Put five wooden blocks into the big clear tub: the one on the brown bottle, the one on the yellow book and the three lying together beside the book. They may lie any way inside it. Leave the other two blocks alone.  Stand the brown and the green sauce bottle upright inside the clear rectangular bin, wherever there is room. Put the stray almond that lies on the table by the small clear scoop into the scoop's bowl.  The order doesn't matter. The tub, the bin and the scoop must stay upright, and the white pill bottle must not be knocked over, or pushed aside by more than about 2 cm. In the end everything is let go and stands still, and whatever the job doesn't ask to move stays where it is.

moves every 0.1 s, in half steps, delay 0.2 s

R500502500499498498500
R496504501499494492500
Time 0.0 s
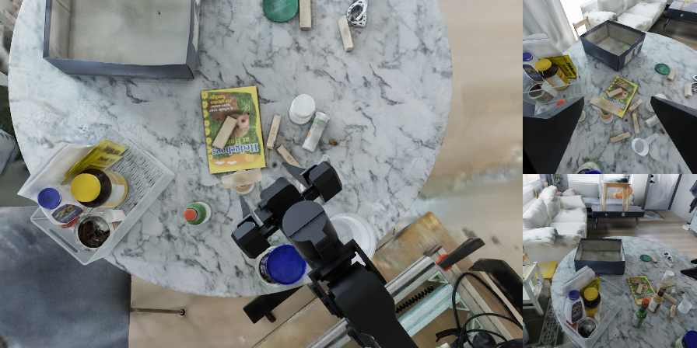C586 R501690263452563562580502560086

R495508504499488485500
R494514506497480480500
R494518506497474473500
R492522507495468468500
R492524507493462467500
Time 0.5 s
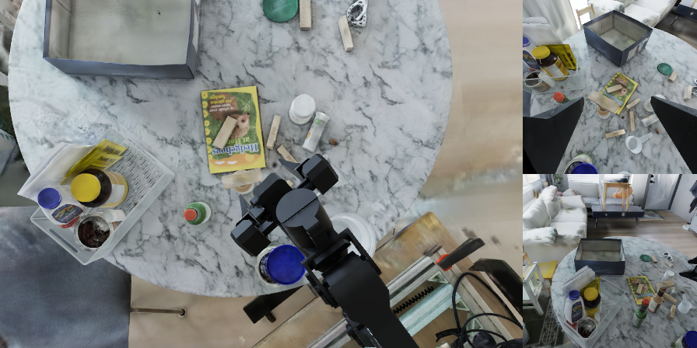C586 R500692264454568557575496566086

R494528506491458467500
R494528506491456469500
R493530505490454472500
R495528504487452475500
R498526501486452479500
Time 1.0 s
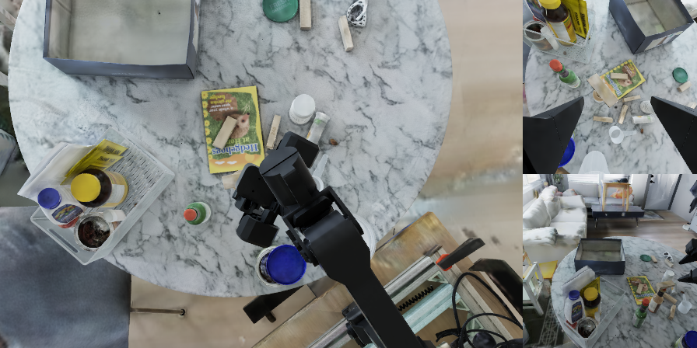C586 R499699266459583537546485587086

R498524501488454483500
R498524501487458488500
R498520501488460491500
R499516498489466493500
R499512498490472497500
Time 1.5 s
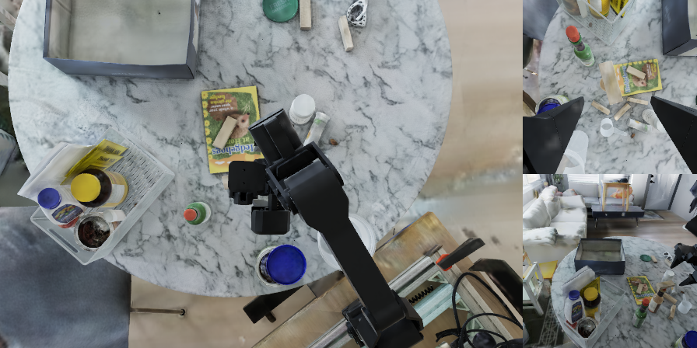C586 R499706267464593508503493600086

R499508498493480498500
R500506500496488499500
hold
hold
hold
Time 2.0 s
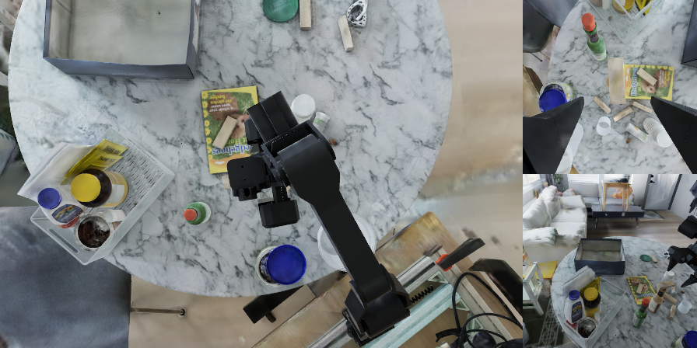C586 R499708267465594495484499599086

hold
hold
R503510501502498499460
R505522502503496501460
R507528502501494502470
R506520500500496500491
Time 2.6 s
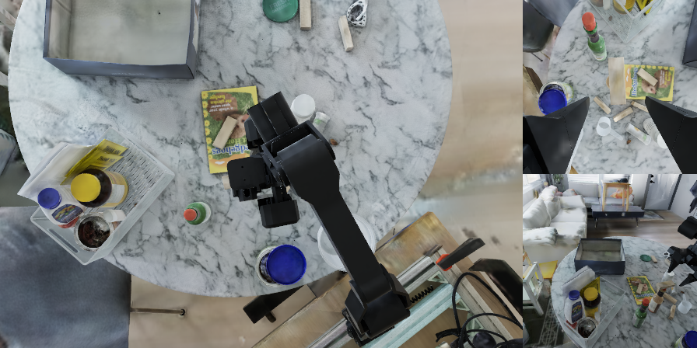C586 R499710267465594495483499599060

R502518499500498500508
R497518499
R496520499
R496516499
R496514499
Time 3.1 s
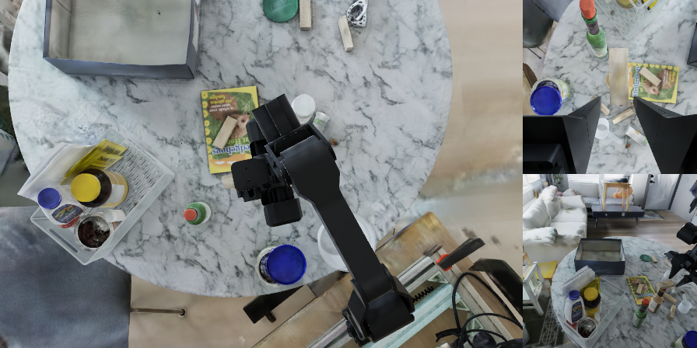C586 R500715267465593494481499598041

R497514499
R499508498499500498460
R499504498499500498460
R500500500500500500475
R500500500500500500480
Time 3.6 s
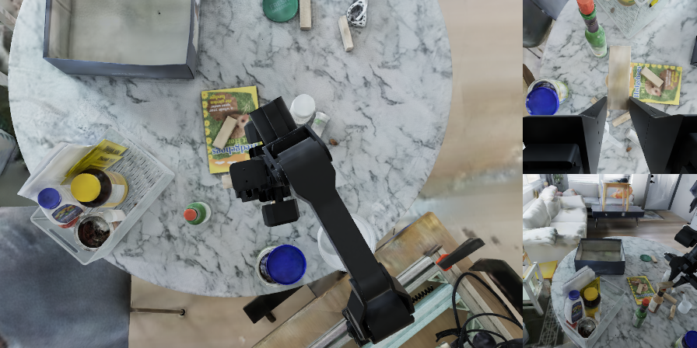C586 R499718267465593494481499598026

R500502500500500500480
R499500498500500500480
R502494499
R502488499
R500478500
R500474500
R500476500
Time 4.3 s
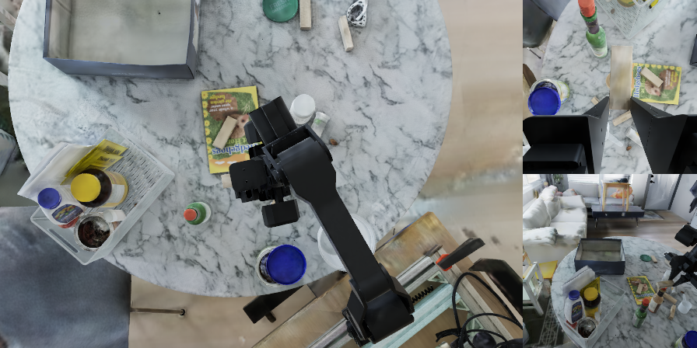C586 R499716266465593494481499598021

R501478502
R500488500
hold
hold
hold
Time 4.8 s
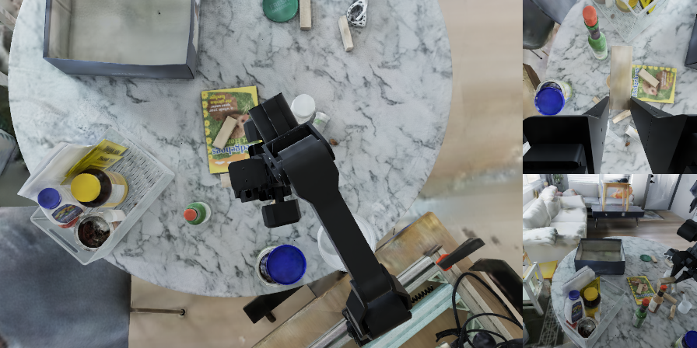C586 R499711266465594494481499598021

hold
R508498497499504498490
R530496488499514496490
R560492473499528492490
R587492457497542486490
R603494443497552484490
R613502429494558483490
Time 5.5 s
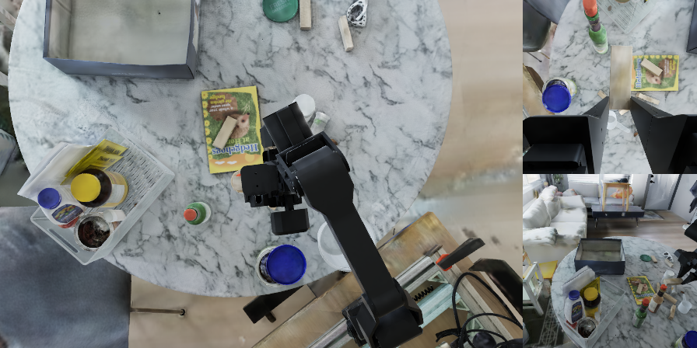C586 R507710263468595498494500600021

R614514420497562484490
R609524413498564484490
R601534412499562485490
R586538419499556485490
R570538429500548487490
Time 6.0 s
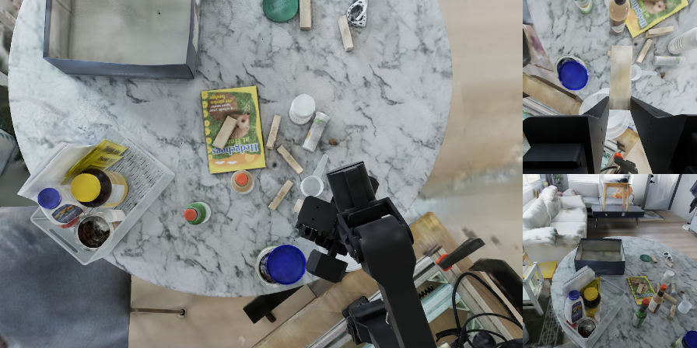C586 R534712243485598509544499590021

R551532446501538491490
R531522468502524495490
R512510487501508497490
hold
hold
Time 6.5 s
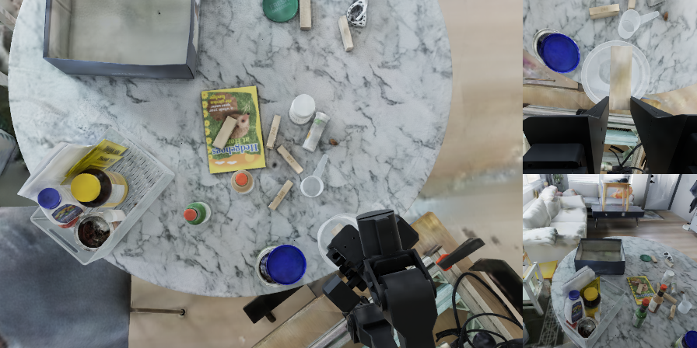C586 R547719230497599512571494571021

hold
hold
R499512498495502498490
R502524499489502493490
R502530499488502491490
R503530501488502491490
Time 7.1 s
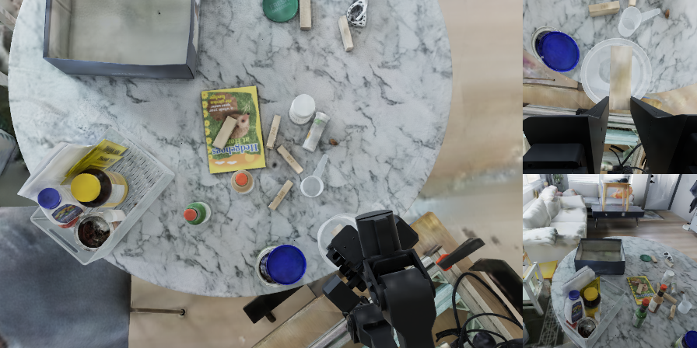C586 R547720230497599512570494571021

R500520500494500494490
R503520501494500494490
R504526499491502493490
R504530499488502491490
R502530499488502491490
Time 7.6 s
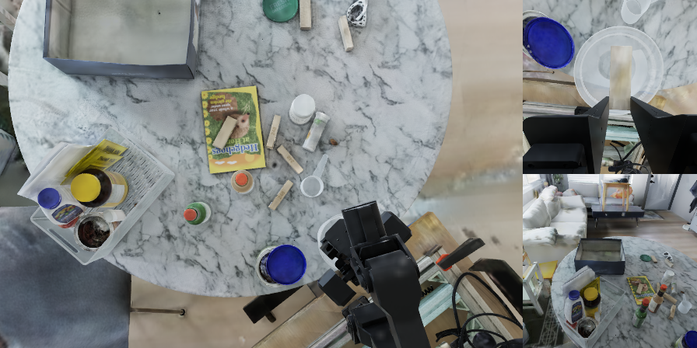C586 R547727229504600502571495570021

R500520500492500494490
R501520502492500494490
R501526502489500493490
R500530500488500489490
R500530500490500489490
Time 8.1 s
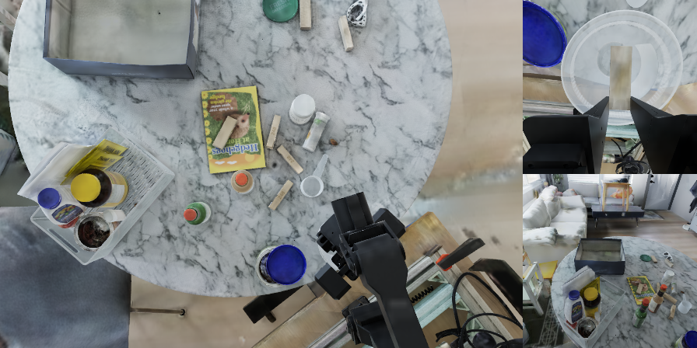C586 R548733229510599494571497570021

R500530500488502491490
R500522500492502494490
R500514500494500496490
R500512500494500496490
R501510502
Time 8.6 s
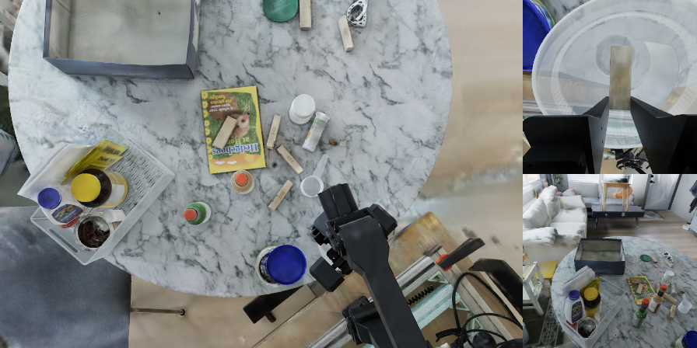C586 R548740229517597485572498570021

R501504502
R500500500500500500514
R500498500499500498511
R497492503503498503510
R496486506508498506500
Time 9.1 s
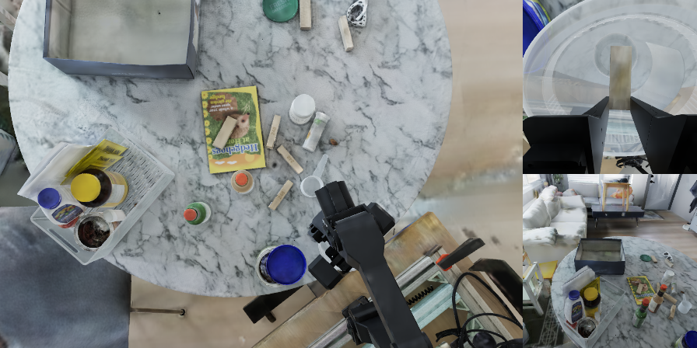C586 R548741230519597483572499570027

R491472510517500511500
R486462513523500517500
R481450519529500524500
R478444521532498525500
R462440526533500527508
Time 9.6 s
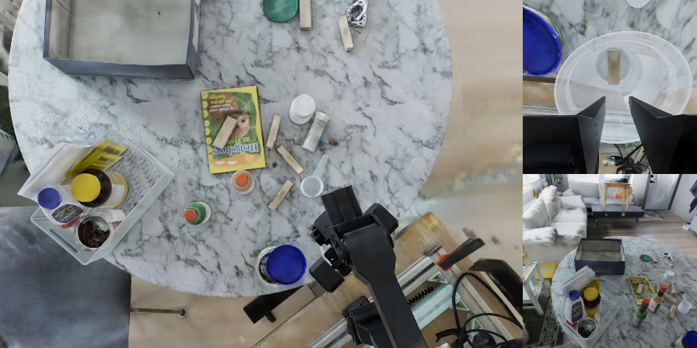C586 R546735232510599495572496570029

R450438532531500527508
R440440536526500527514
R438446534524500526509
R450462528517500517509
R464474519512500511500
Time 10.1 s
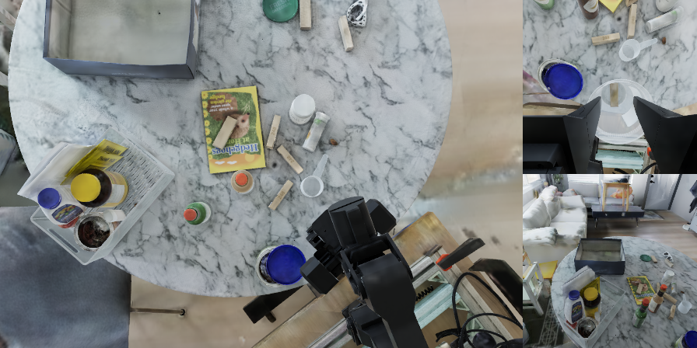C586 R535721239488597520572495569044

R484488508506500504500
R494496502
hold
hold
hold
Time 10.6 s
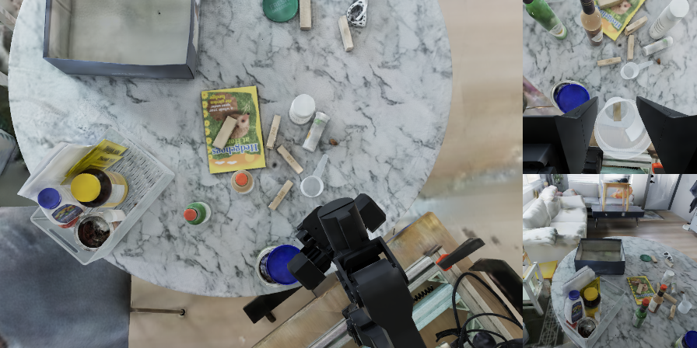C586 R529717242482594527573495568048

R499500503
R493504511503500503500
R482508521509500507500
R472512529514502510500
R464512536518502510500
R459512540522502514500
R456512543523502517500
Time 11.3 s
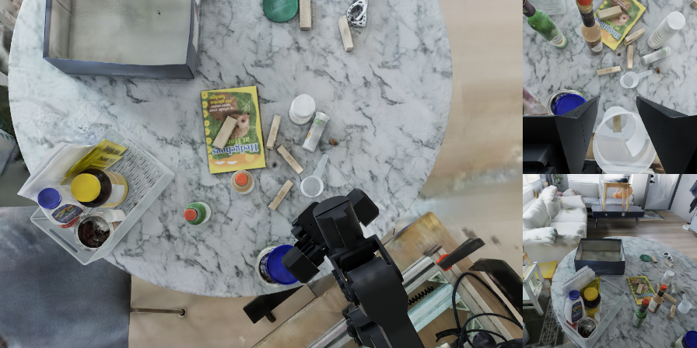C586 R526718246478592532573494568048

R449510541524500519500
R446506538525500523500
R446504534525500523500
R446502527524500526500
R448496520524500526500
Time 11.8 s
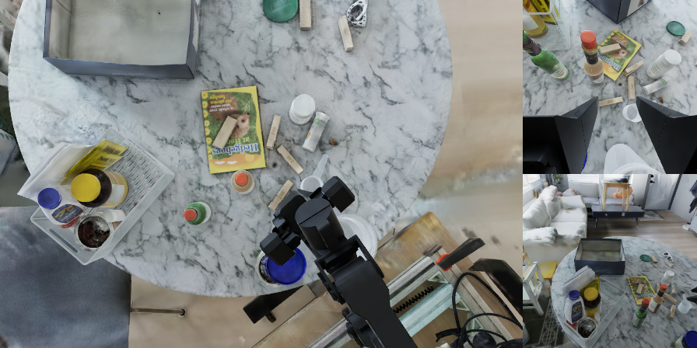C586 R513722256464578551575492565048

R452496515522500526500
R456492509519500525500
R463492504517498524500
R468492500514498521500
R477490500512498517500
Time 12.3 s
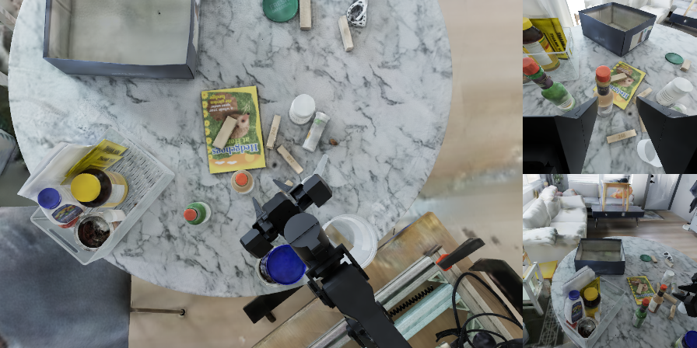C586 R501721260449557564577496564048

R482492498508500512500
R491498499505500507500
hold
hold
hold
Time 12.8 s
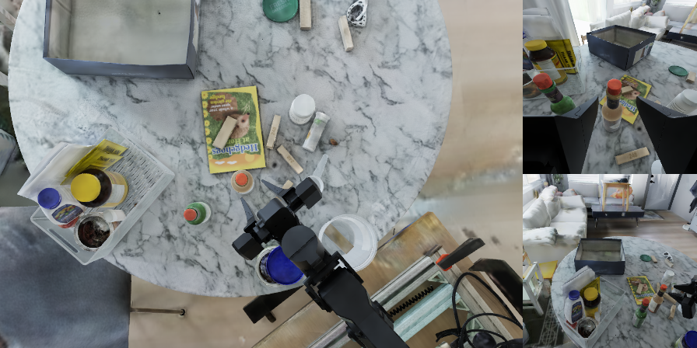C586 R496720260443546568576499565048

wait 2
R492504507
R481508513
R478510516
R481508517499498503500
R481508519
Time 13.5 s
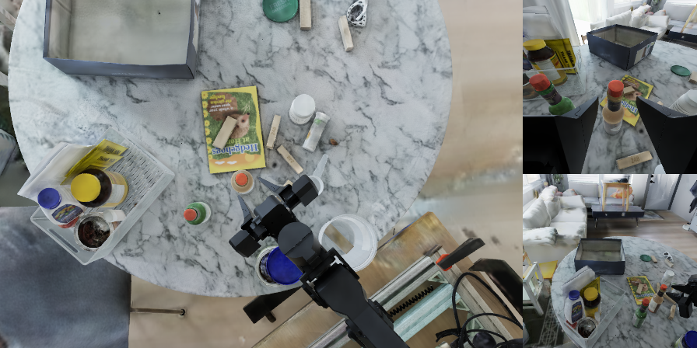C586 R494721262443546568576499565048

R482512521
R481512519
R487508517
R489506512
R493504509
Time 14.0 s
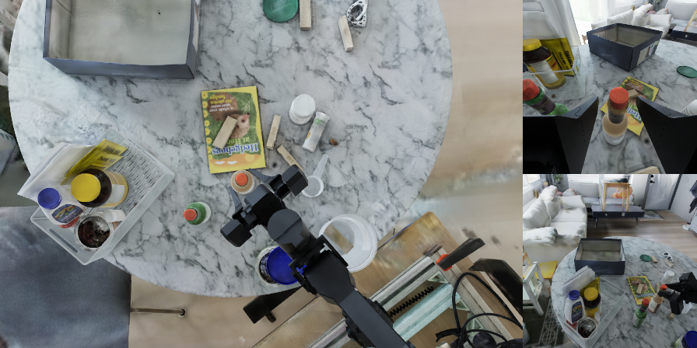C586 R490724266442546567575501566048

R496502506500502500460
R499500503502502499460
R498498501502500499465
R501498502500500500477
R501500502500500500477
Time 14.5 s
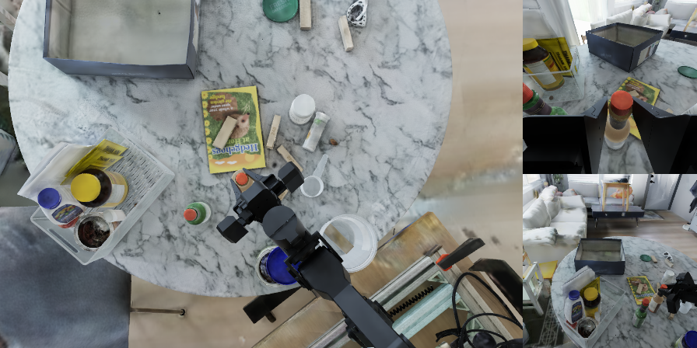C586 R489725268442546567576501565024

R501500502500500500477
R500492500
R500482500
R496462499
R492440501
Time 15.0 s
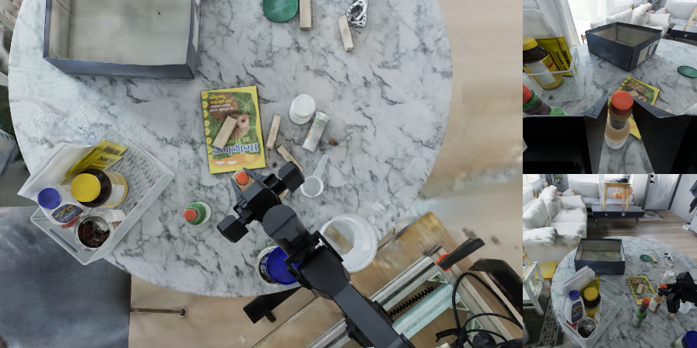C586 R489725268442547567576501565024

R474420505
R460414508
R436412510
R420416513
R410418516
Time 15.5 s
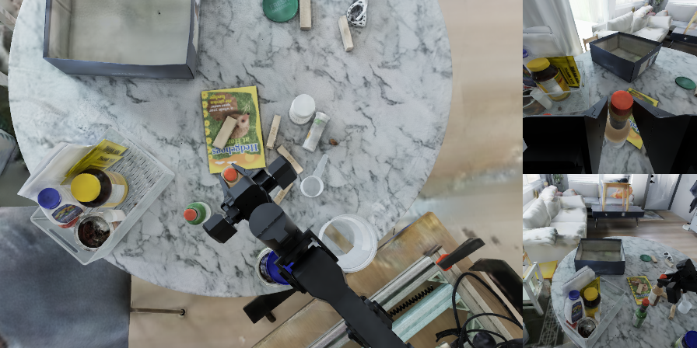C586 R484711269442547567576500565024

R407420518
R406422516
R408424515
R420432513
R432442511
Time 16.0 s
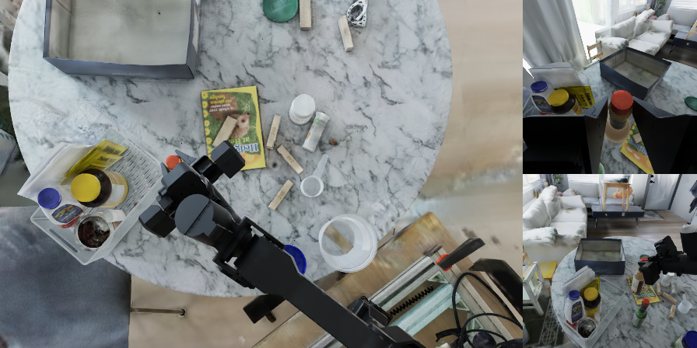C586 R459691273442547567575499566024

R455460510
R470472506
R487484505
R496490501
R500494500
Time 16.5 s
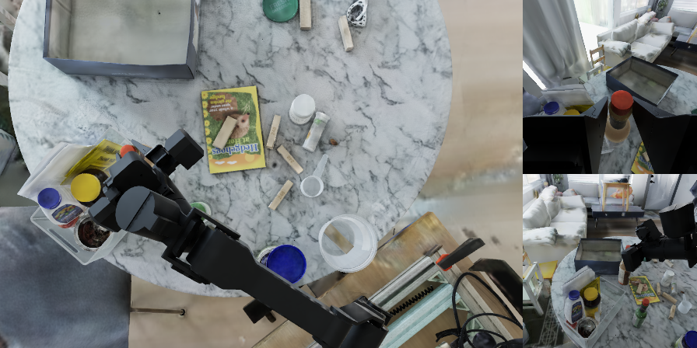C586 R445681276443547567576499565024

R500496500
R503496501
R503496501
R500496500
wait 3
R476506504500492500490
R422524513500470500490
R383544518500454500490
R398544512502460499490
R453522504502482499490
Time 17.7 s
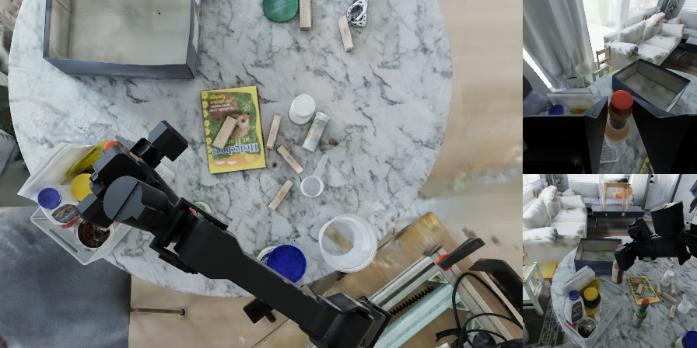C586 R439682277438546563571500570024

R490502501
R500496500
hold
hold
hold
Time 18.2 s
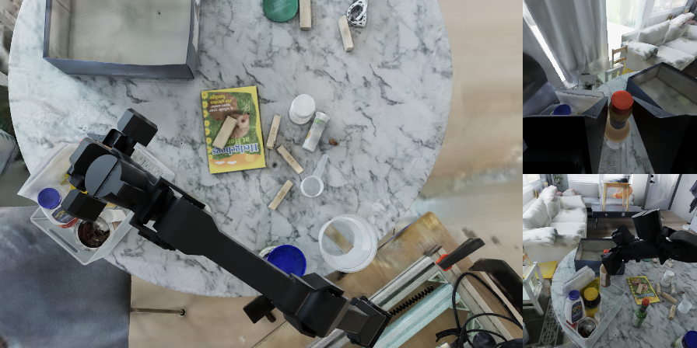C586 R427689279428547551557500582024

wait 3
R498506501
R498516501500498500490
R500522500
R501530502
R500532500
R498530501
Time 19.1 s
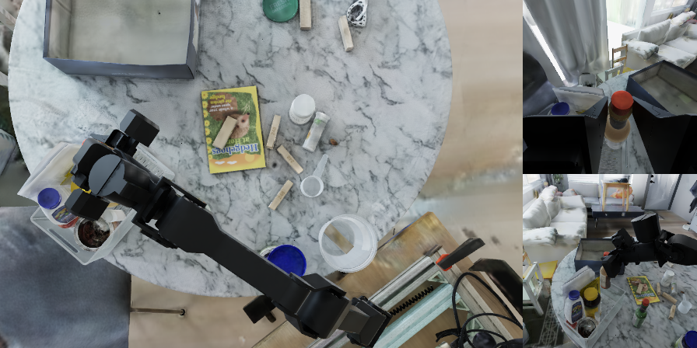C586 R427692279428547550557500582024

R498530501
R500528500
R501530502
R501520502
R500520500
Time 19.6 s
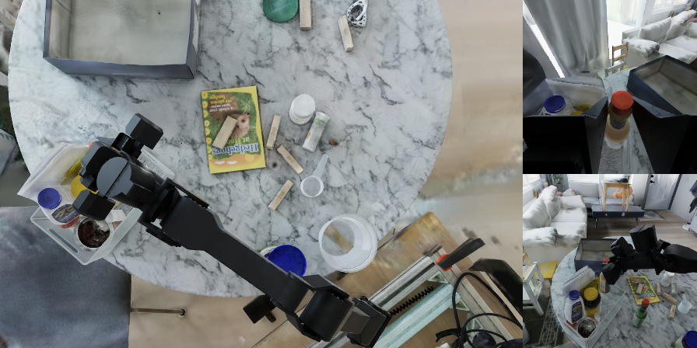C586 R427700279428547550557500582024

R500524500
R499530503
R498530501
R498528501
R501530502
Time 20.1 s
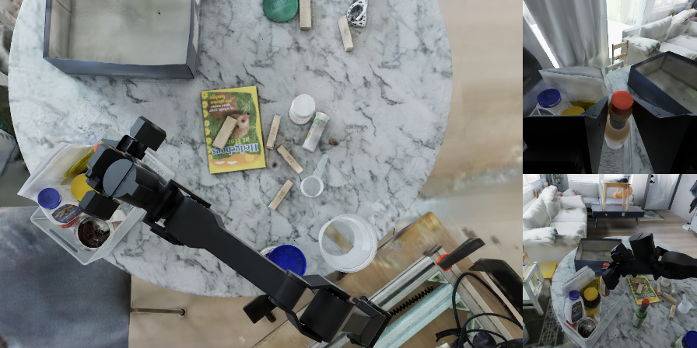C586 R427705279427547550557500582024

R501530502
R500520500
R498522501
R498526501
R501530502
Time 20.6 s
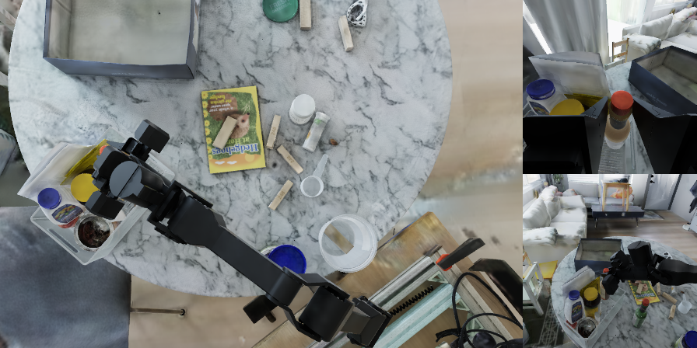C586 R427712279427547550557500582024

R501532502
R501534502
R498530501
R498530501
R500520500
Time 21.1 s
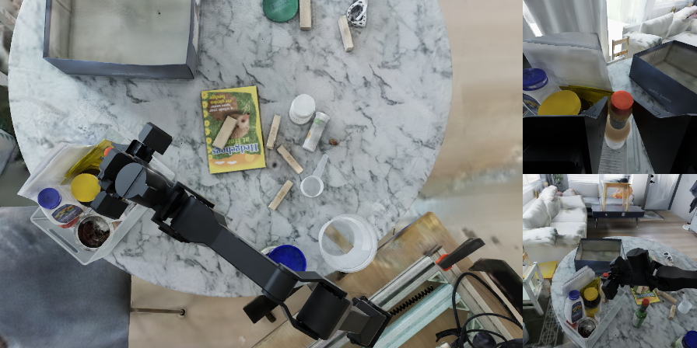C586 R427718279427547550557500582024

R501518502
R501518502
R500516500
R500516500
R501512502500500500527
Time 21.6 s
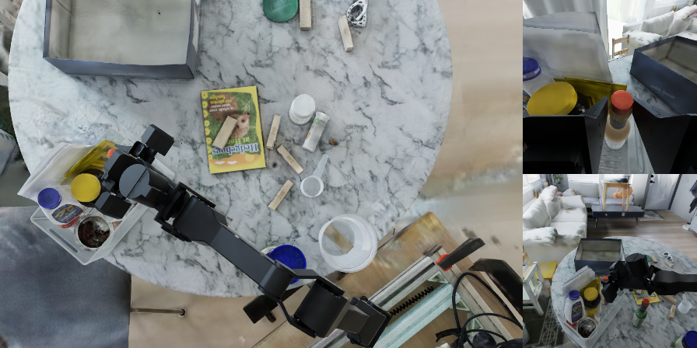C586 R427724279427547550557500582024

R500508500498500501527
R501504502497500499525
R500504500499500498505
R509496495
R518492490
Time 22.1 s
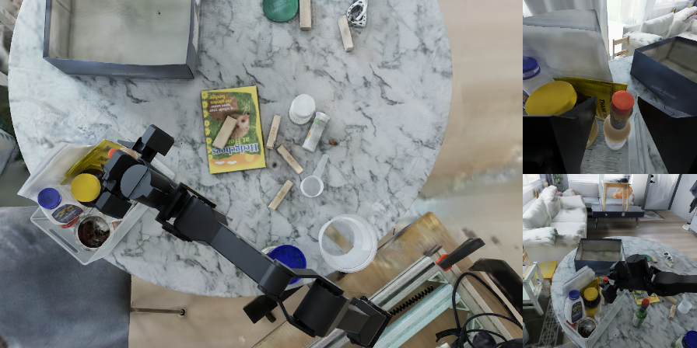C586 R427724279427546550557500582051

R536476477
R549464466
R568452453
R576446446
R571452448
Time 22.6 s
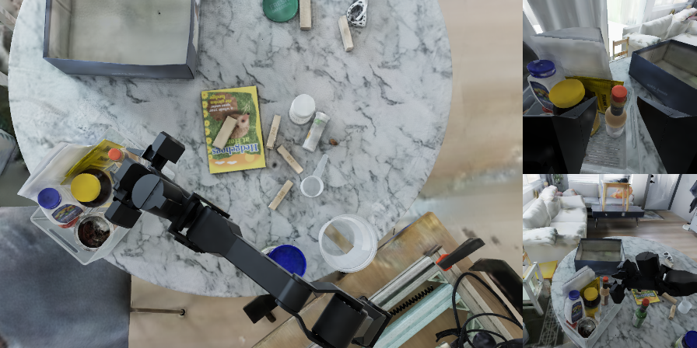C586 R435717273427546550557500582050

R563462455
R542474468
R529484479
R514498491
R506504498
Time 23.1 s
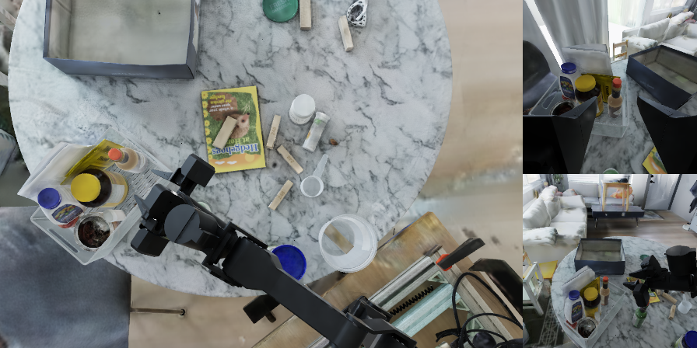C586 R449705263426545551557500582050

R500504500
R500504500
R500506500
R501506502
R500506500
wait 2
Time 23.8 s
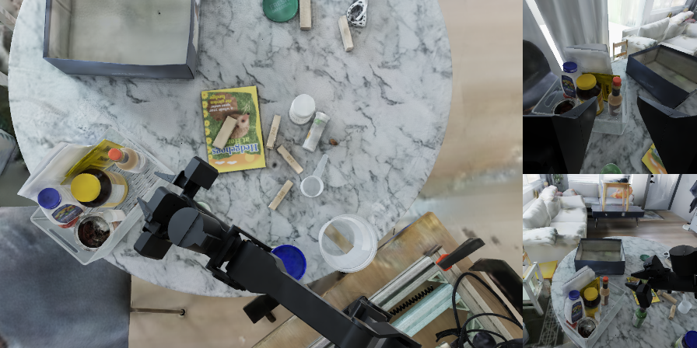C586 R450705262427546550557500582050

hold
R512508492497500499500
R544524468495498493500
R579550441491498486500
R595566427490496484500
R590568430490496484500
R564550452494498489500
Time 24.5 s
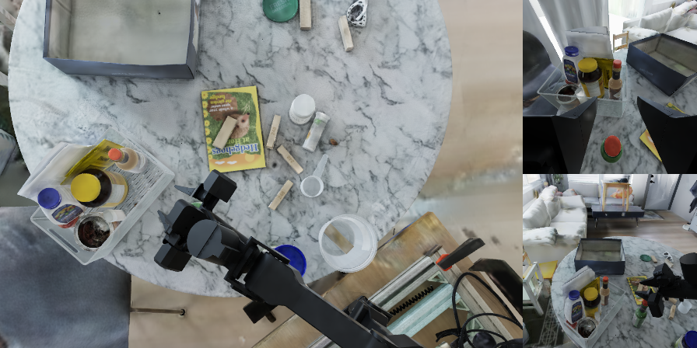C586 R461711254429552548556500583050

R528522477
R507502495
hold
hold
hold
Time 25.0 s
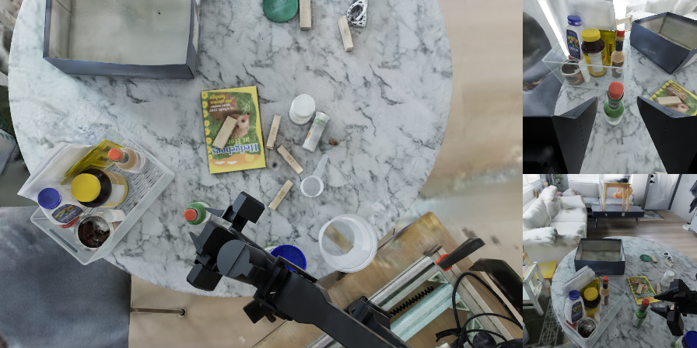C586 R471718245432558545555500584050

hold
R493508505
R482514510
R477518512
R488512508
R488512508
R482514510
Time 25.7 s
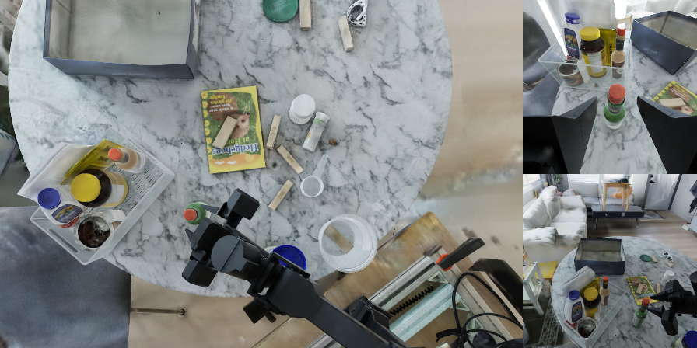C586 R468721247432558545555500584050

R479518514
R483512512
R488510508
R489506506
R492504503500500500460
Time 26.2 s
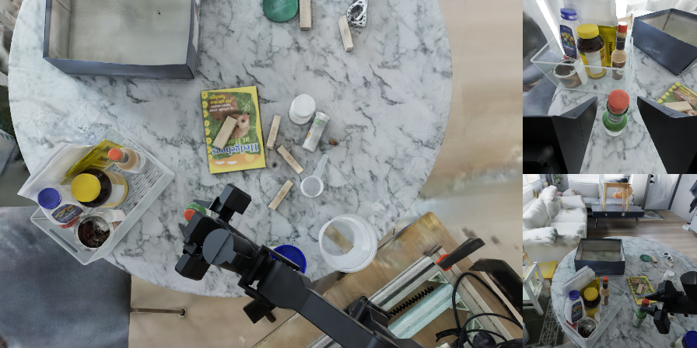C586 R465724250432558545555500584050

R496500501500498500460
R498500501500498500464
R501500502500500500477
R501498502500500500477
R500500500500500500477
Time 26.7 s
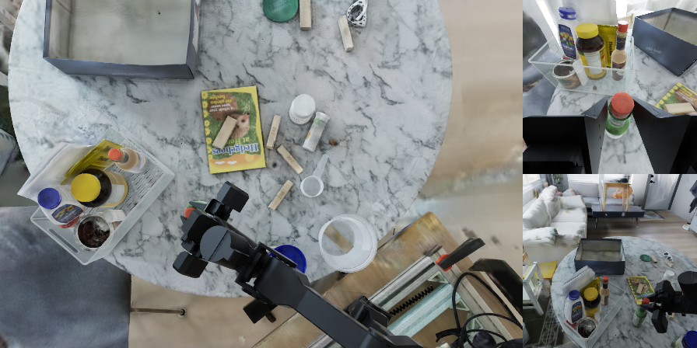C586 R464725250432558545555500584024

R500490500
R500482500
R502454499
R500426500
R498402501
R495392504500498500490
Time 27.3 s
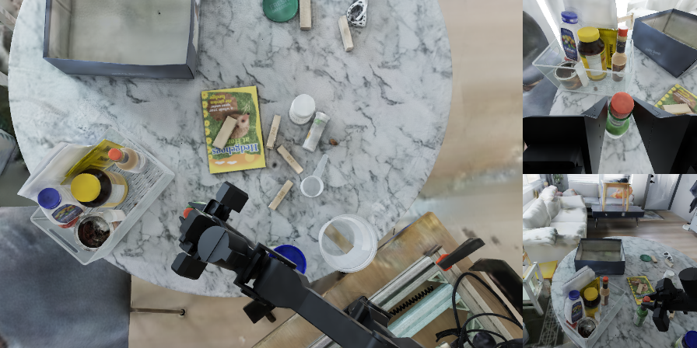C586 R464722250432559544554500584024

R475390513
R456402520
R433416528501498502490
R420424537
R420434537
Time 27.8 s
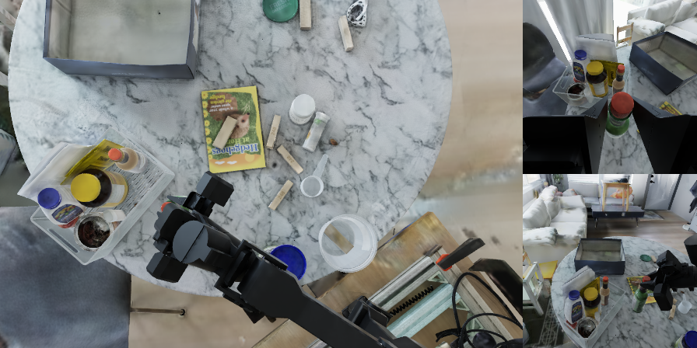C586 R457696253432559543553500585024

R427440534501498502490
R449458524
R467472514
R488484508
R496492501
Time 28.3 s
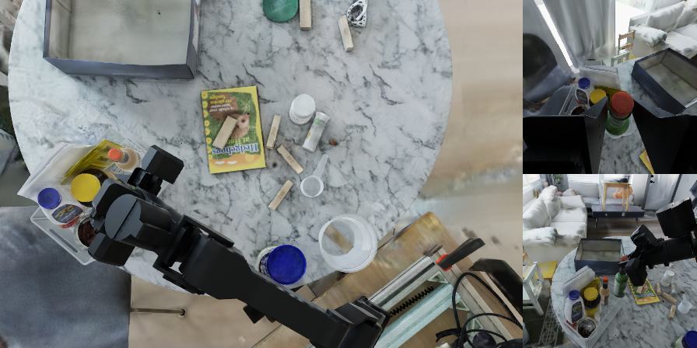C586 R440684261431558543552500585024

R500494500
R500494500
R501496502
R503496501
hold
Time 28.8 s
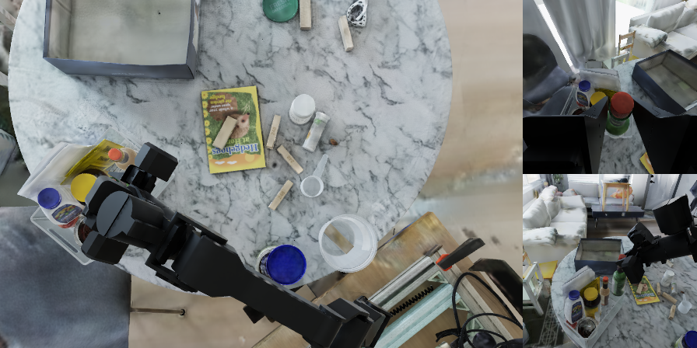C586 R438683262431559543552500585024

hold
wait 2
R491506503
R481512507
R478518510
R477520508
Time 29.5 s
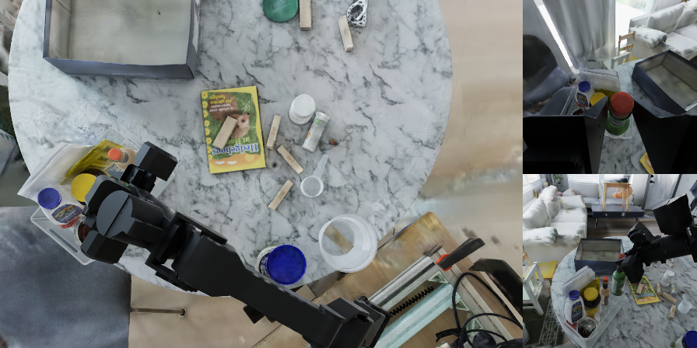C586 R437683262431558543552500585024

R478520510
R478518510
R484514508
R493520505
R496526501
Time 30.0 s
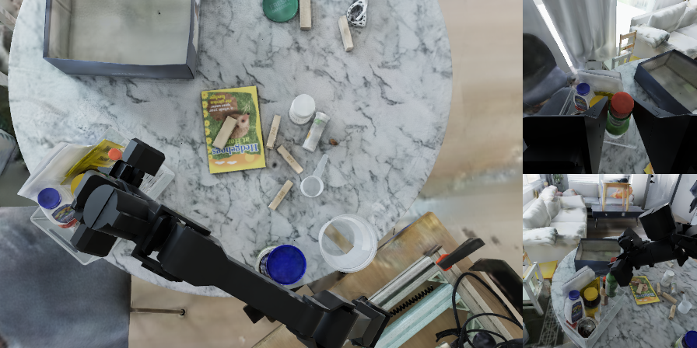C586 R432688264431558542552500585024

R498534501
R500532500
R501530502
R501530502
R500532500
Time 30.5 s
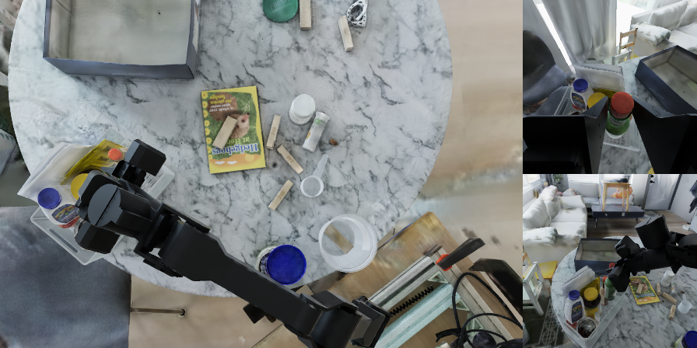C586 R431695265431558542552500585024

R500526500
R500524500
R500528500
R501532502
R500532500
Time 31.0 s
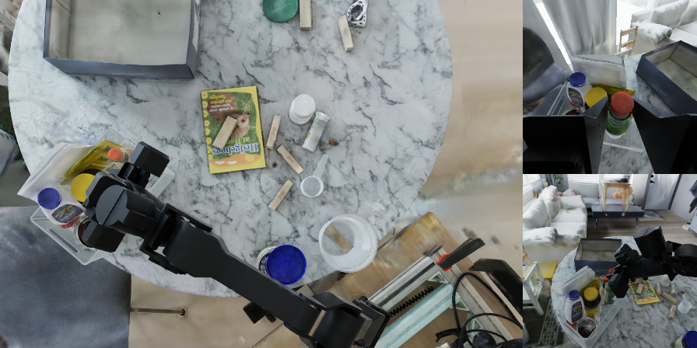C586 R431701265431558542552500585024

R498530501
R498530501
R500530500
R503526501
R501526502
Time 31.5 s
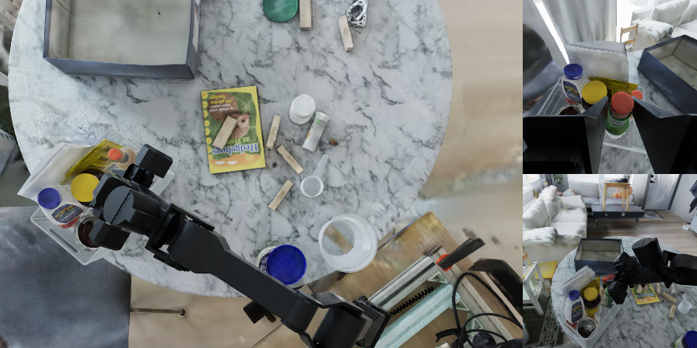C586 R431709265431558542552500585024

R500528500
R501530502
R500532500
R498532501
R500532500
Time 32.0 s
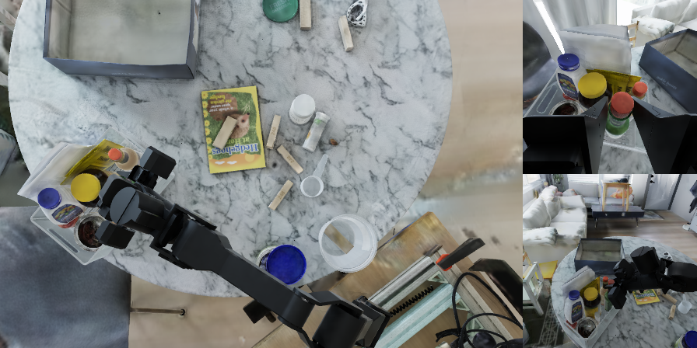C586 R431715265431558543552500585024

R500534500
R500526500
R500522500
R500522500
R501518502
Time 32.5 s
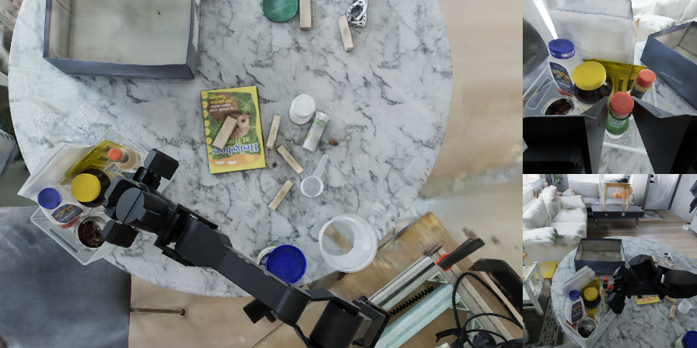C586 R431722265431558542552500585024

R503518501
R502508499499500498527
R502506499499500498527
R500502500499500498525
R500504500499500498505
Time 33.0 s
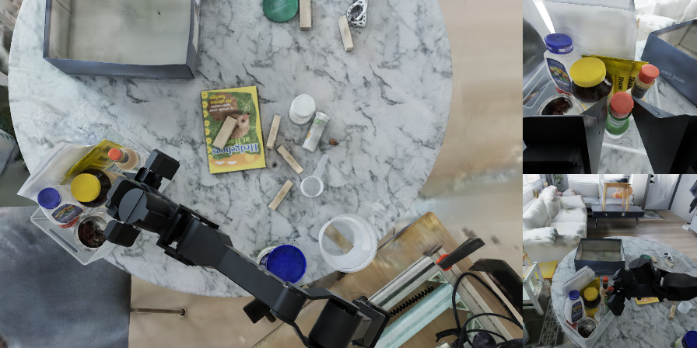C586 R431724265430558543552500585035

R509496495
R520492491
R537476491497504499500
R552466497495508498500
R570452512492518496500
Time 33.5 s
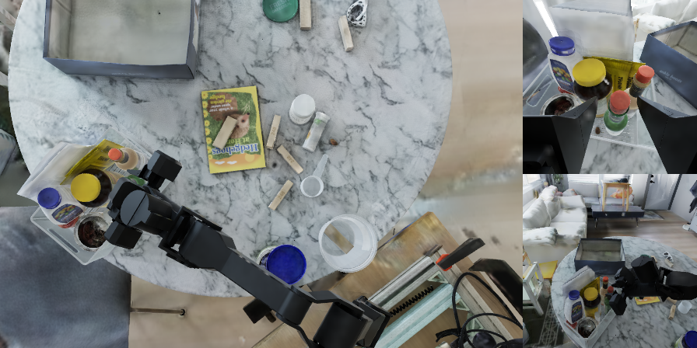C586 R434722264431558543552500585050

R580446523490524495500
R575450533488526496495
R564458537488526496495
R544476529490520497500
R530484519493514498500
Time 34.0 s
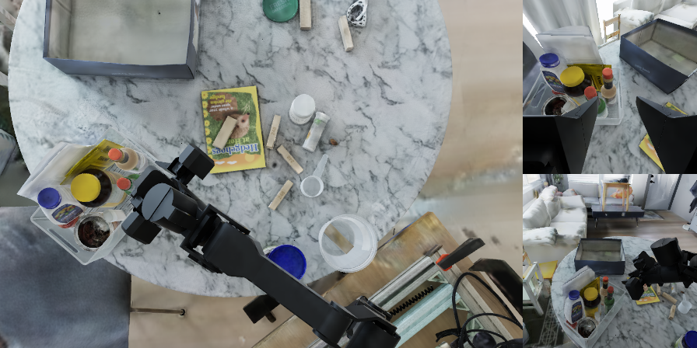C586 R450708269440562550566504575045

R513496508496504499500
R506502504
R500508500
R499504498
R499506498
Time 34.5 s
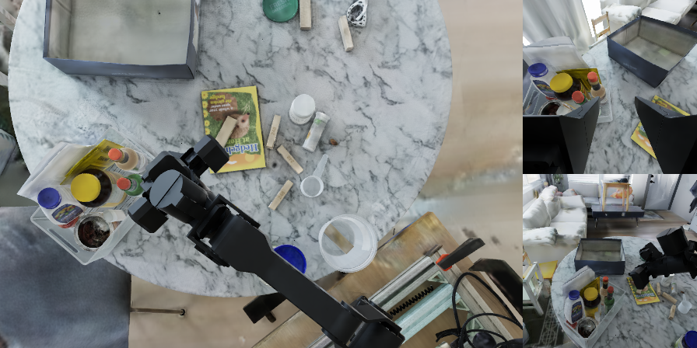C586 R455704272444564552572506569044

R501506502
R502506499
R502504499
hold
hold
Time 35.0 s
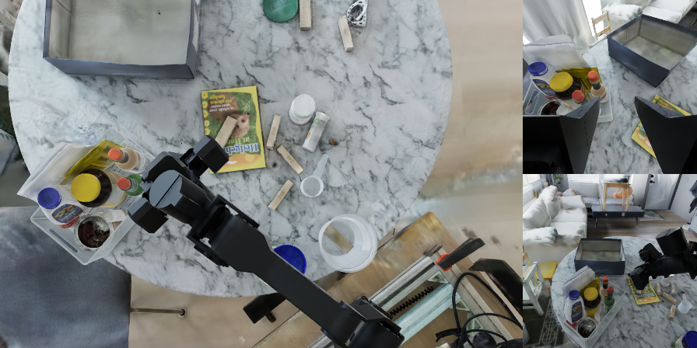C586 R455705272444565552572506569044

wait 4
R501504502497504499500
R503516508493510498500
R505528513487518498500
R510540522478526497500
R513554525473534495500
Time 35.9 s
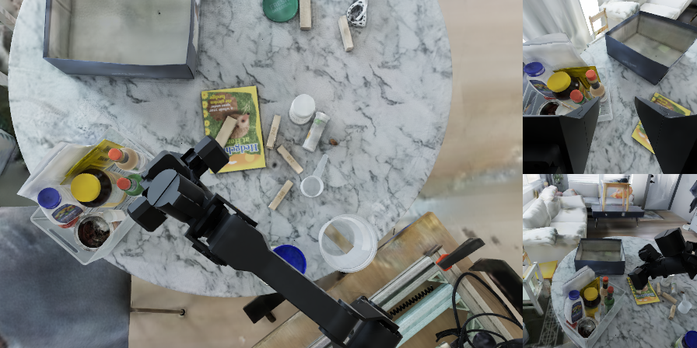C586 R455707273447567552575508566044

R516564528469540496500
R521570529468546494500
R527576529468552492500
R531574529470558492500
R535576528473560490500
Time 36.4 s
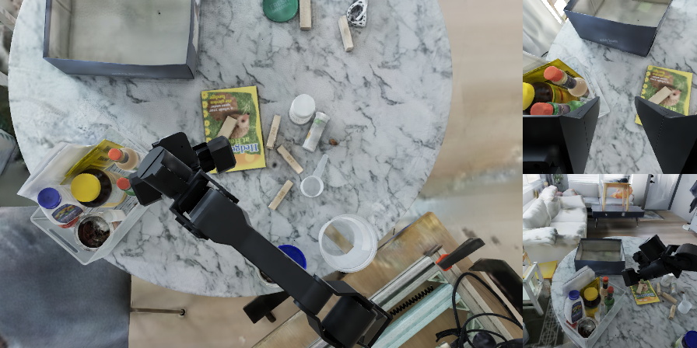C586 R459721279468581548592516535044

R538572523476558491500
R541570520480556490500
R539562516483554489500
R538558512487548488500
R533548510492542490500
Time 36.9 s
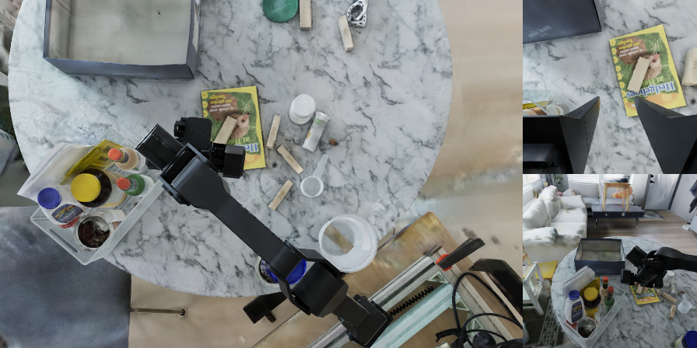C586 R468739285498592539598509483044

R528538507495534491500
R519526506497526492500
R513514502498516494500
R504506501499508498500
hold
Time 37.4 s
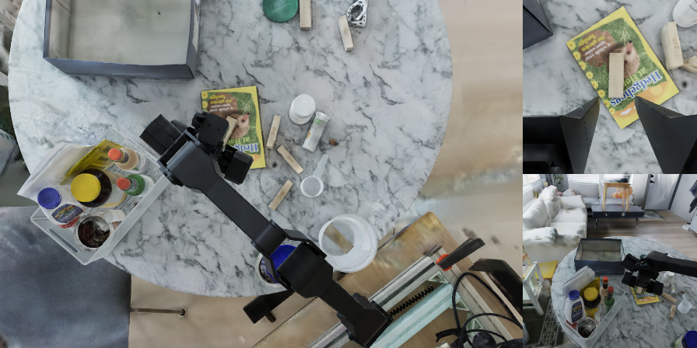C586 R475749287517593532589499454044

hold
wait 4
R501512504500498500500
R502524506
R502528506
R503528508
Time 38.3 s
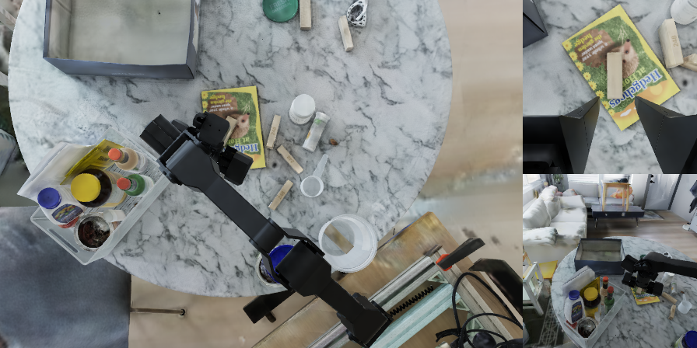C586 R476751288518593531588499453044

R502530506
R502524506
R503516503
R501514502
R500508500498498501460
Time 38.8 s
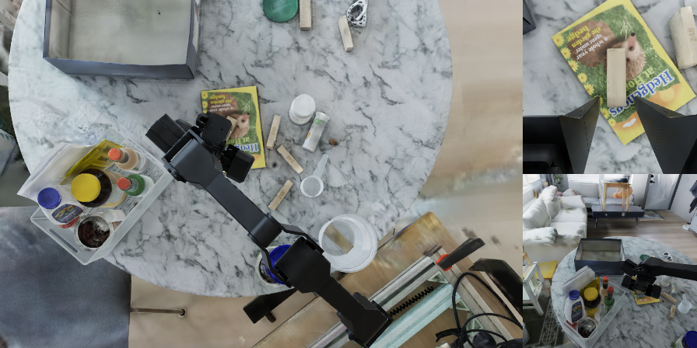C586 R476757289518593531588499453044

R502502499498498501460
R500500500500498500470
R500500500500500500481
R501498502500500500481
R501498502500500500481
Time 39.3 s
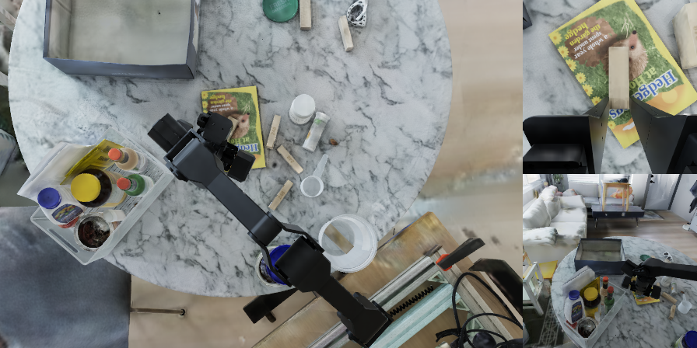C586 R476759289517594531589499454020

R500492500
R499484498
R513470489498498501490
R522454479498494501490
R542446462494490502490
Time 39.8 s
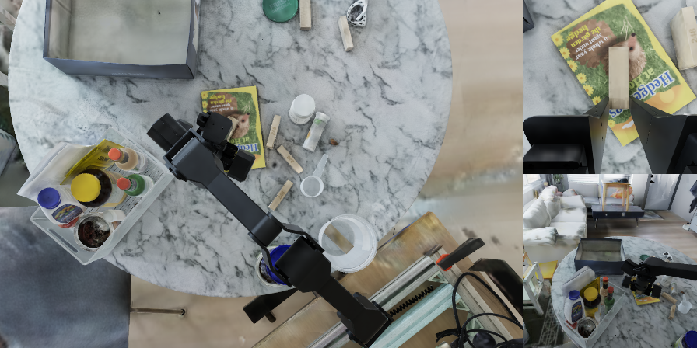C586 R477757289517594531589499454020

R554438449492486503490
R567436438491482503490
R576438431491480503490
R577438429491480503490
R577440429489480504490
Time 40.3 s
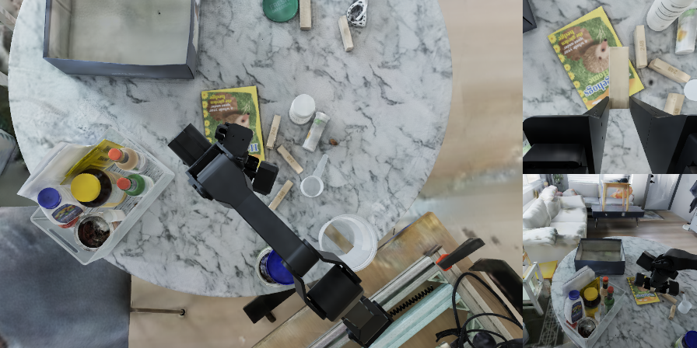C586 R489741278511596527593499464020

R577438429489480504490
R579440428489480504490
R569446438492482501490
R559454445492484501490
R541468460494490502490
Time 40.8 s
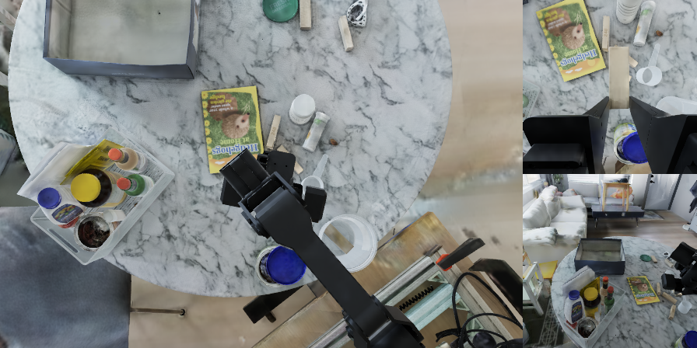C586 R507725260503598520598501481020

R529478473496494501490
R514490487
R505496496
hold
hold
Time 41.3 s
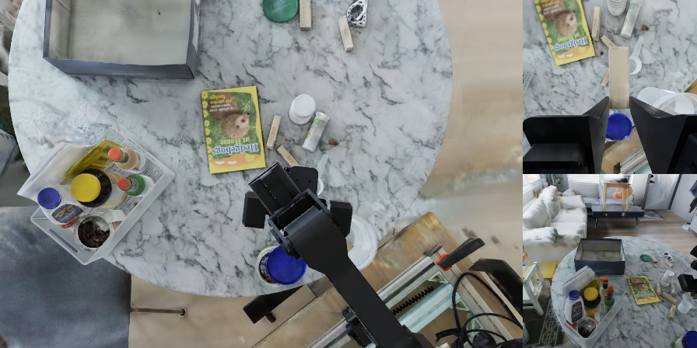C586 R515718253501599517599501487020

R516498490
R554492466496496499490
R594490435496492499490
R612496408494490500490
R604508398494490502490
R580516406496490501490
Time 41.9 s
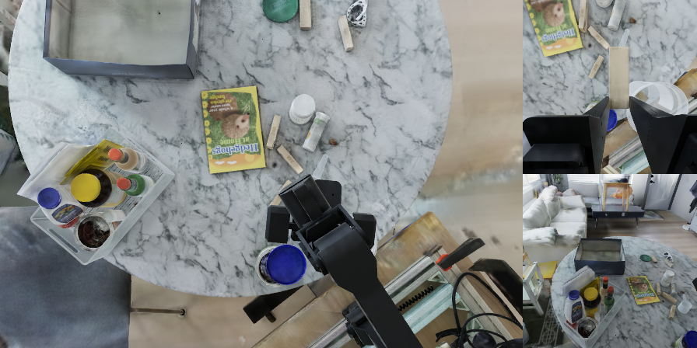C586 R528717244500599515600501490020

R550516436498494501490
R518508473
R504502492
hold
hold
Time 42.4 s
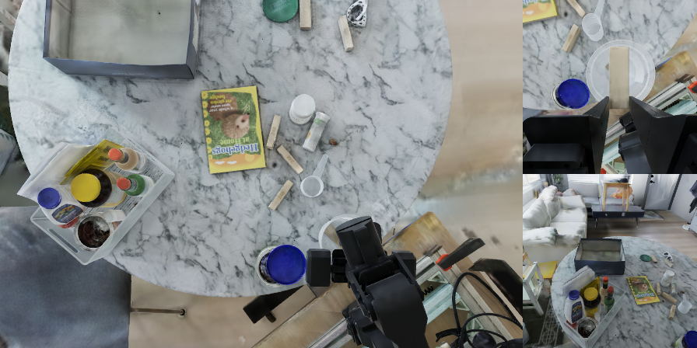C586 R542718229498599512600502496020

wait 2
R501512502494500500490
R503524501489500500490
R503530503485500499490
R503530503487500500490
R503522503489500500490
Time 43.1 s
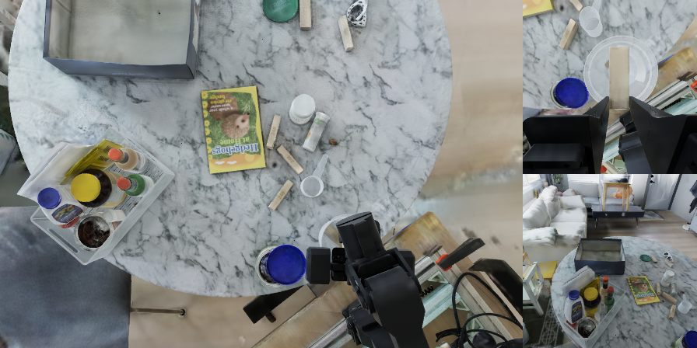C586 R542721229498600507600502495020

R503522501489500500490
R501526504487500500490
R503530503487502498490
R503530503487502498490
R503522501489500500490
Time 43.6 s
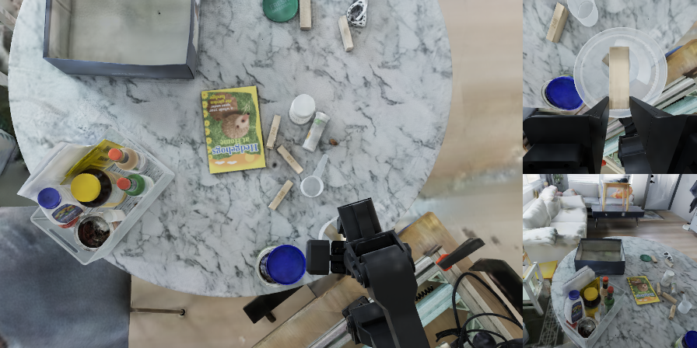C586 R543728229498600497600501495020

R501522502489498500490
R499526504487500500490
R501530504487500498490
R501530504487500498490
R499530503487498498490
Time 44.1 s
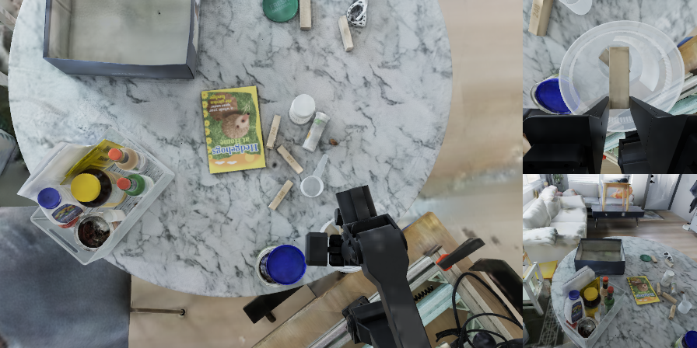C586 R543733230499599487600500494020

R499528504487500500490
R501522502489500500490
R500516500492500501490
R500508500
R500504500
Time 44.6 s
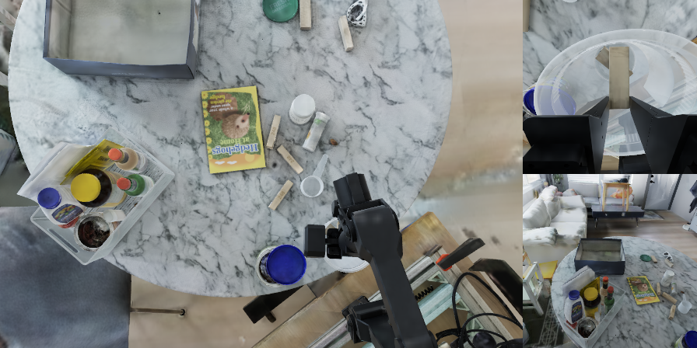C586 R543740231499597476600499494020

R500502500498498501514
R500500500500498500511
R499494503504500499511
R499488504508500499500
R500476506515500501500
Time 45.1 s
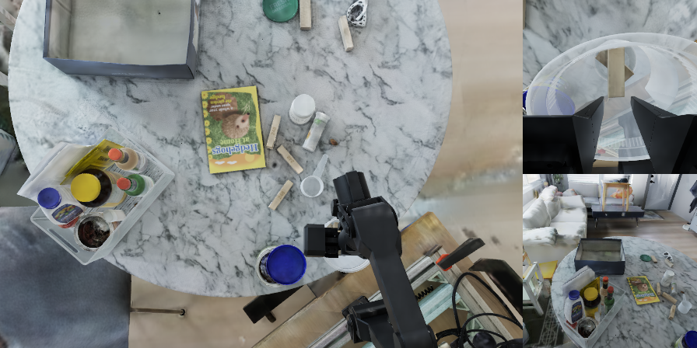C586 R543741231499597475600500495032

R501466510524500502500
R500454517532500501500
R498450520536500500500
R491442529532502501500
R484440539529502503500
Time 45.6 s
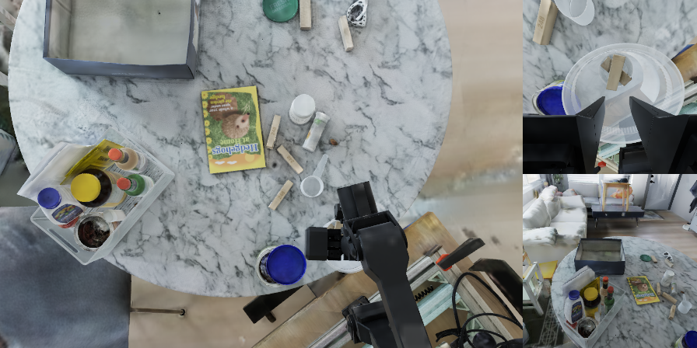C586 R543733233498600494600501495030

R477446544520500502500
R477456542511500500500
R480470534504500499505
R486478526502500499505
R493490511
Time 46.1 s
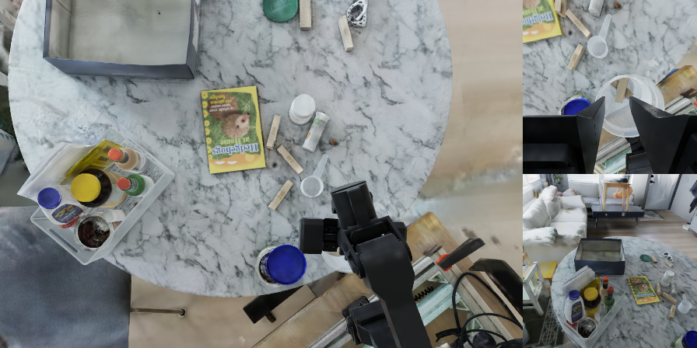C586 R539722242497599511600503494030

R498496505
hold
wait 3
R497504510
R489512536505504496500
R474524572513508493500
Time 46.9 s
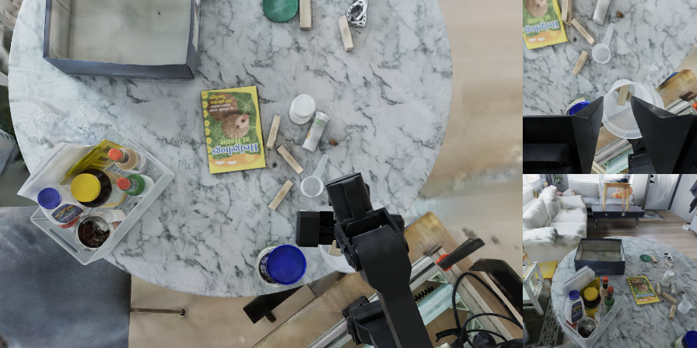C586 R537719245498599512600503494034

R458536604520510491500
R445548623524512490500
R433560629526516491500
R423570626529518492500
R418576616530516496500
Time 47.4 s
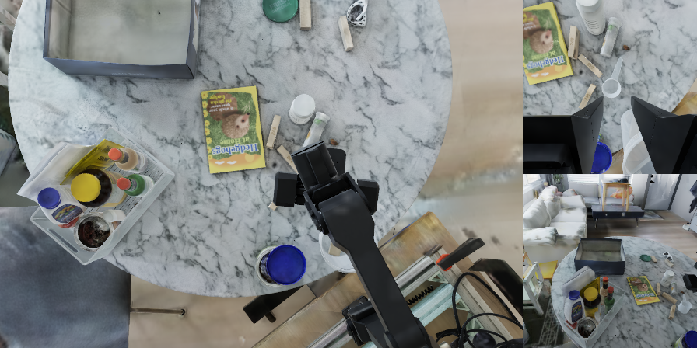C586 R530727264505597523599497488034

R420574598529514498500
R430566578525514500500
R444554553520510502500
R466532531513506502500
R488514513
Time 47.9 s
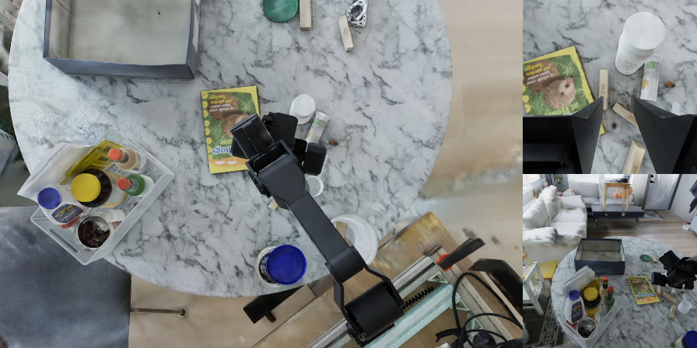C586 R510747291515588546596498473034

hold
hold
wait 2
R502510506
R501522510500502500500
R500526513
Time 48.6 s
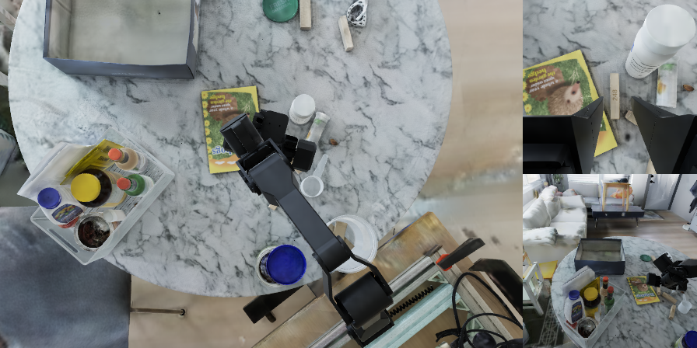C586 R507750294515586549596499472034

R501516508
R501516508
R503522509
R503524508
R501518504
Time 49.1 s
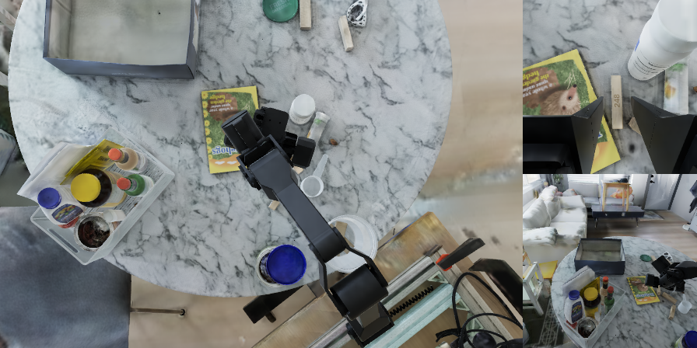C586 R507755296516586549596499471034

R501514502
R500510500498500501465
R500504500500500500465
R500500500500500500480
R502500499499500498489
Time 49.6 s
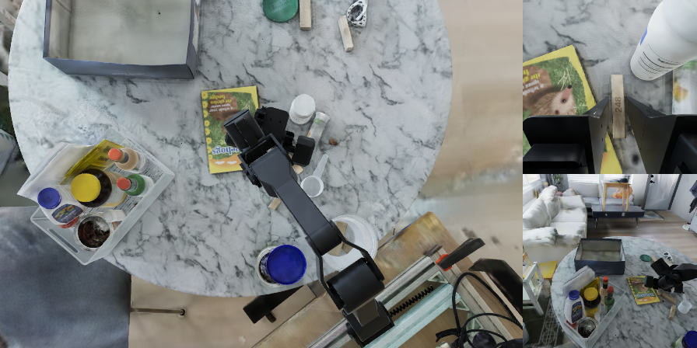C586 R507759297516586549596499471016

R502500499499500498489
R500500500500500500489
R500492500
R501486497
R502462499496496499490
R501446496494492500490
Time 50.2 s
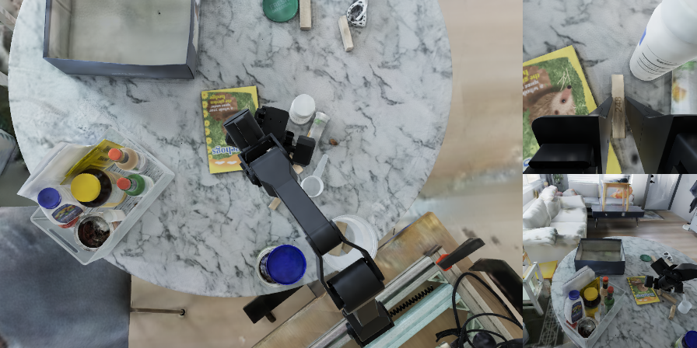C586 R508758297516586549596499471012

R508422487489486500490
R515412476485480499490
R519418468483478500490
R519430464483478500490
R517452471487486500490
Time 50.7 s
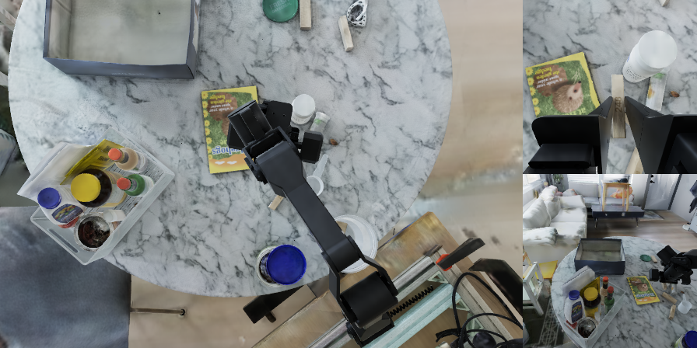C586 R509742294511590542598497481012

R512468479492490501490
R507486489
R503494497
hold
hold
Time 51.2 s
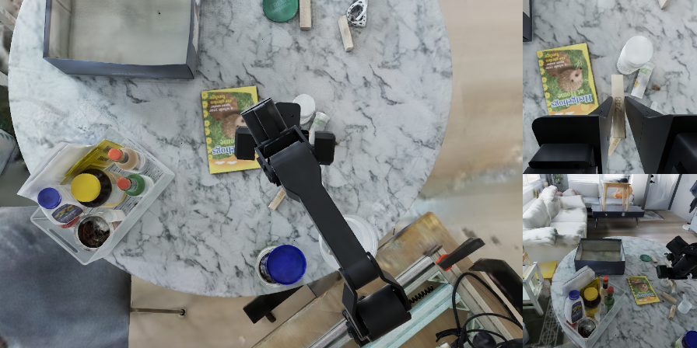C586 R512733289507593535600496491012

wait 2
R506496494
R524486472495494498490
R547470447490488495490
R565460420485482495490
R577458399482478496490
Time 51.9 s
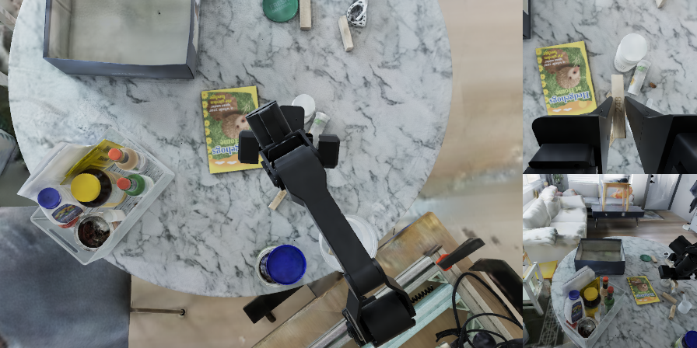C586 R515730285507594534600495494012

R579460381480476498490
R577466369478474499490
R569474364479476501490
R559484371482478502490
R546492389486480503490
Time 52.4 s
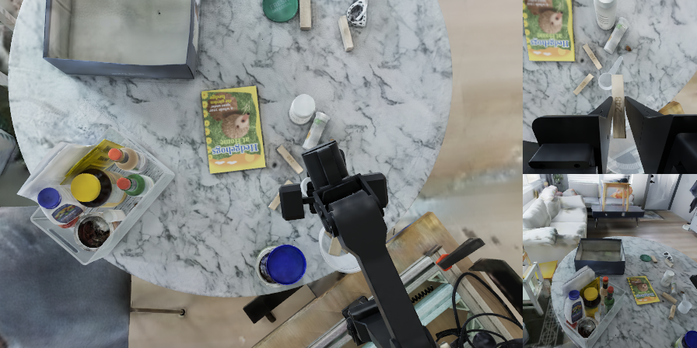C586 R532721261503598520599494512012

R531498413489484504490
R518498447494490502490
R505500479
hold
hold
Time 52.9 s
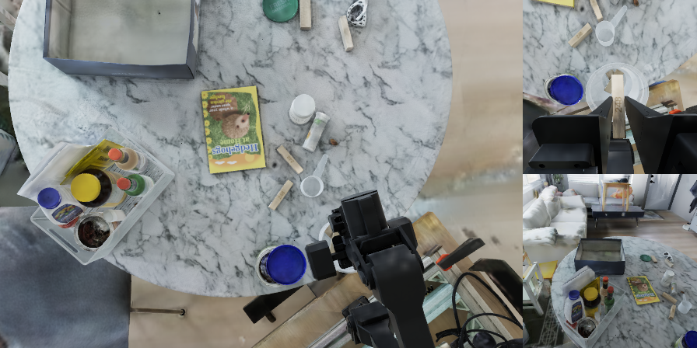C586 R542717236498600509596499527012

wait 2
R502512499
R502524499497500499490
R503530501
R501528502498500501490
R502528499
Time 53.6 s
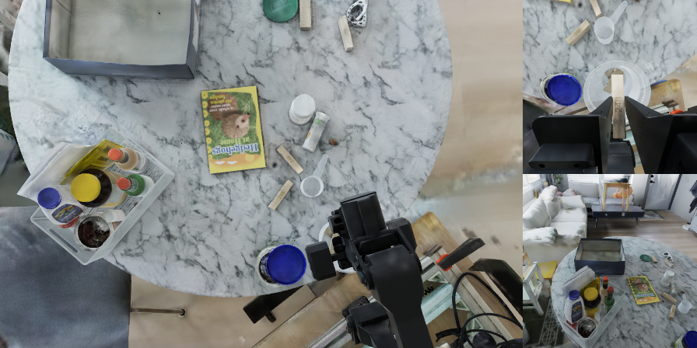C586 R543720236499600508596499527012

R500528500497500499490
R500528500
R500530500497500499490
R503530501
R502528499496500499490
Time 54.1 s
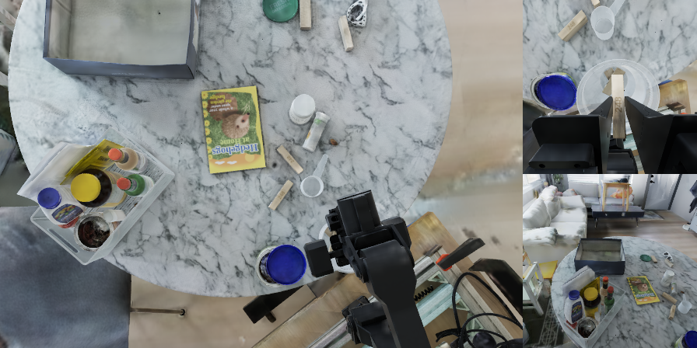C586 R543728236499600507596499527012

R500528500
R500528500
R500532500
R499530503498500501490
R500530500
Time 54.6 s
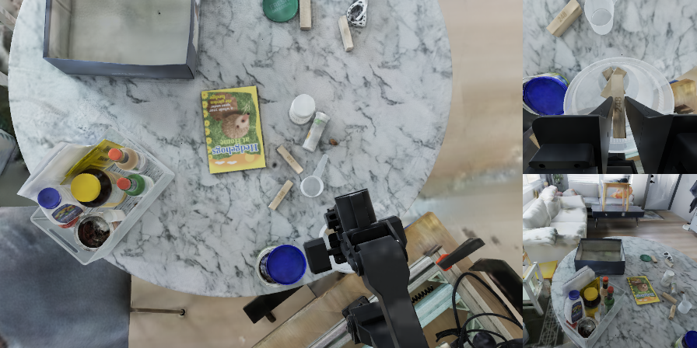C586 R543735236500600505596499527012

R499530498496500499490
R500528500
R500522500
R498516501
R500508500
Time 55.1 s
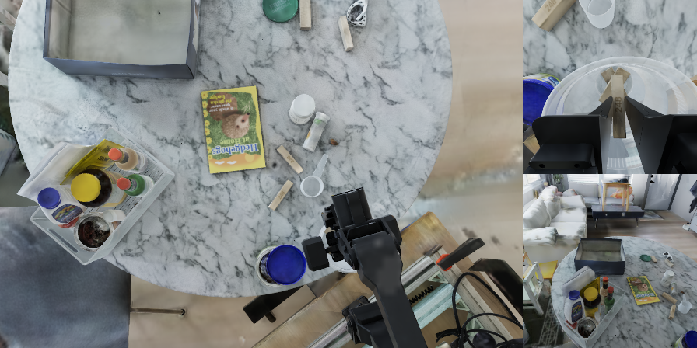C586 R543742235500600502596499527012

R500504500
R500500500499500498514
R498498501499500498510
R497488499500500500509
R499478498
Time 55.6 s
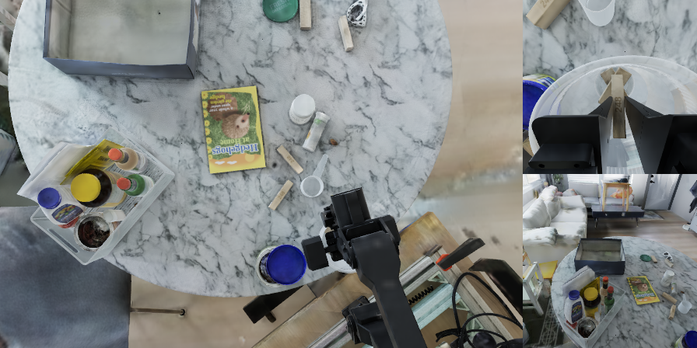C586 R543744235500600502596499527012

R498458501503502503500
R496446501505502502500
R484428510508508504505
R472418516507514502505
R459418527503522503506
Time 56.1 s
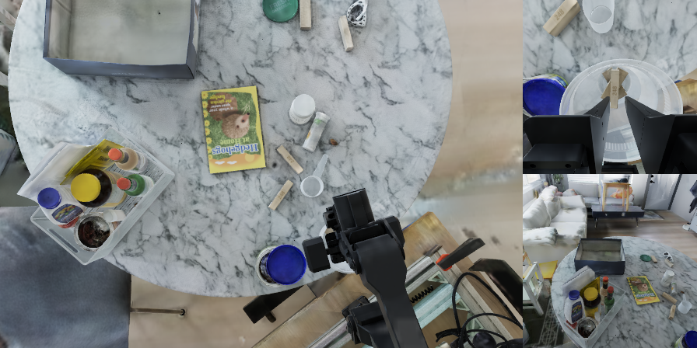C586 R543735236500600505597499525020

R451424534501526504500
R449442537499526503506
R454456533498524501500
R466472525498516501505
R476480517501512502500
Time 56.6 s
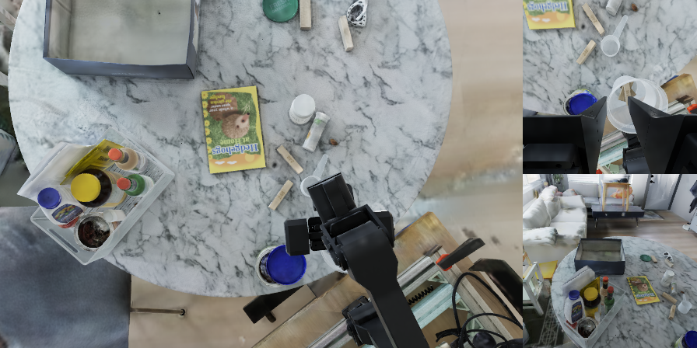C586 R533718243499600507600500508027

R488490508
R497496503
hold
hold
hold
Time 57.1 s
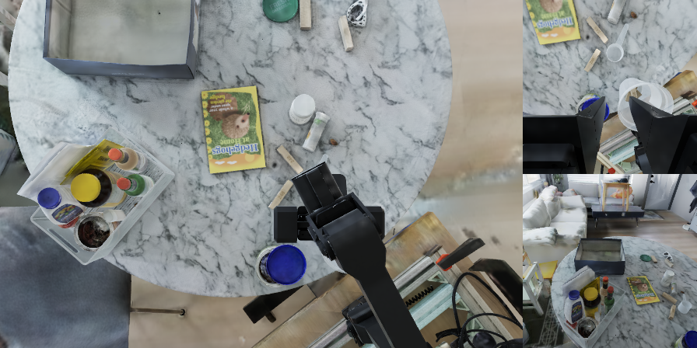C586 R528714247500600507600500498030

hold
R497504503500502500500
R488516515498510501500
R475534526496520501500
R465554533496530501500
R458568536497538503500
R454578537497542503500
R454582533496544501500
R457582528496542501500
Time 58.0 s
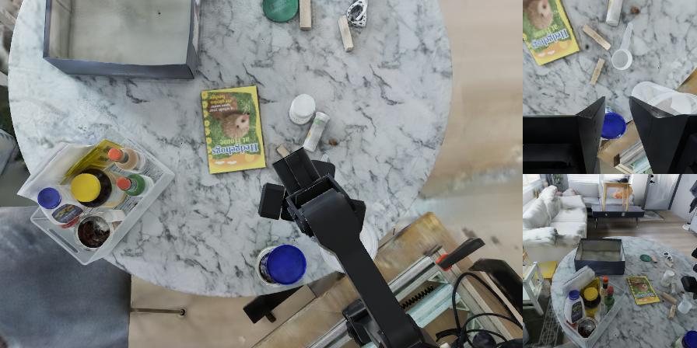C586 R521726254501600505597501476030

R461580522496540501500
R467572516496534501500
R475556509496526501500
R485534505498516501500
R494514502500508500500
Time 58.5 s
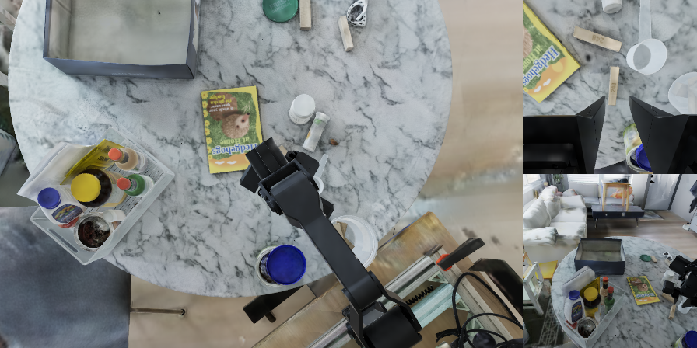C586 R512744260502600502585500447030

hold
hold
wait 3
R501510502
R501522502498498501500
R501528504
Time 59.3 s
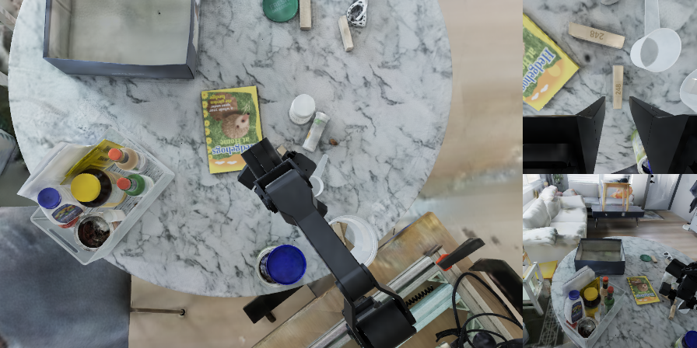C586 R510749260501600501581499441030

R501528502
R500528500
R498530501
R500532500
R500526500
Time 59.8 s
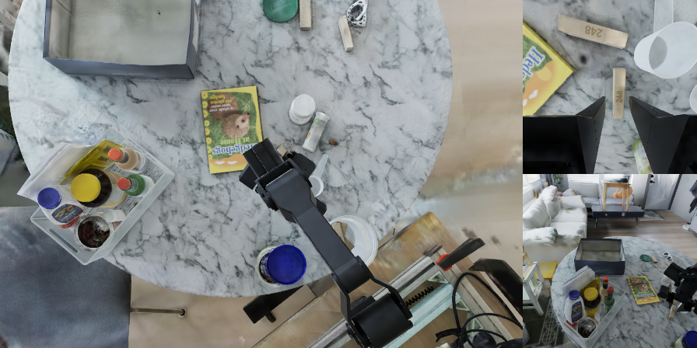C586 R511755261501600501581499441030

R500520500
R499514503
R501508502500498500470
R500502500500500500470
R500500500500500500483
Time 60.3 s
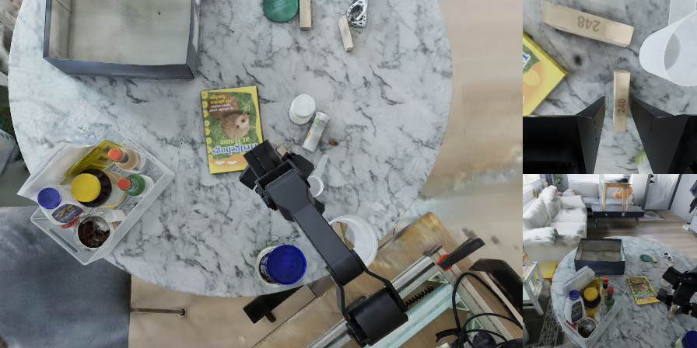C586 R511760261501600501581499441030

R500500500500500500490
R500500500500500500490
R500500500500500500490
R500494500
R500484500
R500462500502496499490
R500444500502492499490
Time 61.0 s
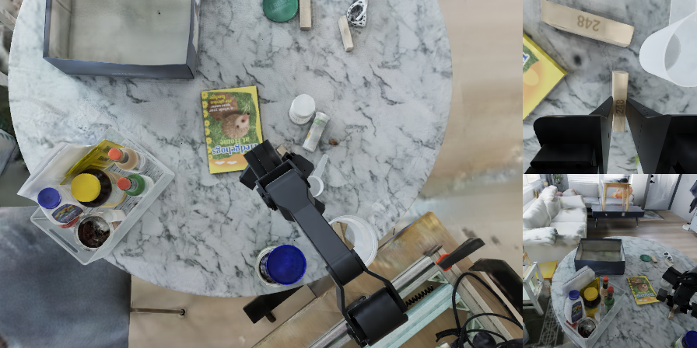C586 R511760261501600500581499442011

R503422497504484499490
R508408493504480499490
R520402485506472500490
R533404474506468500490
R554416460506468500490
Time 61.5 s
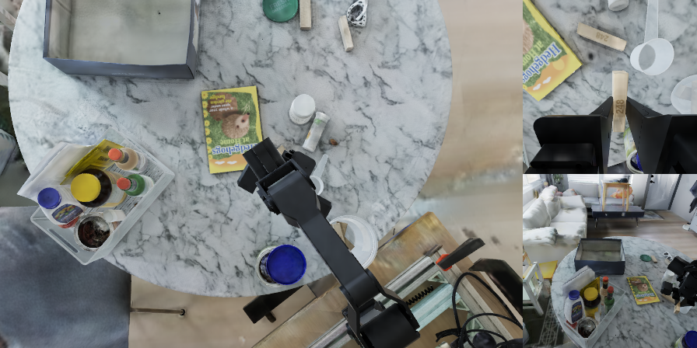C586 R512743260501600503588500452011

R565424450506468500490
R575436442506468500490
R578438439508468499490
R570450446506472498490
R559458456504476499490
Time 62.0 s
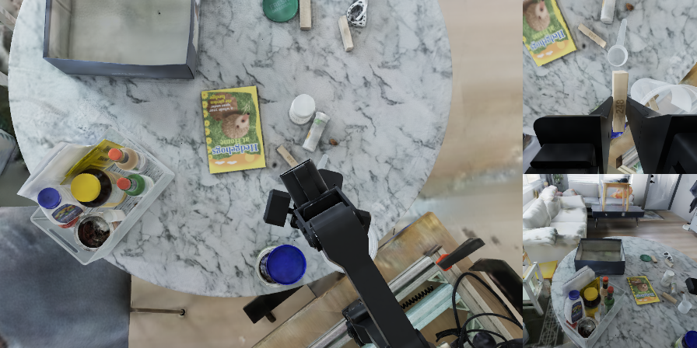C586 R526723249499600508598503478011

R539470472504484499490
R525478481504490501490
R511490490
R505496496
hold
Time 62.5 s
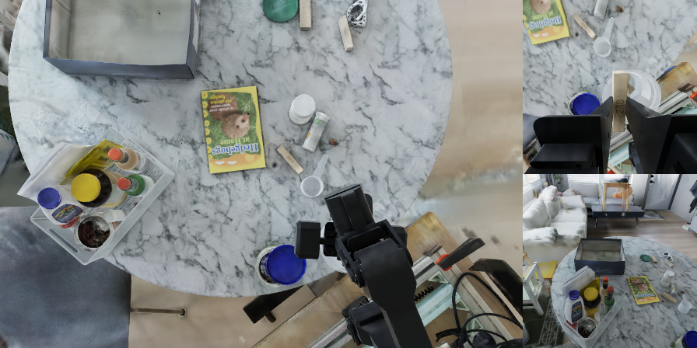C586 R537714240497599511600503493011

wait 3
R504510499497500499490
R509522495495500498490
R512528492492500496490
R511526490493500498490
R511526490495500498490
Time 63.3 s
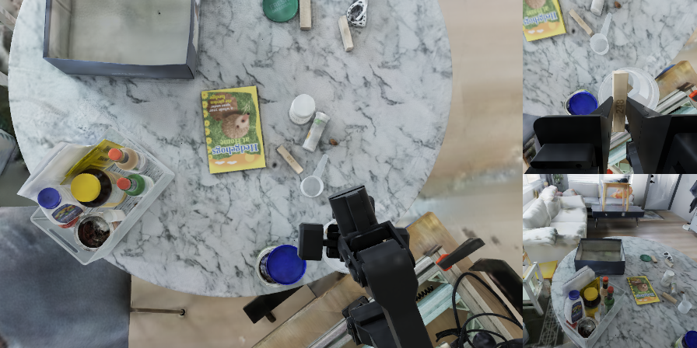C586 R538716239498600509600503493011

R508520493
R510522492495500498490
R512524492493500498490
R512528492493500498490
R512528492495500498490
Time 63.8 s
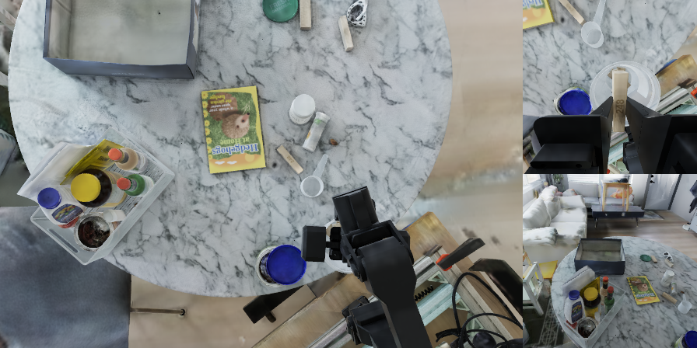C586 R541722237499600505600501493011

R512528492494500496490
R510520492
R505522496496500499490
R502526499
R501530502
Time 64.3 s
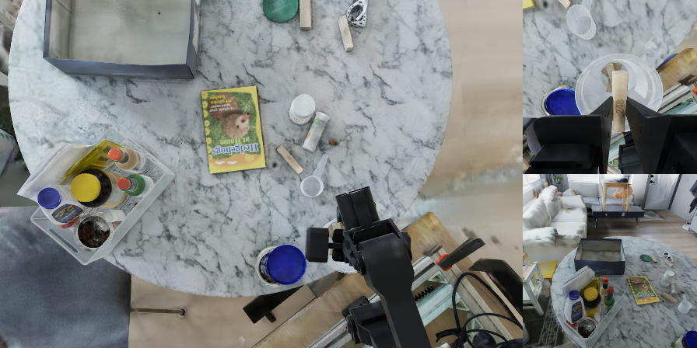C586 R543728235501600500600499493011

R500530500497500499490
R500526500496498499490
R500526500
R501528502498500501490
R499530503498500501490
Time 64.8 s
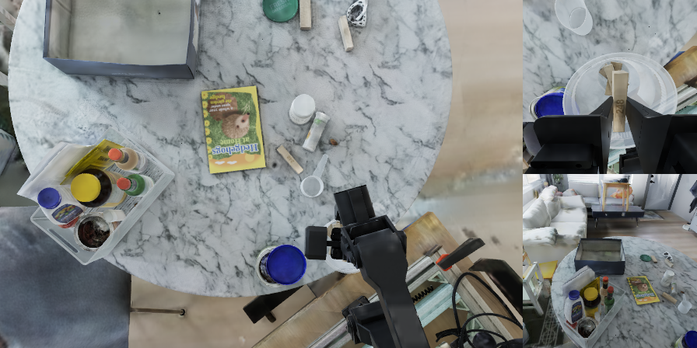C586 R544734235502600498600498493011

R500530500496500499490
R499528498
R500520500
R500516500
R500508500
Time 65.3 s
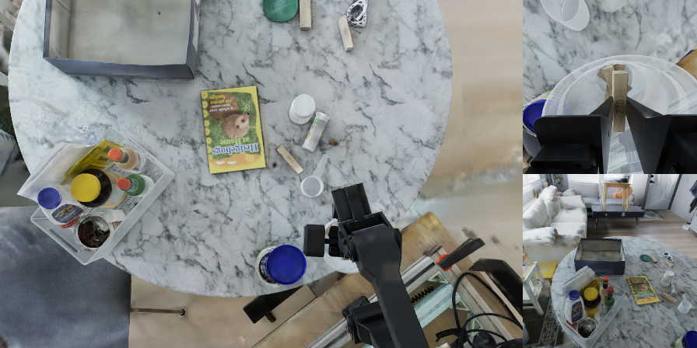C586 R544741235501600496600498494011

R500504500498500501490
R500500500498500501514
R500500500498500501511
R502488499500500500511
R501476502504500501500
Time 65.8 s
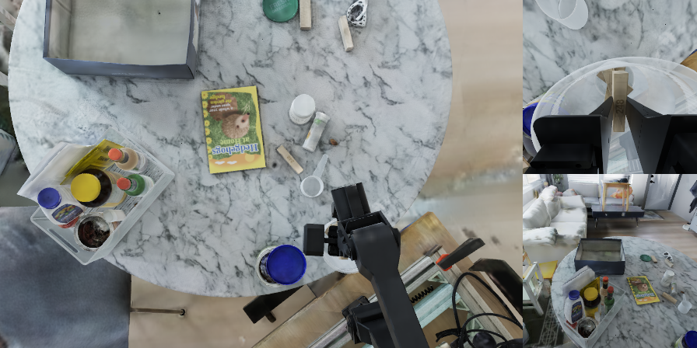C586 R544744235501600495600499493011

R498456505506498500500
R496442506506496498500
R489426517506492500506
R484420527506486500506
R480430534504484501510
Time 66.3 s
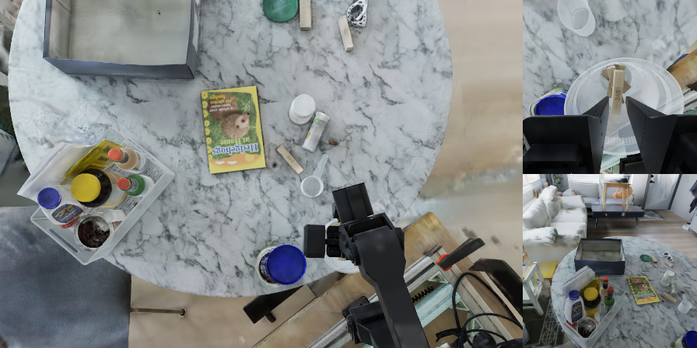C586 R543734236501600498600499496022

R480446534504482499506
R483466529501486497507
R487478524500488500500
R493492511500494500500
R497496503
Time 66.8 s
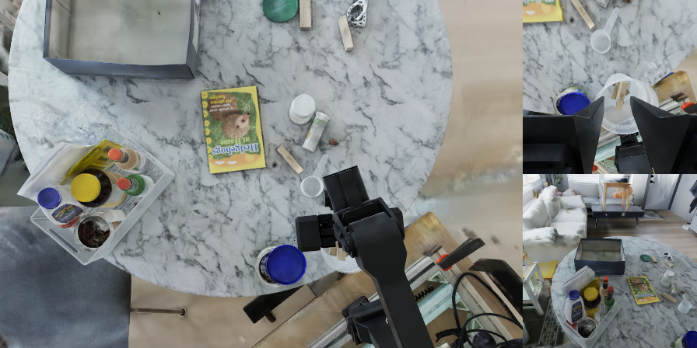C586 R538720244501600502600499509033

hold
hold
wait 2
R497504510497496499500
R484516533499486498500
R468534566500474500500
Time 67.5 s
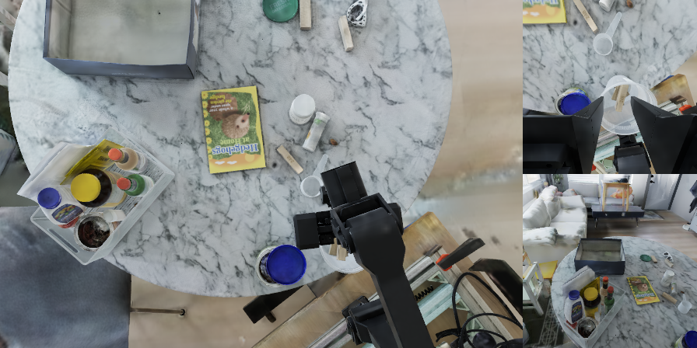C586 R537719245501600502599499511034

R452554593500462500500
R441572603500456500500
R434588603502452499500
R436598596502454499500
R444596581500460500500
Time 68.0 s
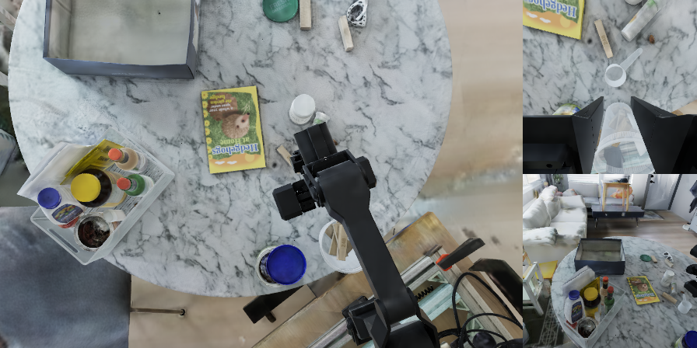C586 R527732264501600502593499538034

R457582559500468500500
R475552536500480500500
R490522514500490500500
R497504503
hold
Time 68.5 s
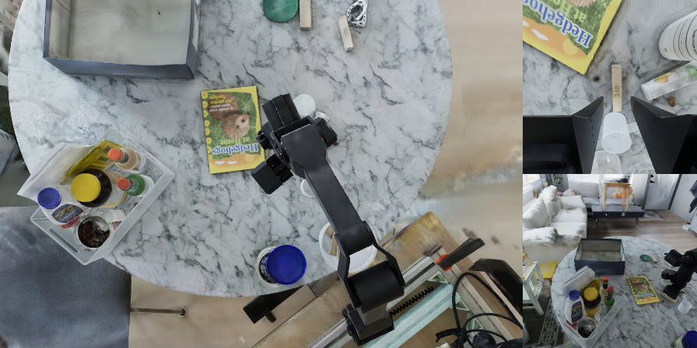C586 R517751278500600502579499562034

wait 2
R503510497499498498500
R510522492499494498500
R511528490499492498500
R506520494
R502520499
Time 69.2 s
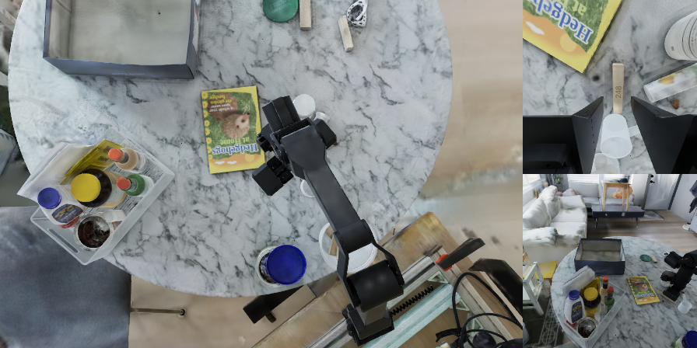C586 R518754278500600501577499563034

R501524502
R501524502
R500518500
R500514500
R501508497500500500466
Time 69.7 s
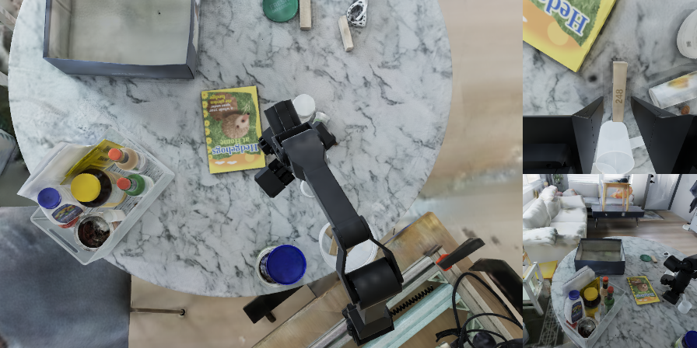C586 R519759277500600501576499565034

R502504499500500500466
R500500500500500500480
R501498502500500500489
R500500500500500500489
R500500500500500500489
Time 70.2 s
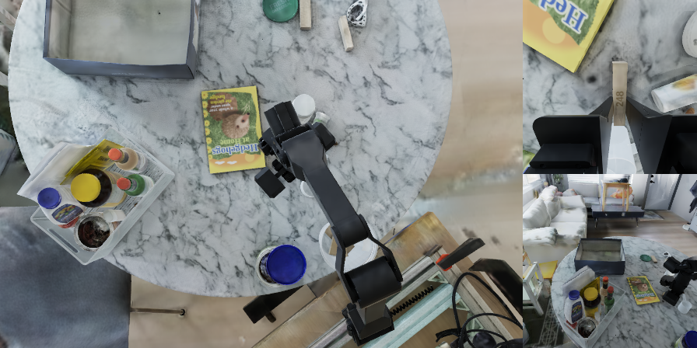C586 R519761277500600502576499565011

R500494500
R500486500
R499466498500504500490
R500446500501508502490
R504426492501516502490
R509412484500522500490
R515404471500528500490
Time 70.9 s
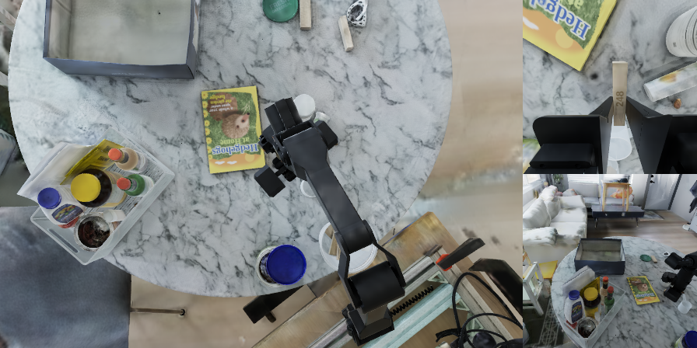C586 R519753277500600502578499562011

R520406461501532502490
R523424458501530502490
R522438459500524500490
R517460469500516500490
R513474476500512500490
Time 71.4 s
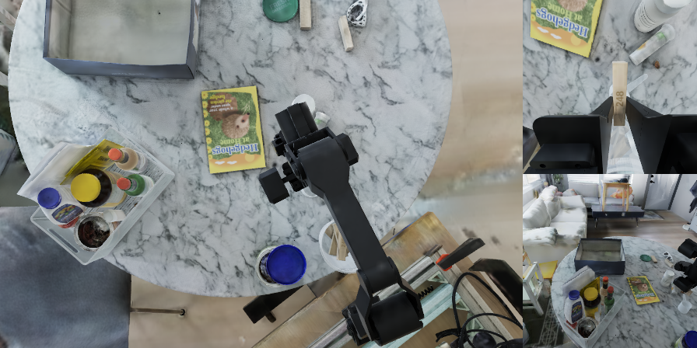C586 R523731270501600502591499542011

R507488489
R501498496
hold
hold
hold
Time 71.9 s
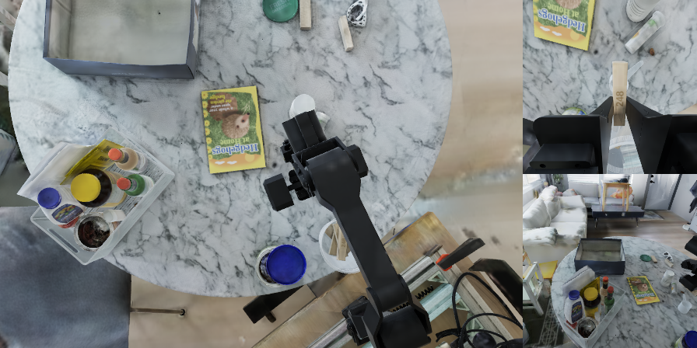C586 R525727266501600502593499536011

hold
R507498491
R524486466
R545478435500504500490
R559476407500508500490
R565484390498508501490
R562494387500508500490
R553504397501508502490
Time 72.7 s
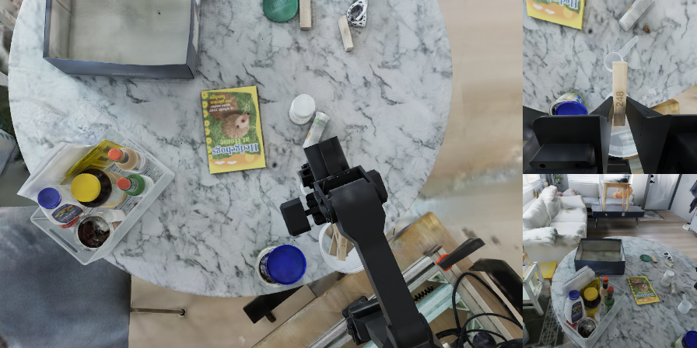C586 R534722252501600502595499532011

R540512414
R524510447
R509504478
R502500495
hold
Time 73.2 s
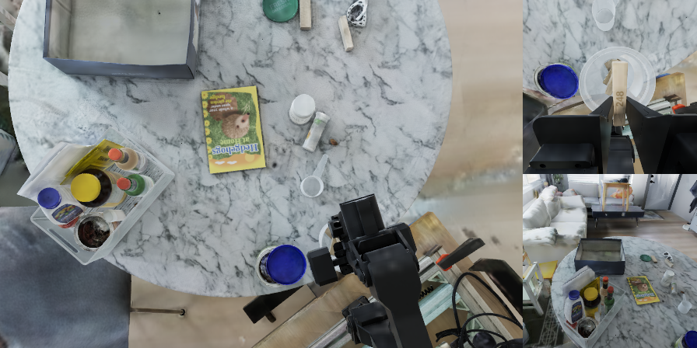C586 R544723232501600502596499528011

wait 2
R500514500500502500490
R500524500
R500530500
R500530500
R500530500
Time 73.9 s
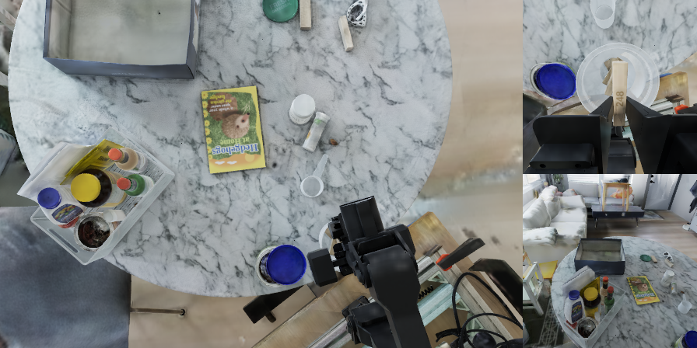C586 R544725231501600502596499528011

R501526502
R501526502
R498528501
R498530501
R500526500
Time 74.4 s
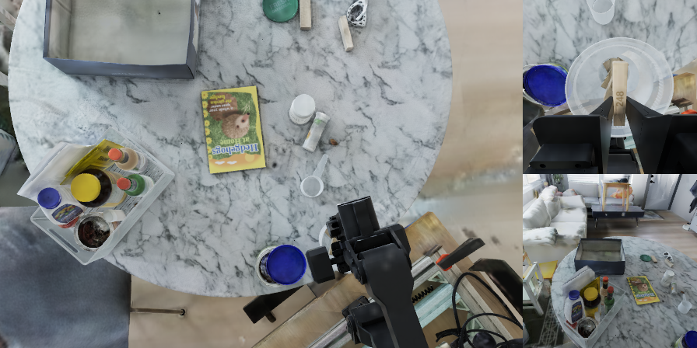C586 R544732231501600502596499528011

R500518500
R500514500
R501508502
R500504500
R500502500499502498514
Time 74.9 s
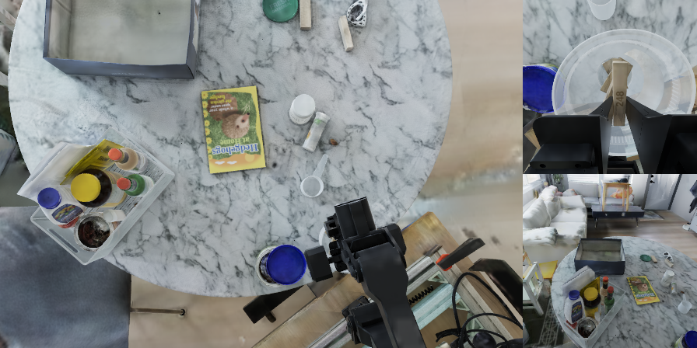C586 R544738231500600502596499528011

R500500500499502498511
R499484504500500500510
R498472507
R499450522501496502500
R498432537503492501500
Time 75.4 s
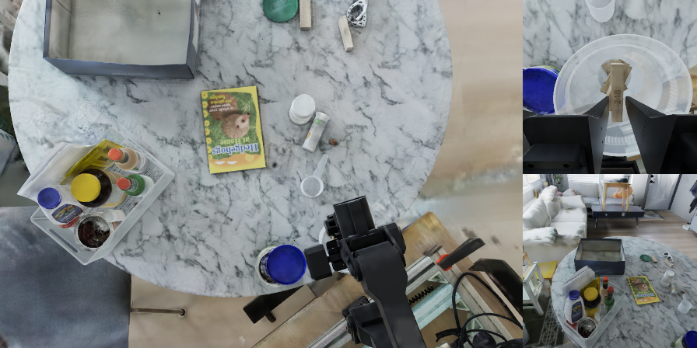C586 R544737232501600503596498528020

R497428552505484502505
R497434558507480502505
R498456549505482502505
R500472536503486503500
R500490517501494502500
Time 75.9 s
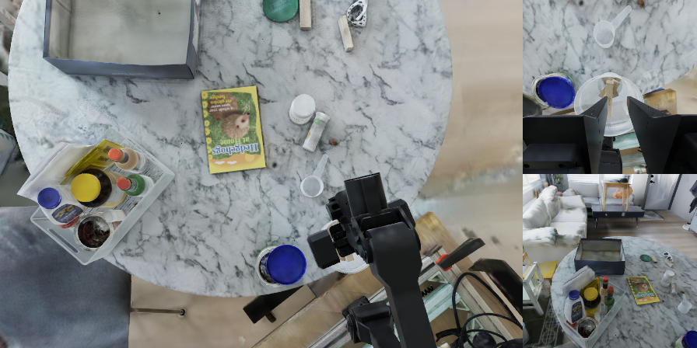C586 R544722243498600506592499538024

R500496506
hold
hold
hold
R498504511502498499500
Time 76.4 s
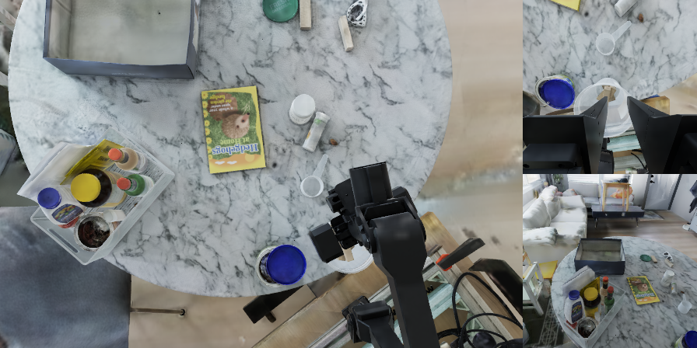C586 R544719246497600506590500543025

R493520541503488503500
R490542580505474507500
R488566610507464508500
R488584629512458509500
R497598630513456508500
R504604621513456508500
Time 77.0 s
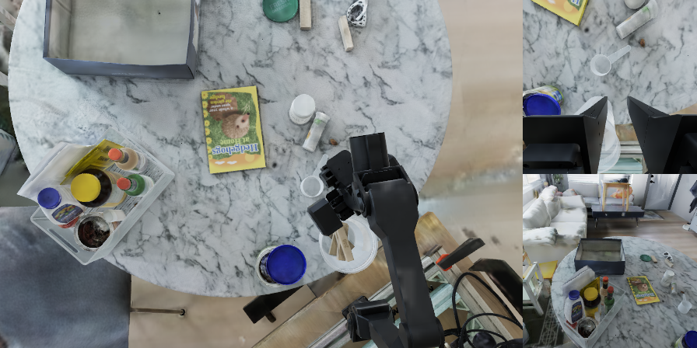C586 R542727259492599508583502555025

R508598603515460505500
R510580577512470504500
R508552546510482503500
R503522520505492502500
R499506504
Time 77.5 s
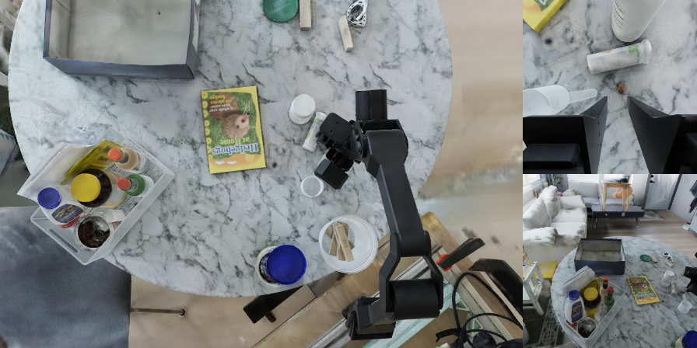C586 R544753287481597515558499581025

hold
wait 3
R500504500
R499506503500504500500
R499510503
R499510503500504500500
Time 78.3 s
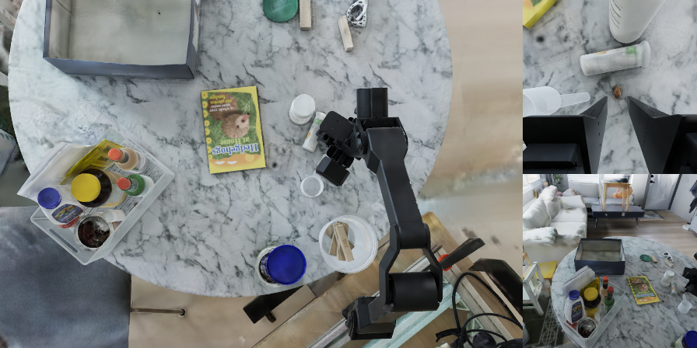C586 R544755288480597515557499582025

R499510503
R499510503500504500500
R498510501499504498500
R498508501499504498500
R498508501
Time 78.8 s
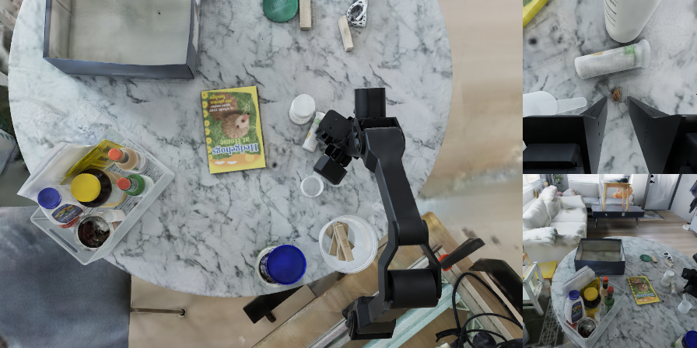C586 R543757289480597516560499580025

R498510501
R498510501
R498510501
R496510501
R496510501
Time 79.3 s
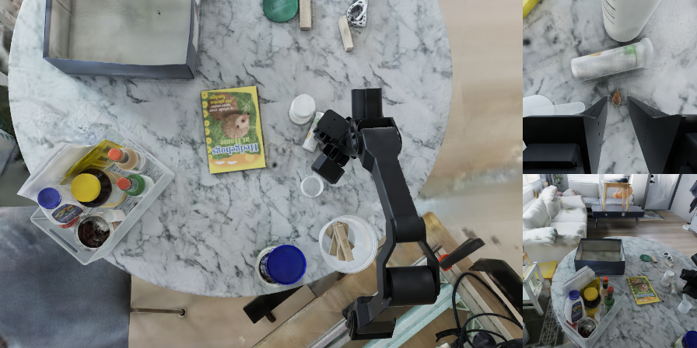C586 R543759289481597516561499580025

R497508499
R500506500
R500506500
R500506500
R499506498
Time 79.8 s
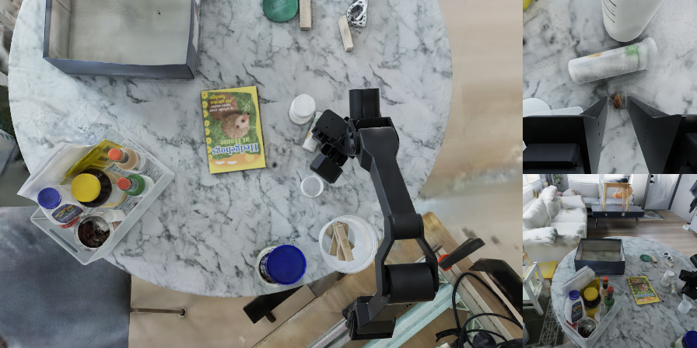C586 R542761290481597516561499580025

R499508498
R499508498
R499506498
R499506498
R500504500
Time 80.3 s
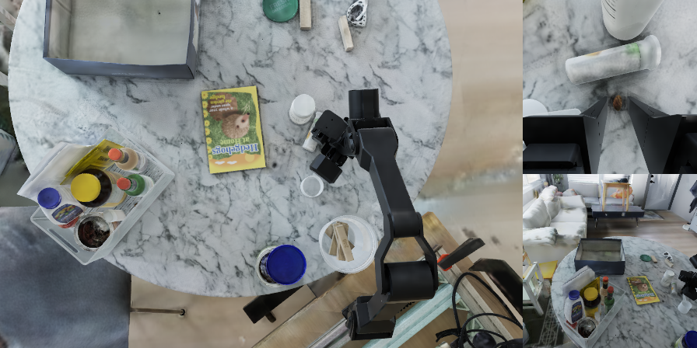C586 R542762290481597516561499580025

R500500500
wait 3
R500502500500500500495
R500500500500500500495
R499500498500500500495
R501500502500500500495
R502500499500500500495
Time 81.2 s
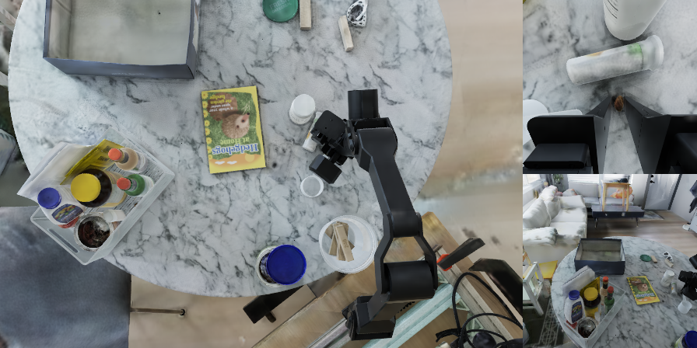C586 R542762290481597516560499580017

R500500500500500500495
R499502498500500500495
R500500500500500500495
R502500499500500500495
R500500500500500500495
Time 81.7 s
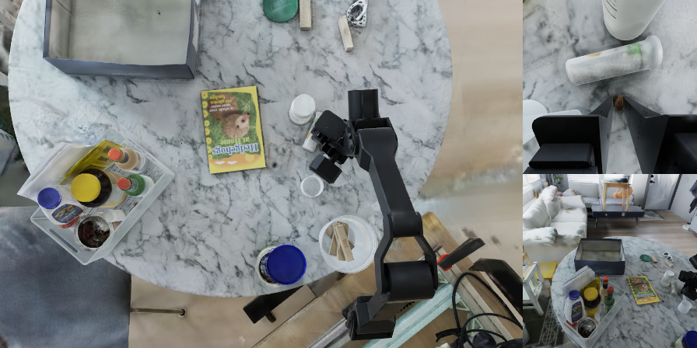C586 R542762290481597516561499580012

R500500500500500500495
R500500500500500500495
R502490499500500500508
R501482497
R497464486497500499500
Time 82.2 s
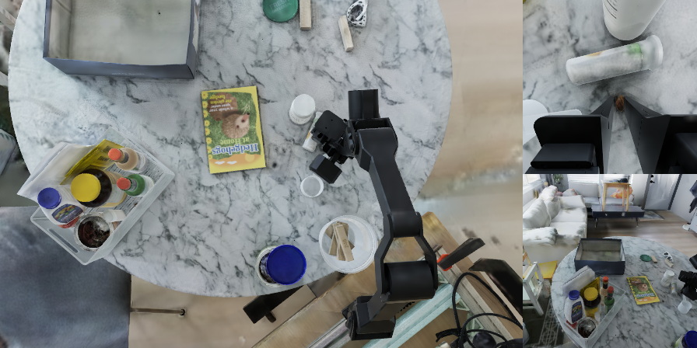C586 R542762290481597516561499580010

R493450475497500497500
R481440452492500488500
R471434434485500482500
R462440428485500480500
R460444429485502480500
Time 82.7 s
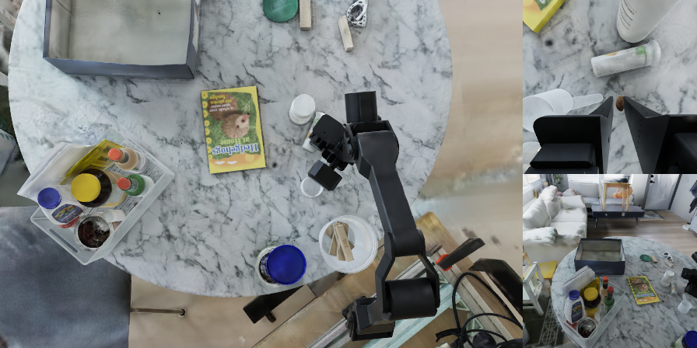C586 R540752283486598512561499580011

R470462449489502487500
R480474467495500491500
R493488486
R496494495
hold
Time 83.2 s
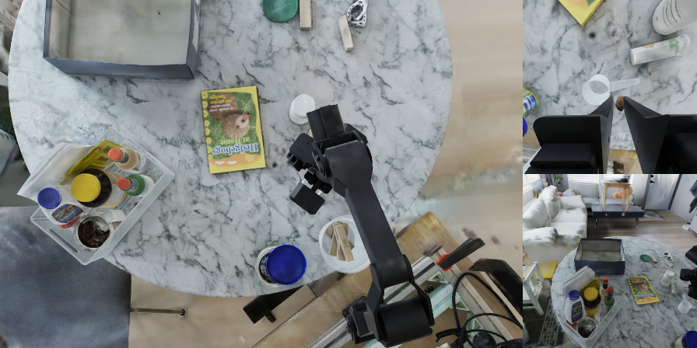C586 R533742270499600502561499580011

hold
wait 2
R495506491
R490514484
R488520477
R488522477
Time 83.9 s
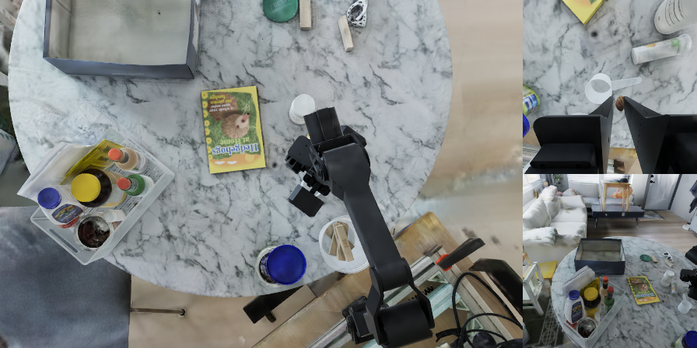C586 R533742269500600503560498580011

R488520479
R489520481
R490516482
R495522491
R497526497
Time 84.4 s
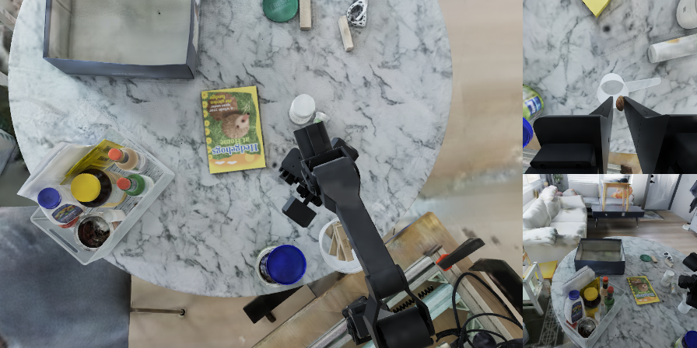C586 R530747264500600503560498580011

R499528498
R499520498
R500514500
R500506500497500499514
R501504497497500499505
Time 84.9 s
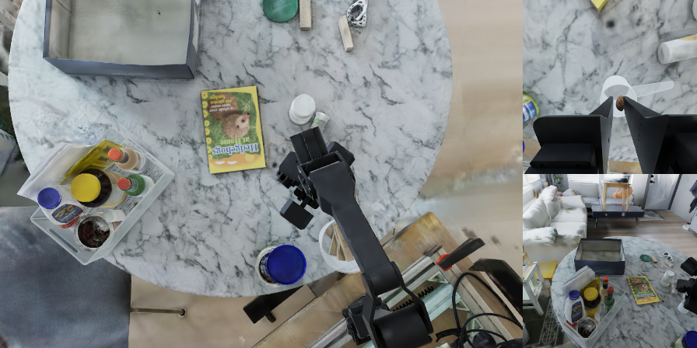C586 R529752263499600503560498580011

hold
R500502500500500500495
R500502500500500500505
hold
hold
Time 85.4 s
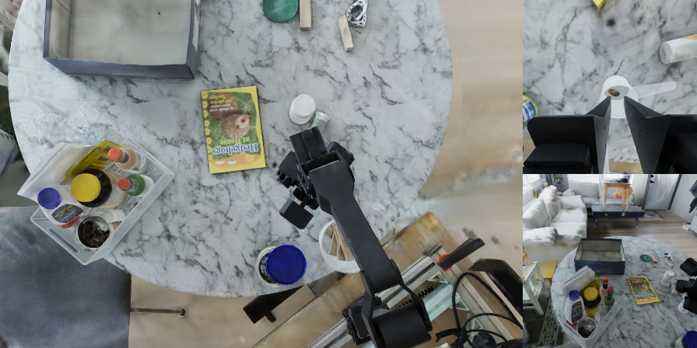C586 R529752263500600502560499580016

hold
R502486499
R500470500
R500436500
R501412497
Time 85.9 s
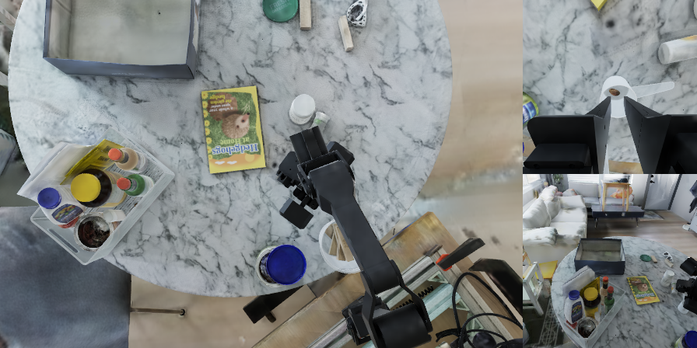C586 R529751263500600502560498580016

R500414500
R499430498
R500442500500500500540
R501446497500500500540
R499470498500500500540
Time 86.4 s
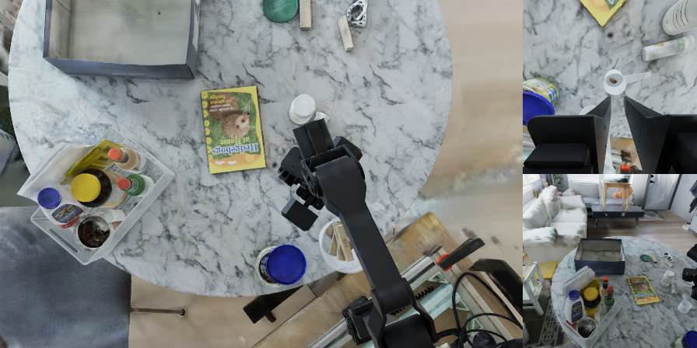C586 R529734263500600502561499580016

R500490500500500500535
R498500501500500500522
R498498501500500500506
hold
hold
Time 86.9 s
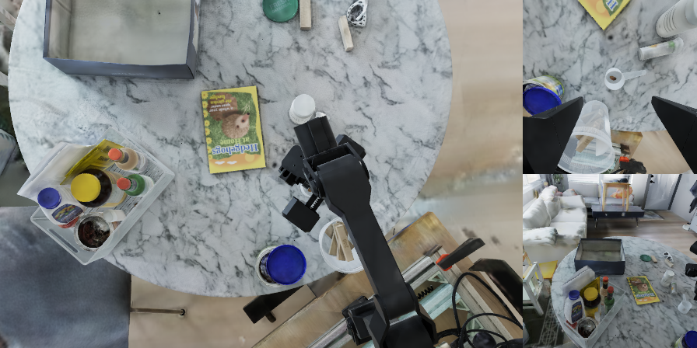C586 R529727263500600502561499580087

hold
hold
hold
hold
hold
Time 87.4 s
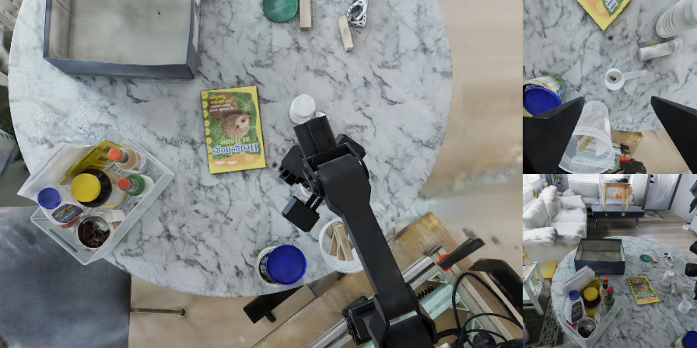C586 R529727263500600502561499580086

hold
hold
hold
hold
hold
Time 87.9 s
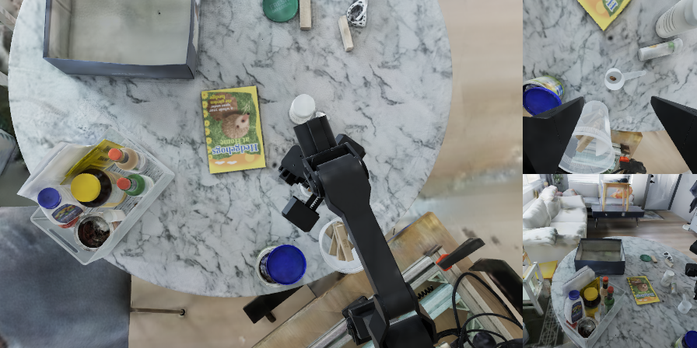C586 R529727263500600502561499580086

hold
hold
hold
hold
hold
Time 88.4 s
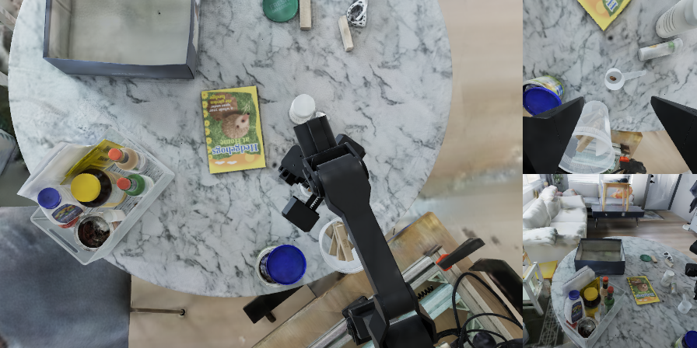C586 R529727263500600502561499580086

done
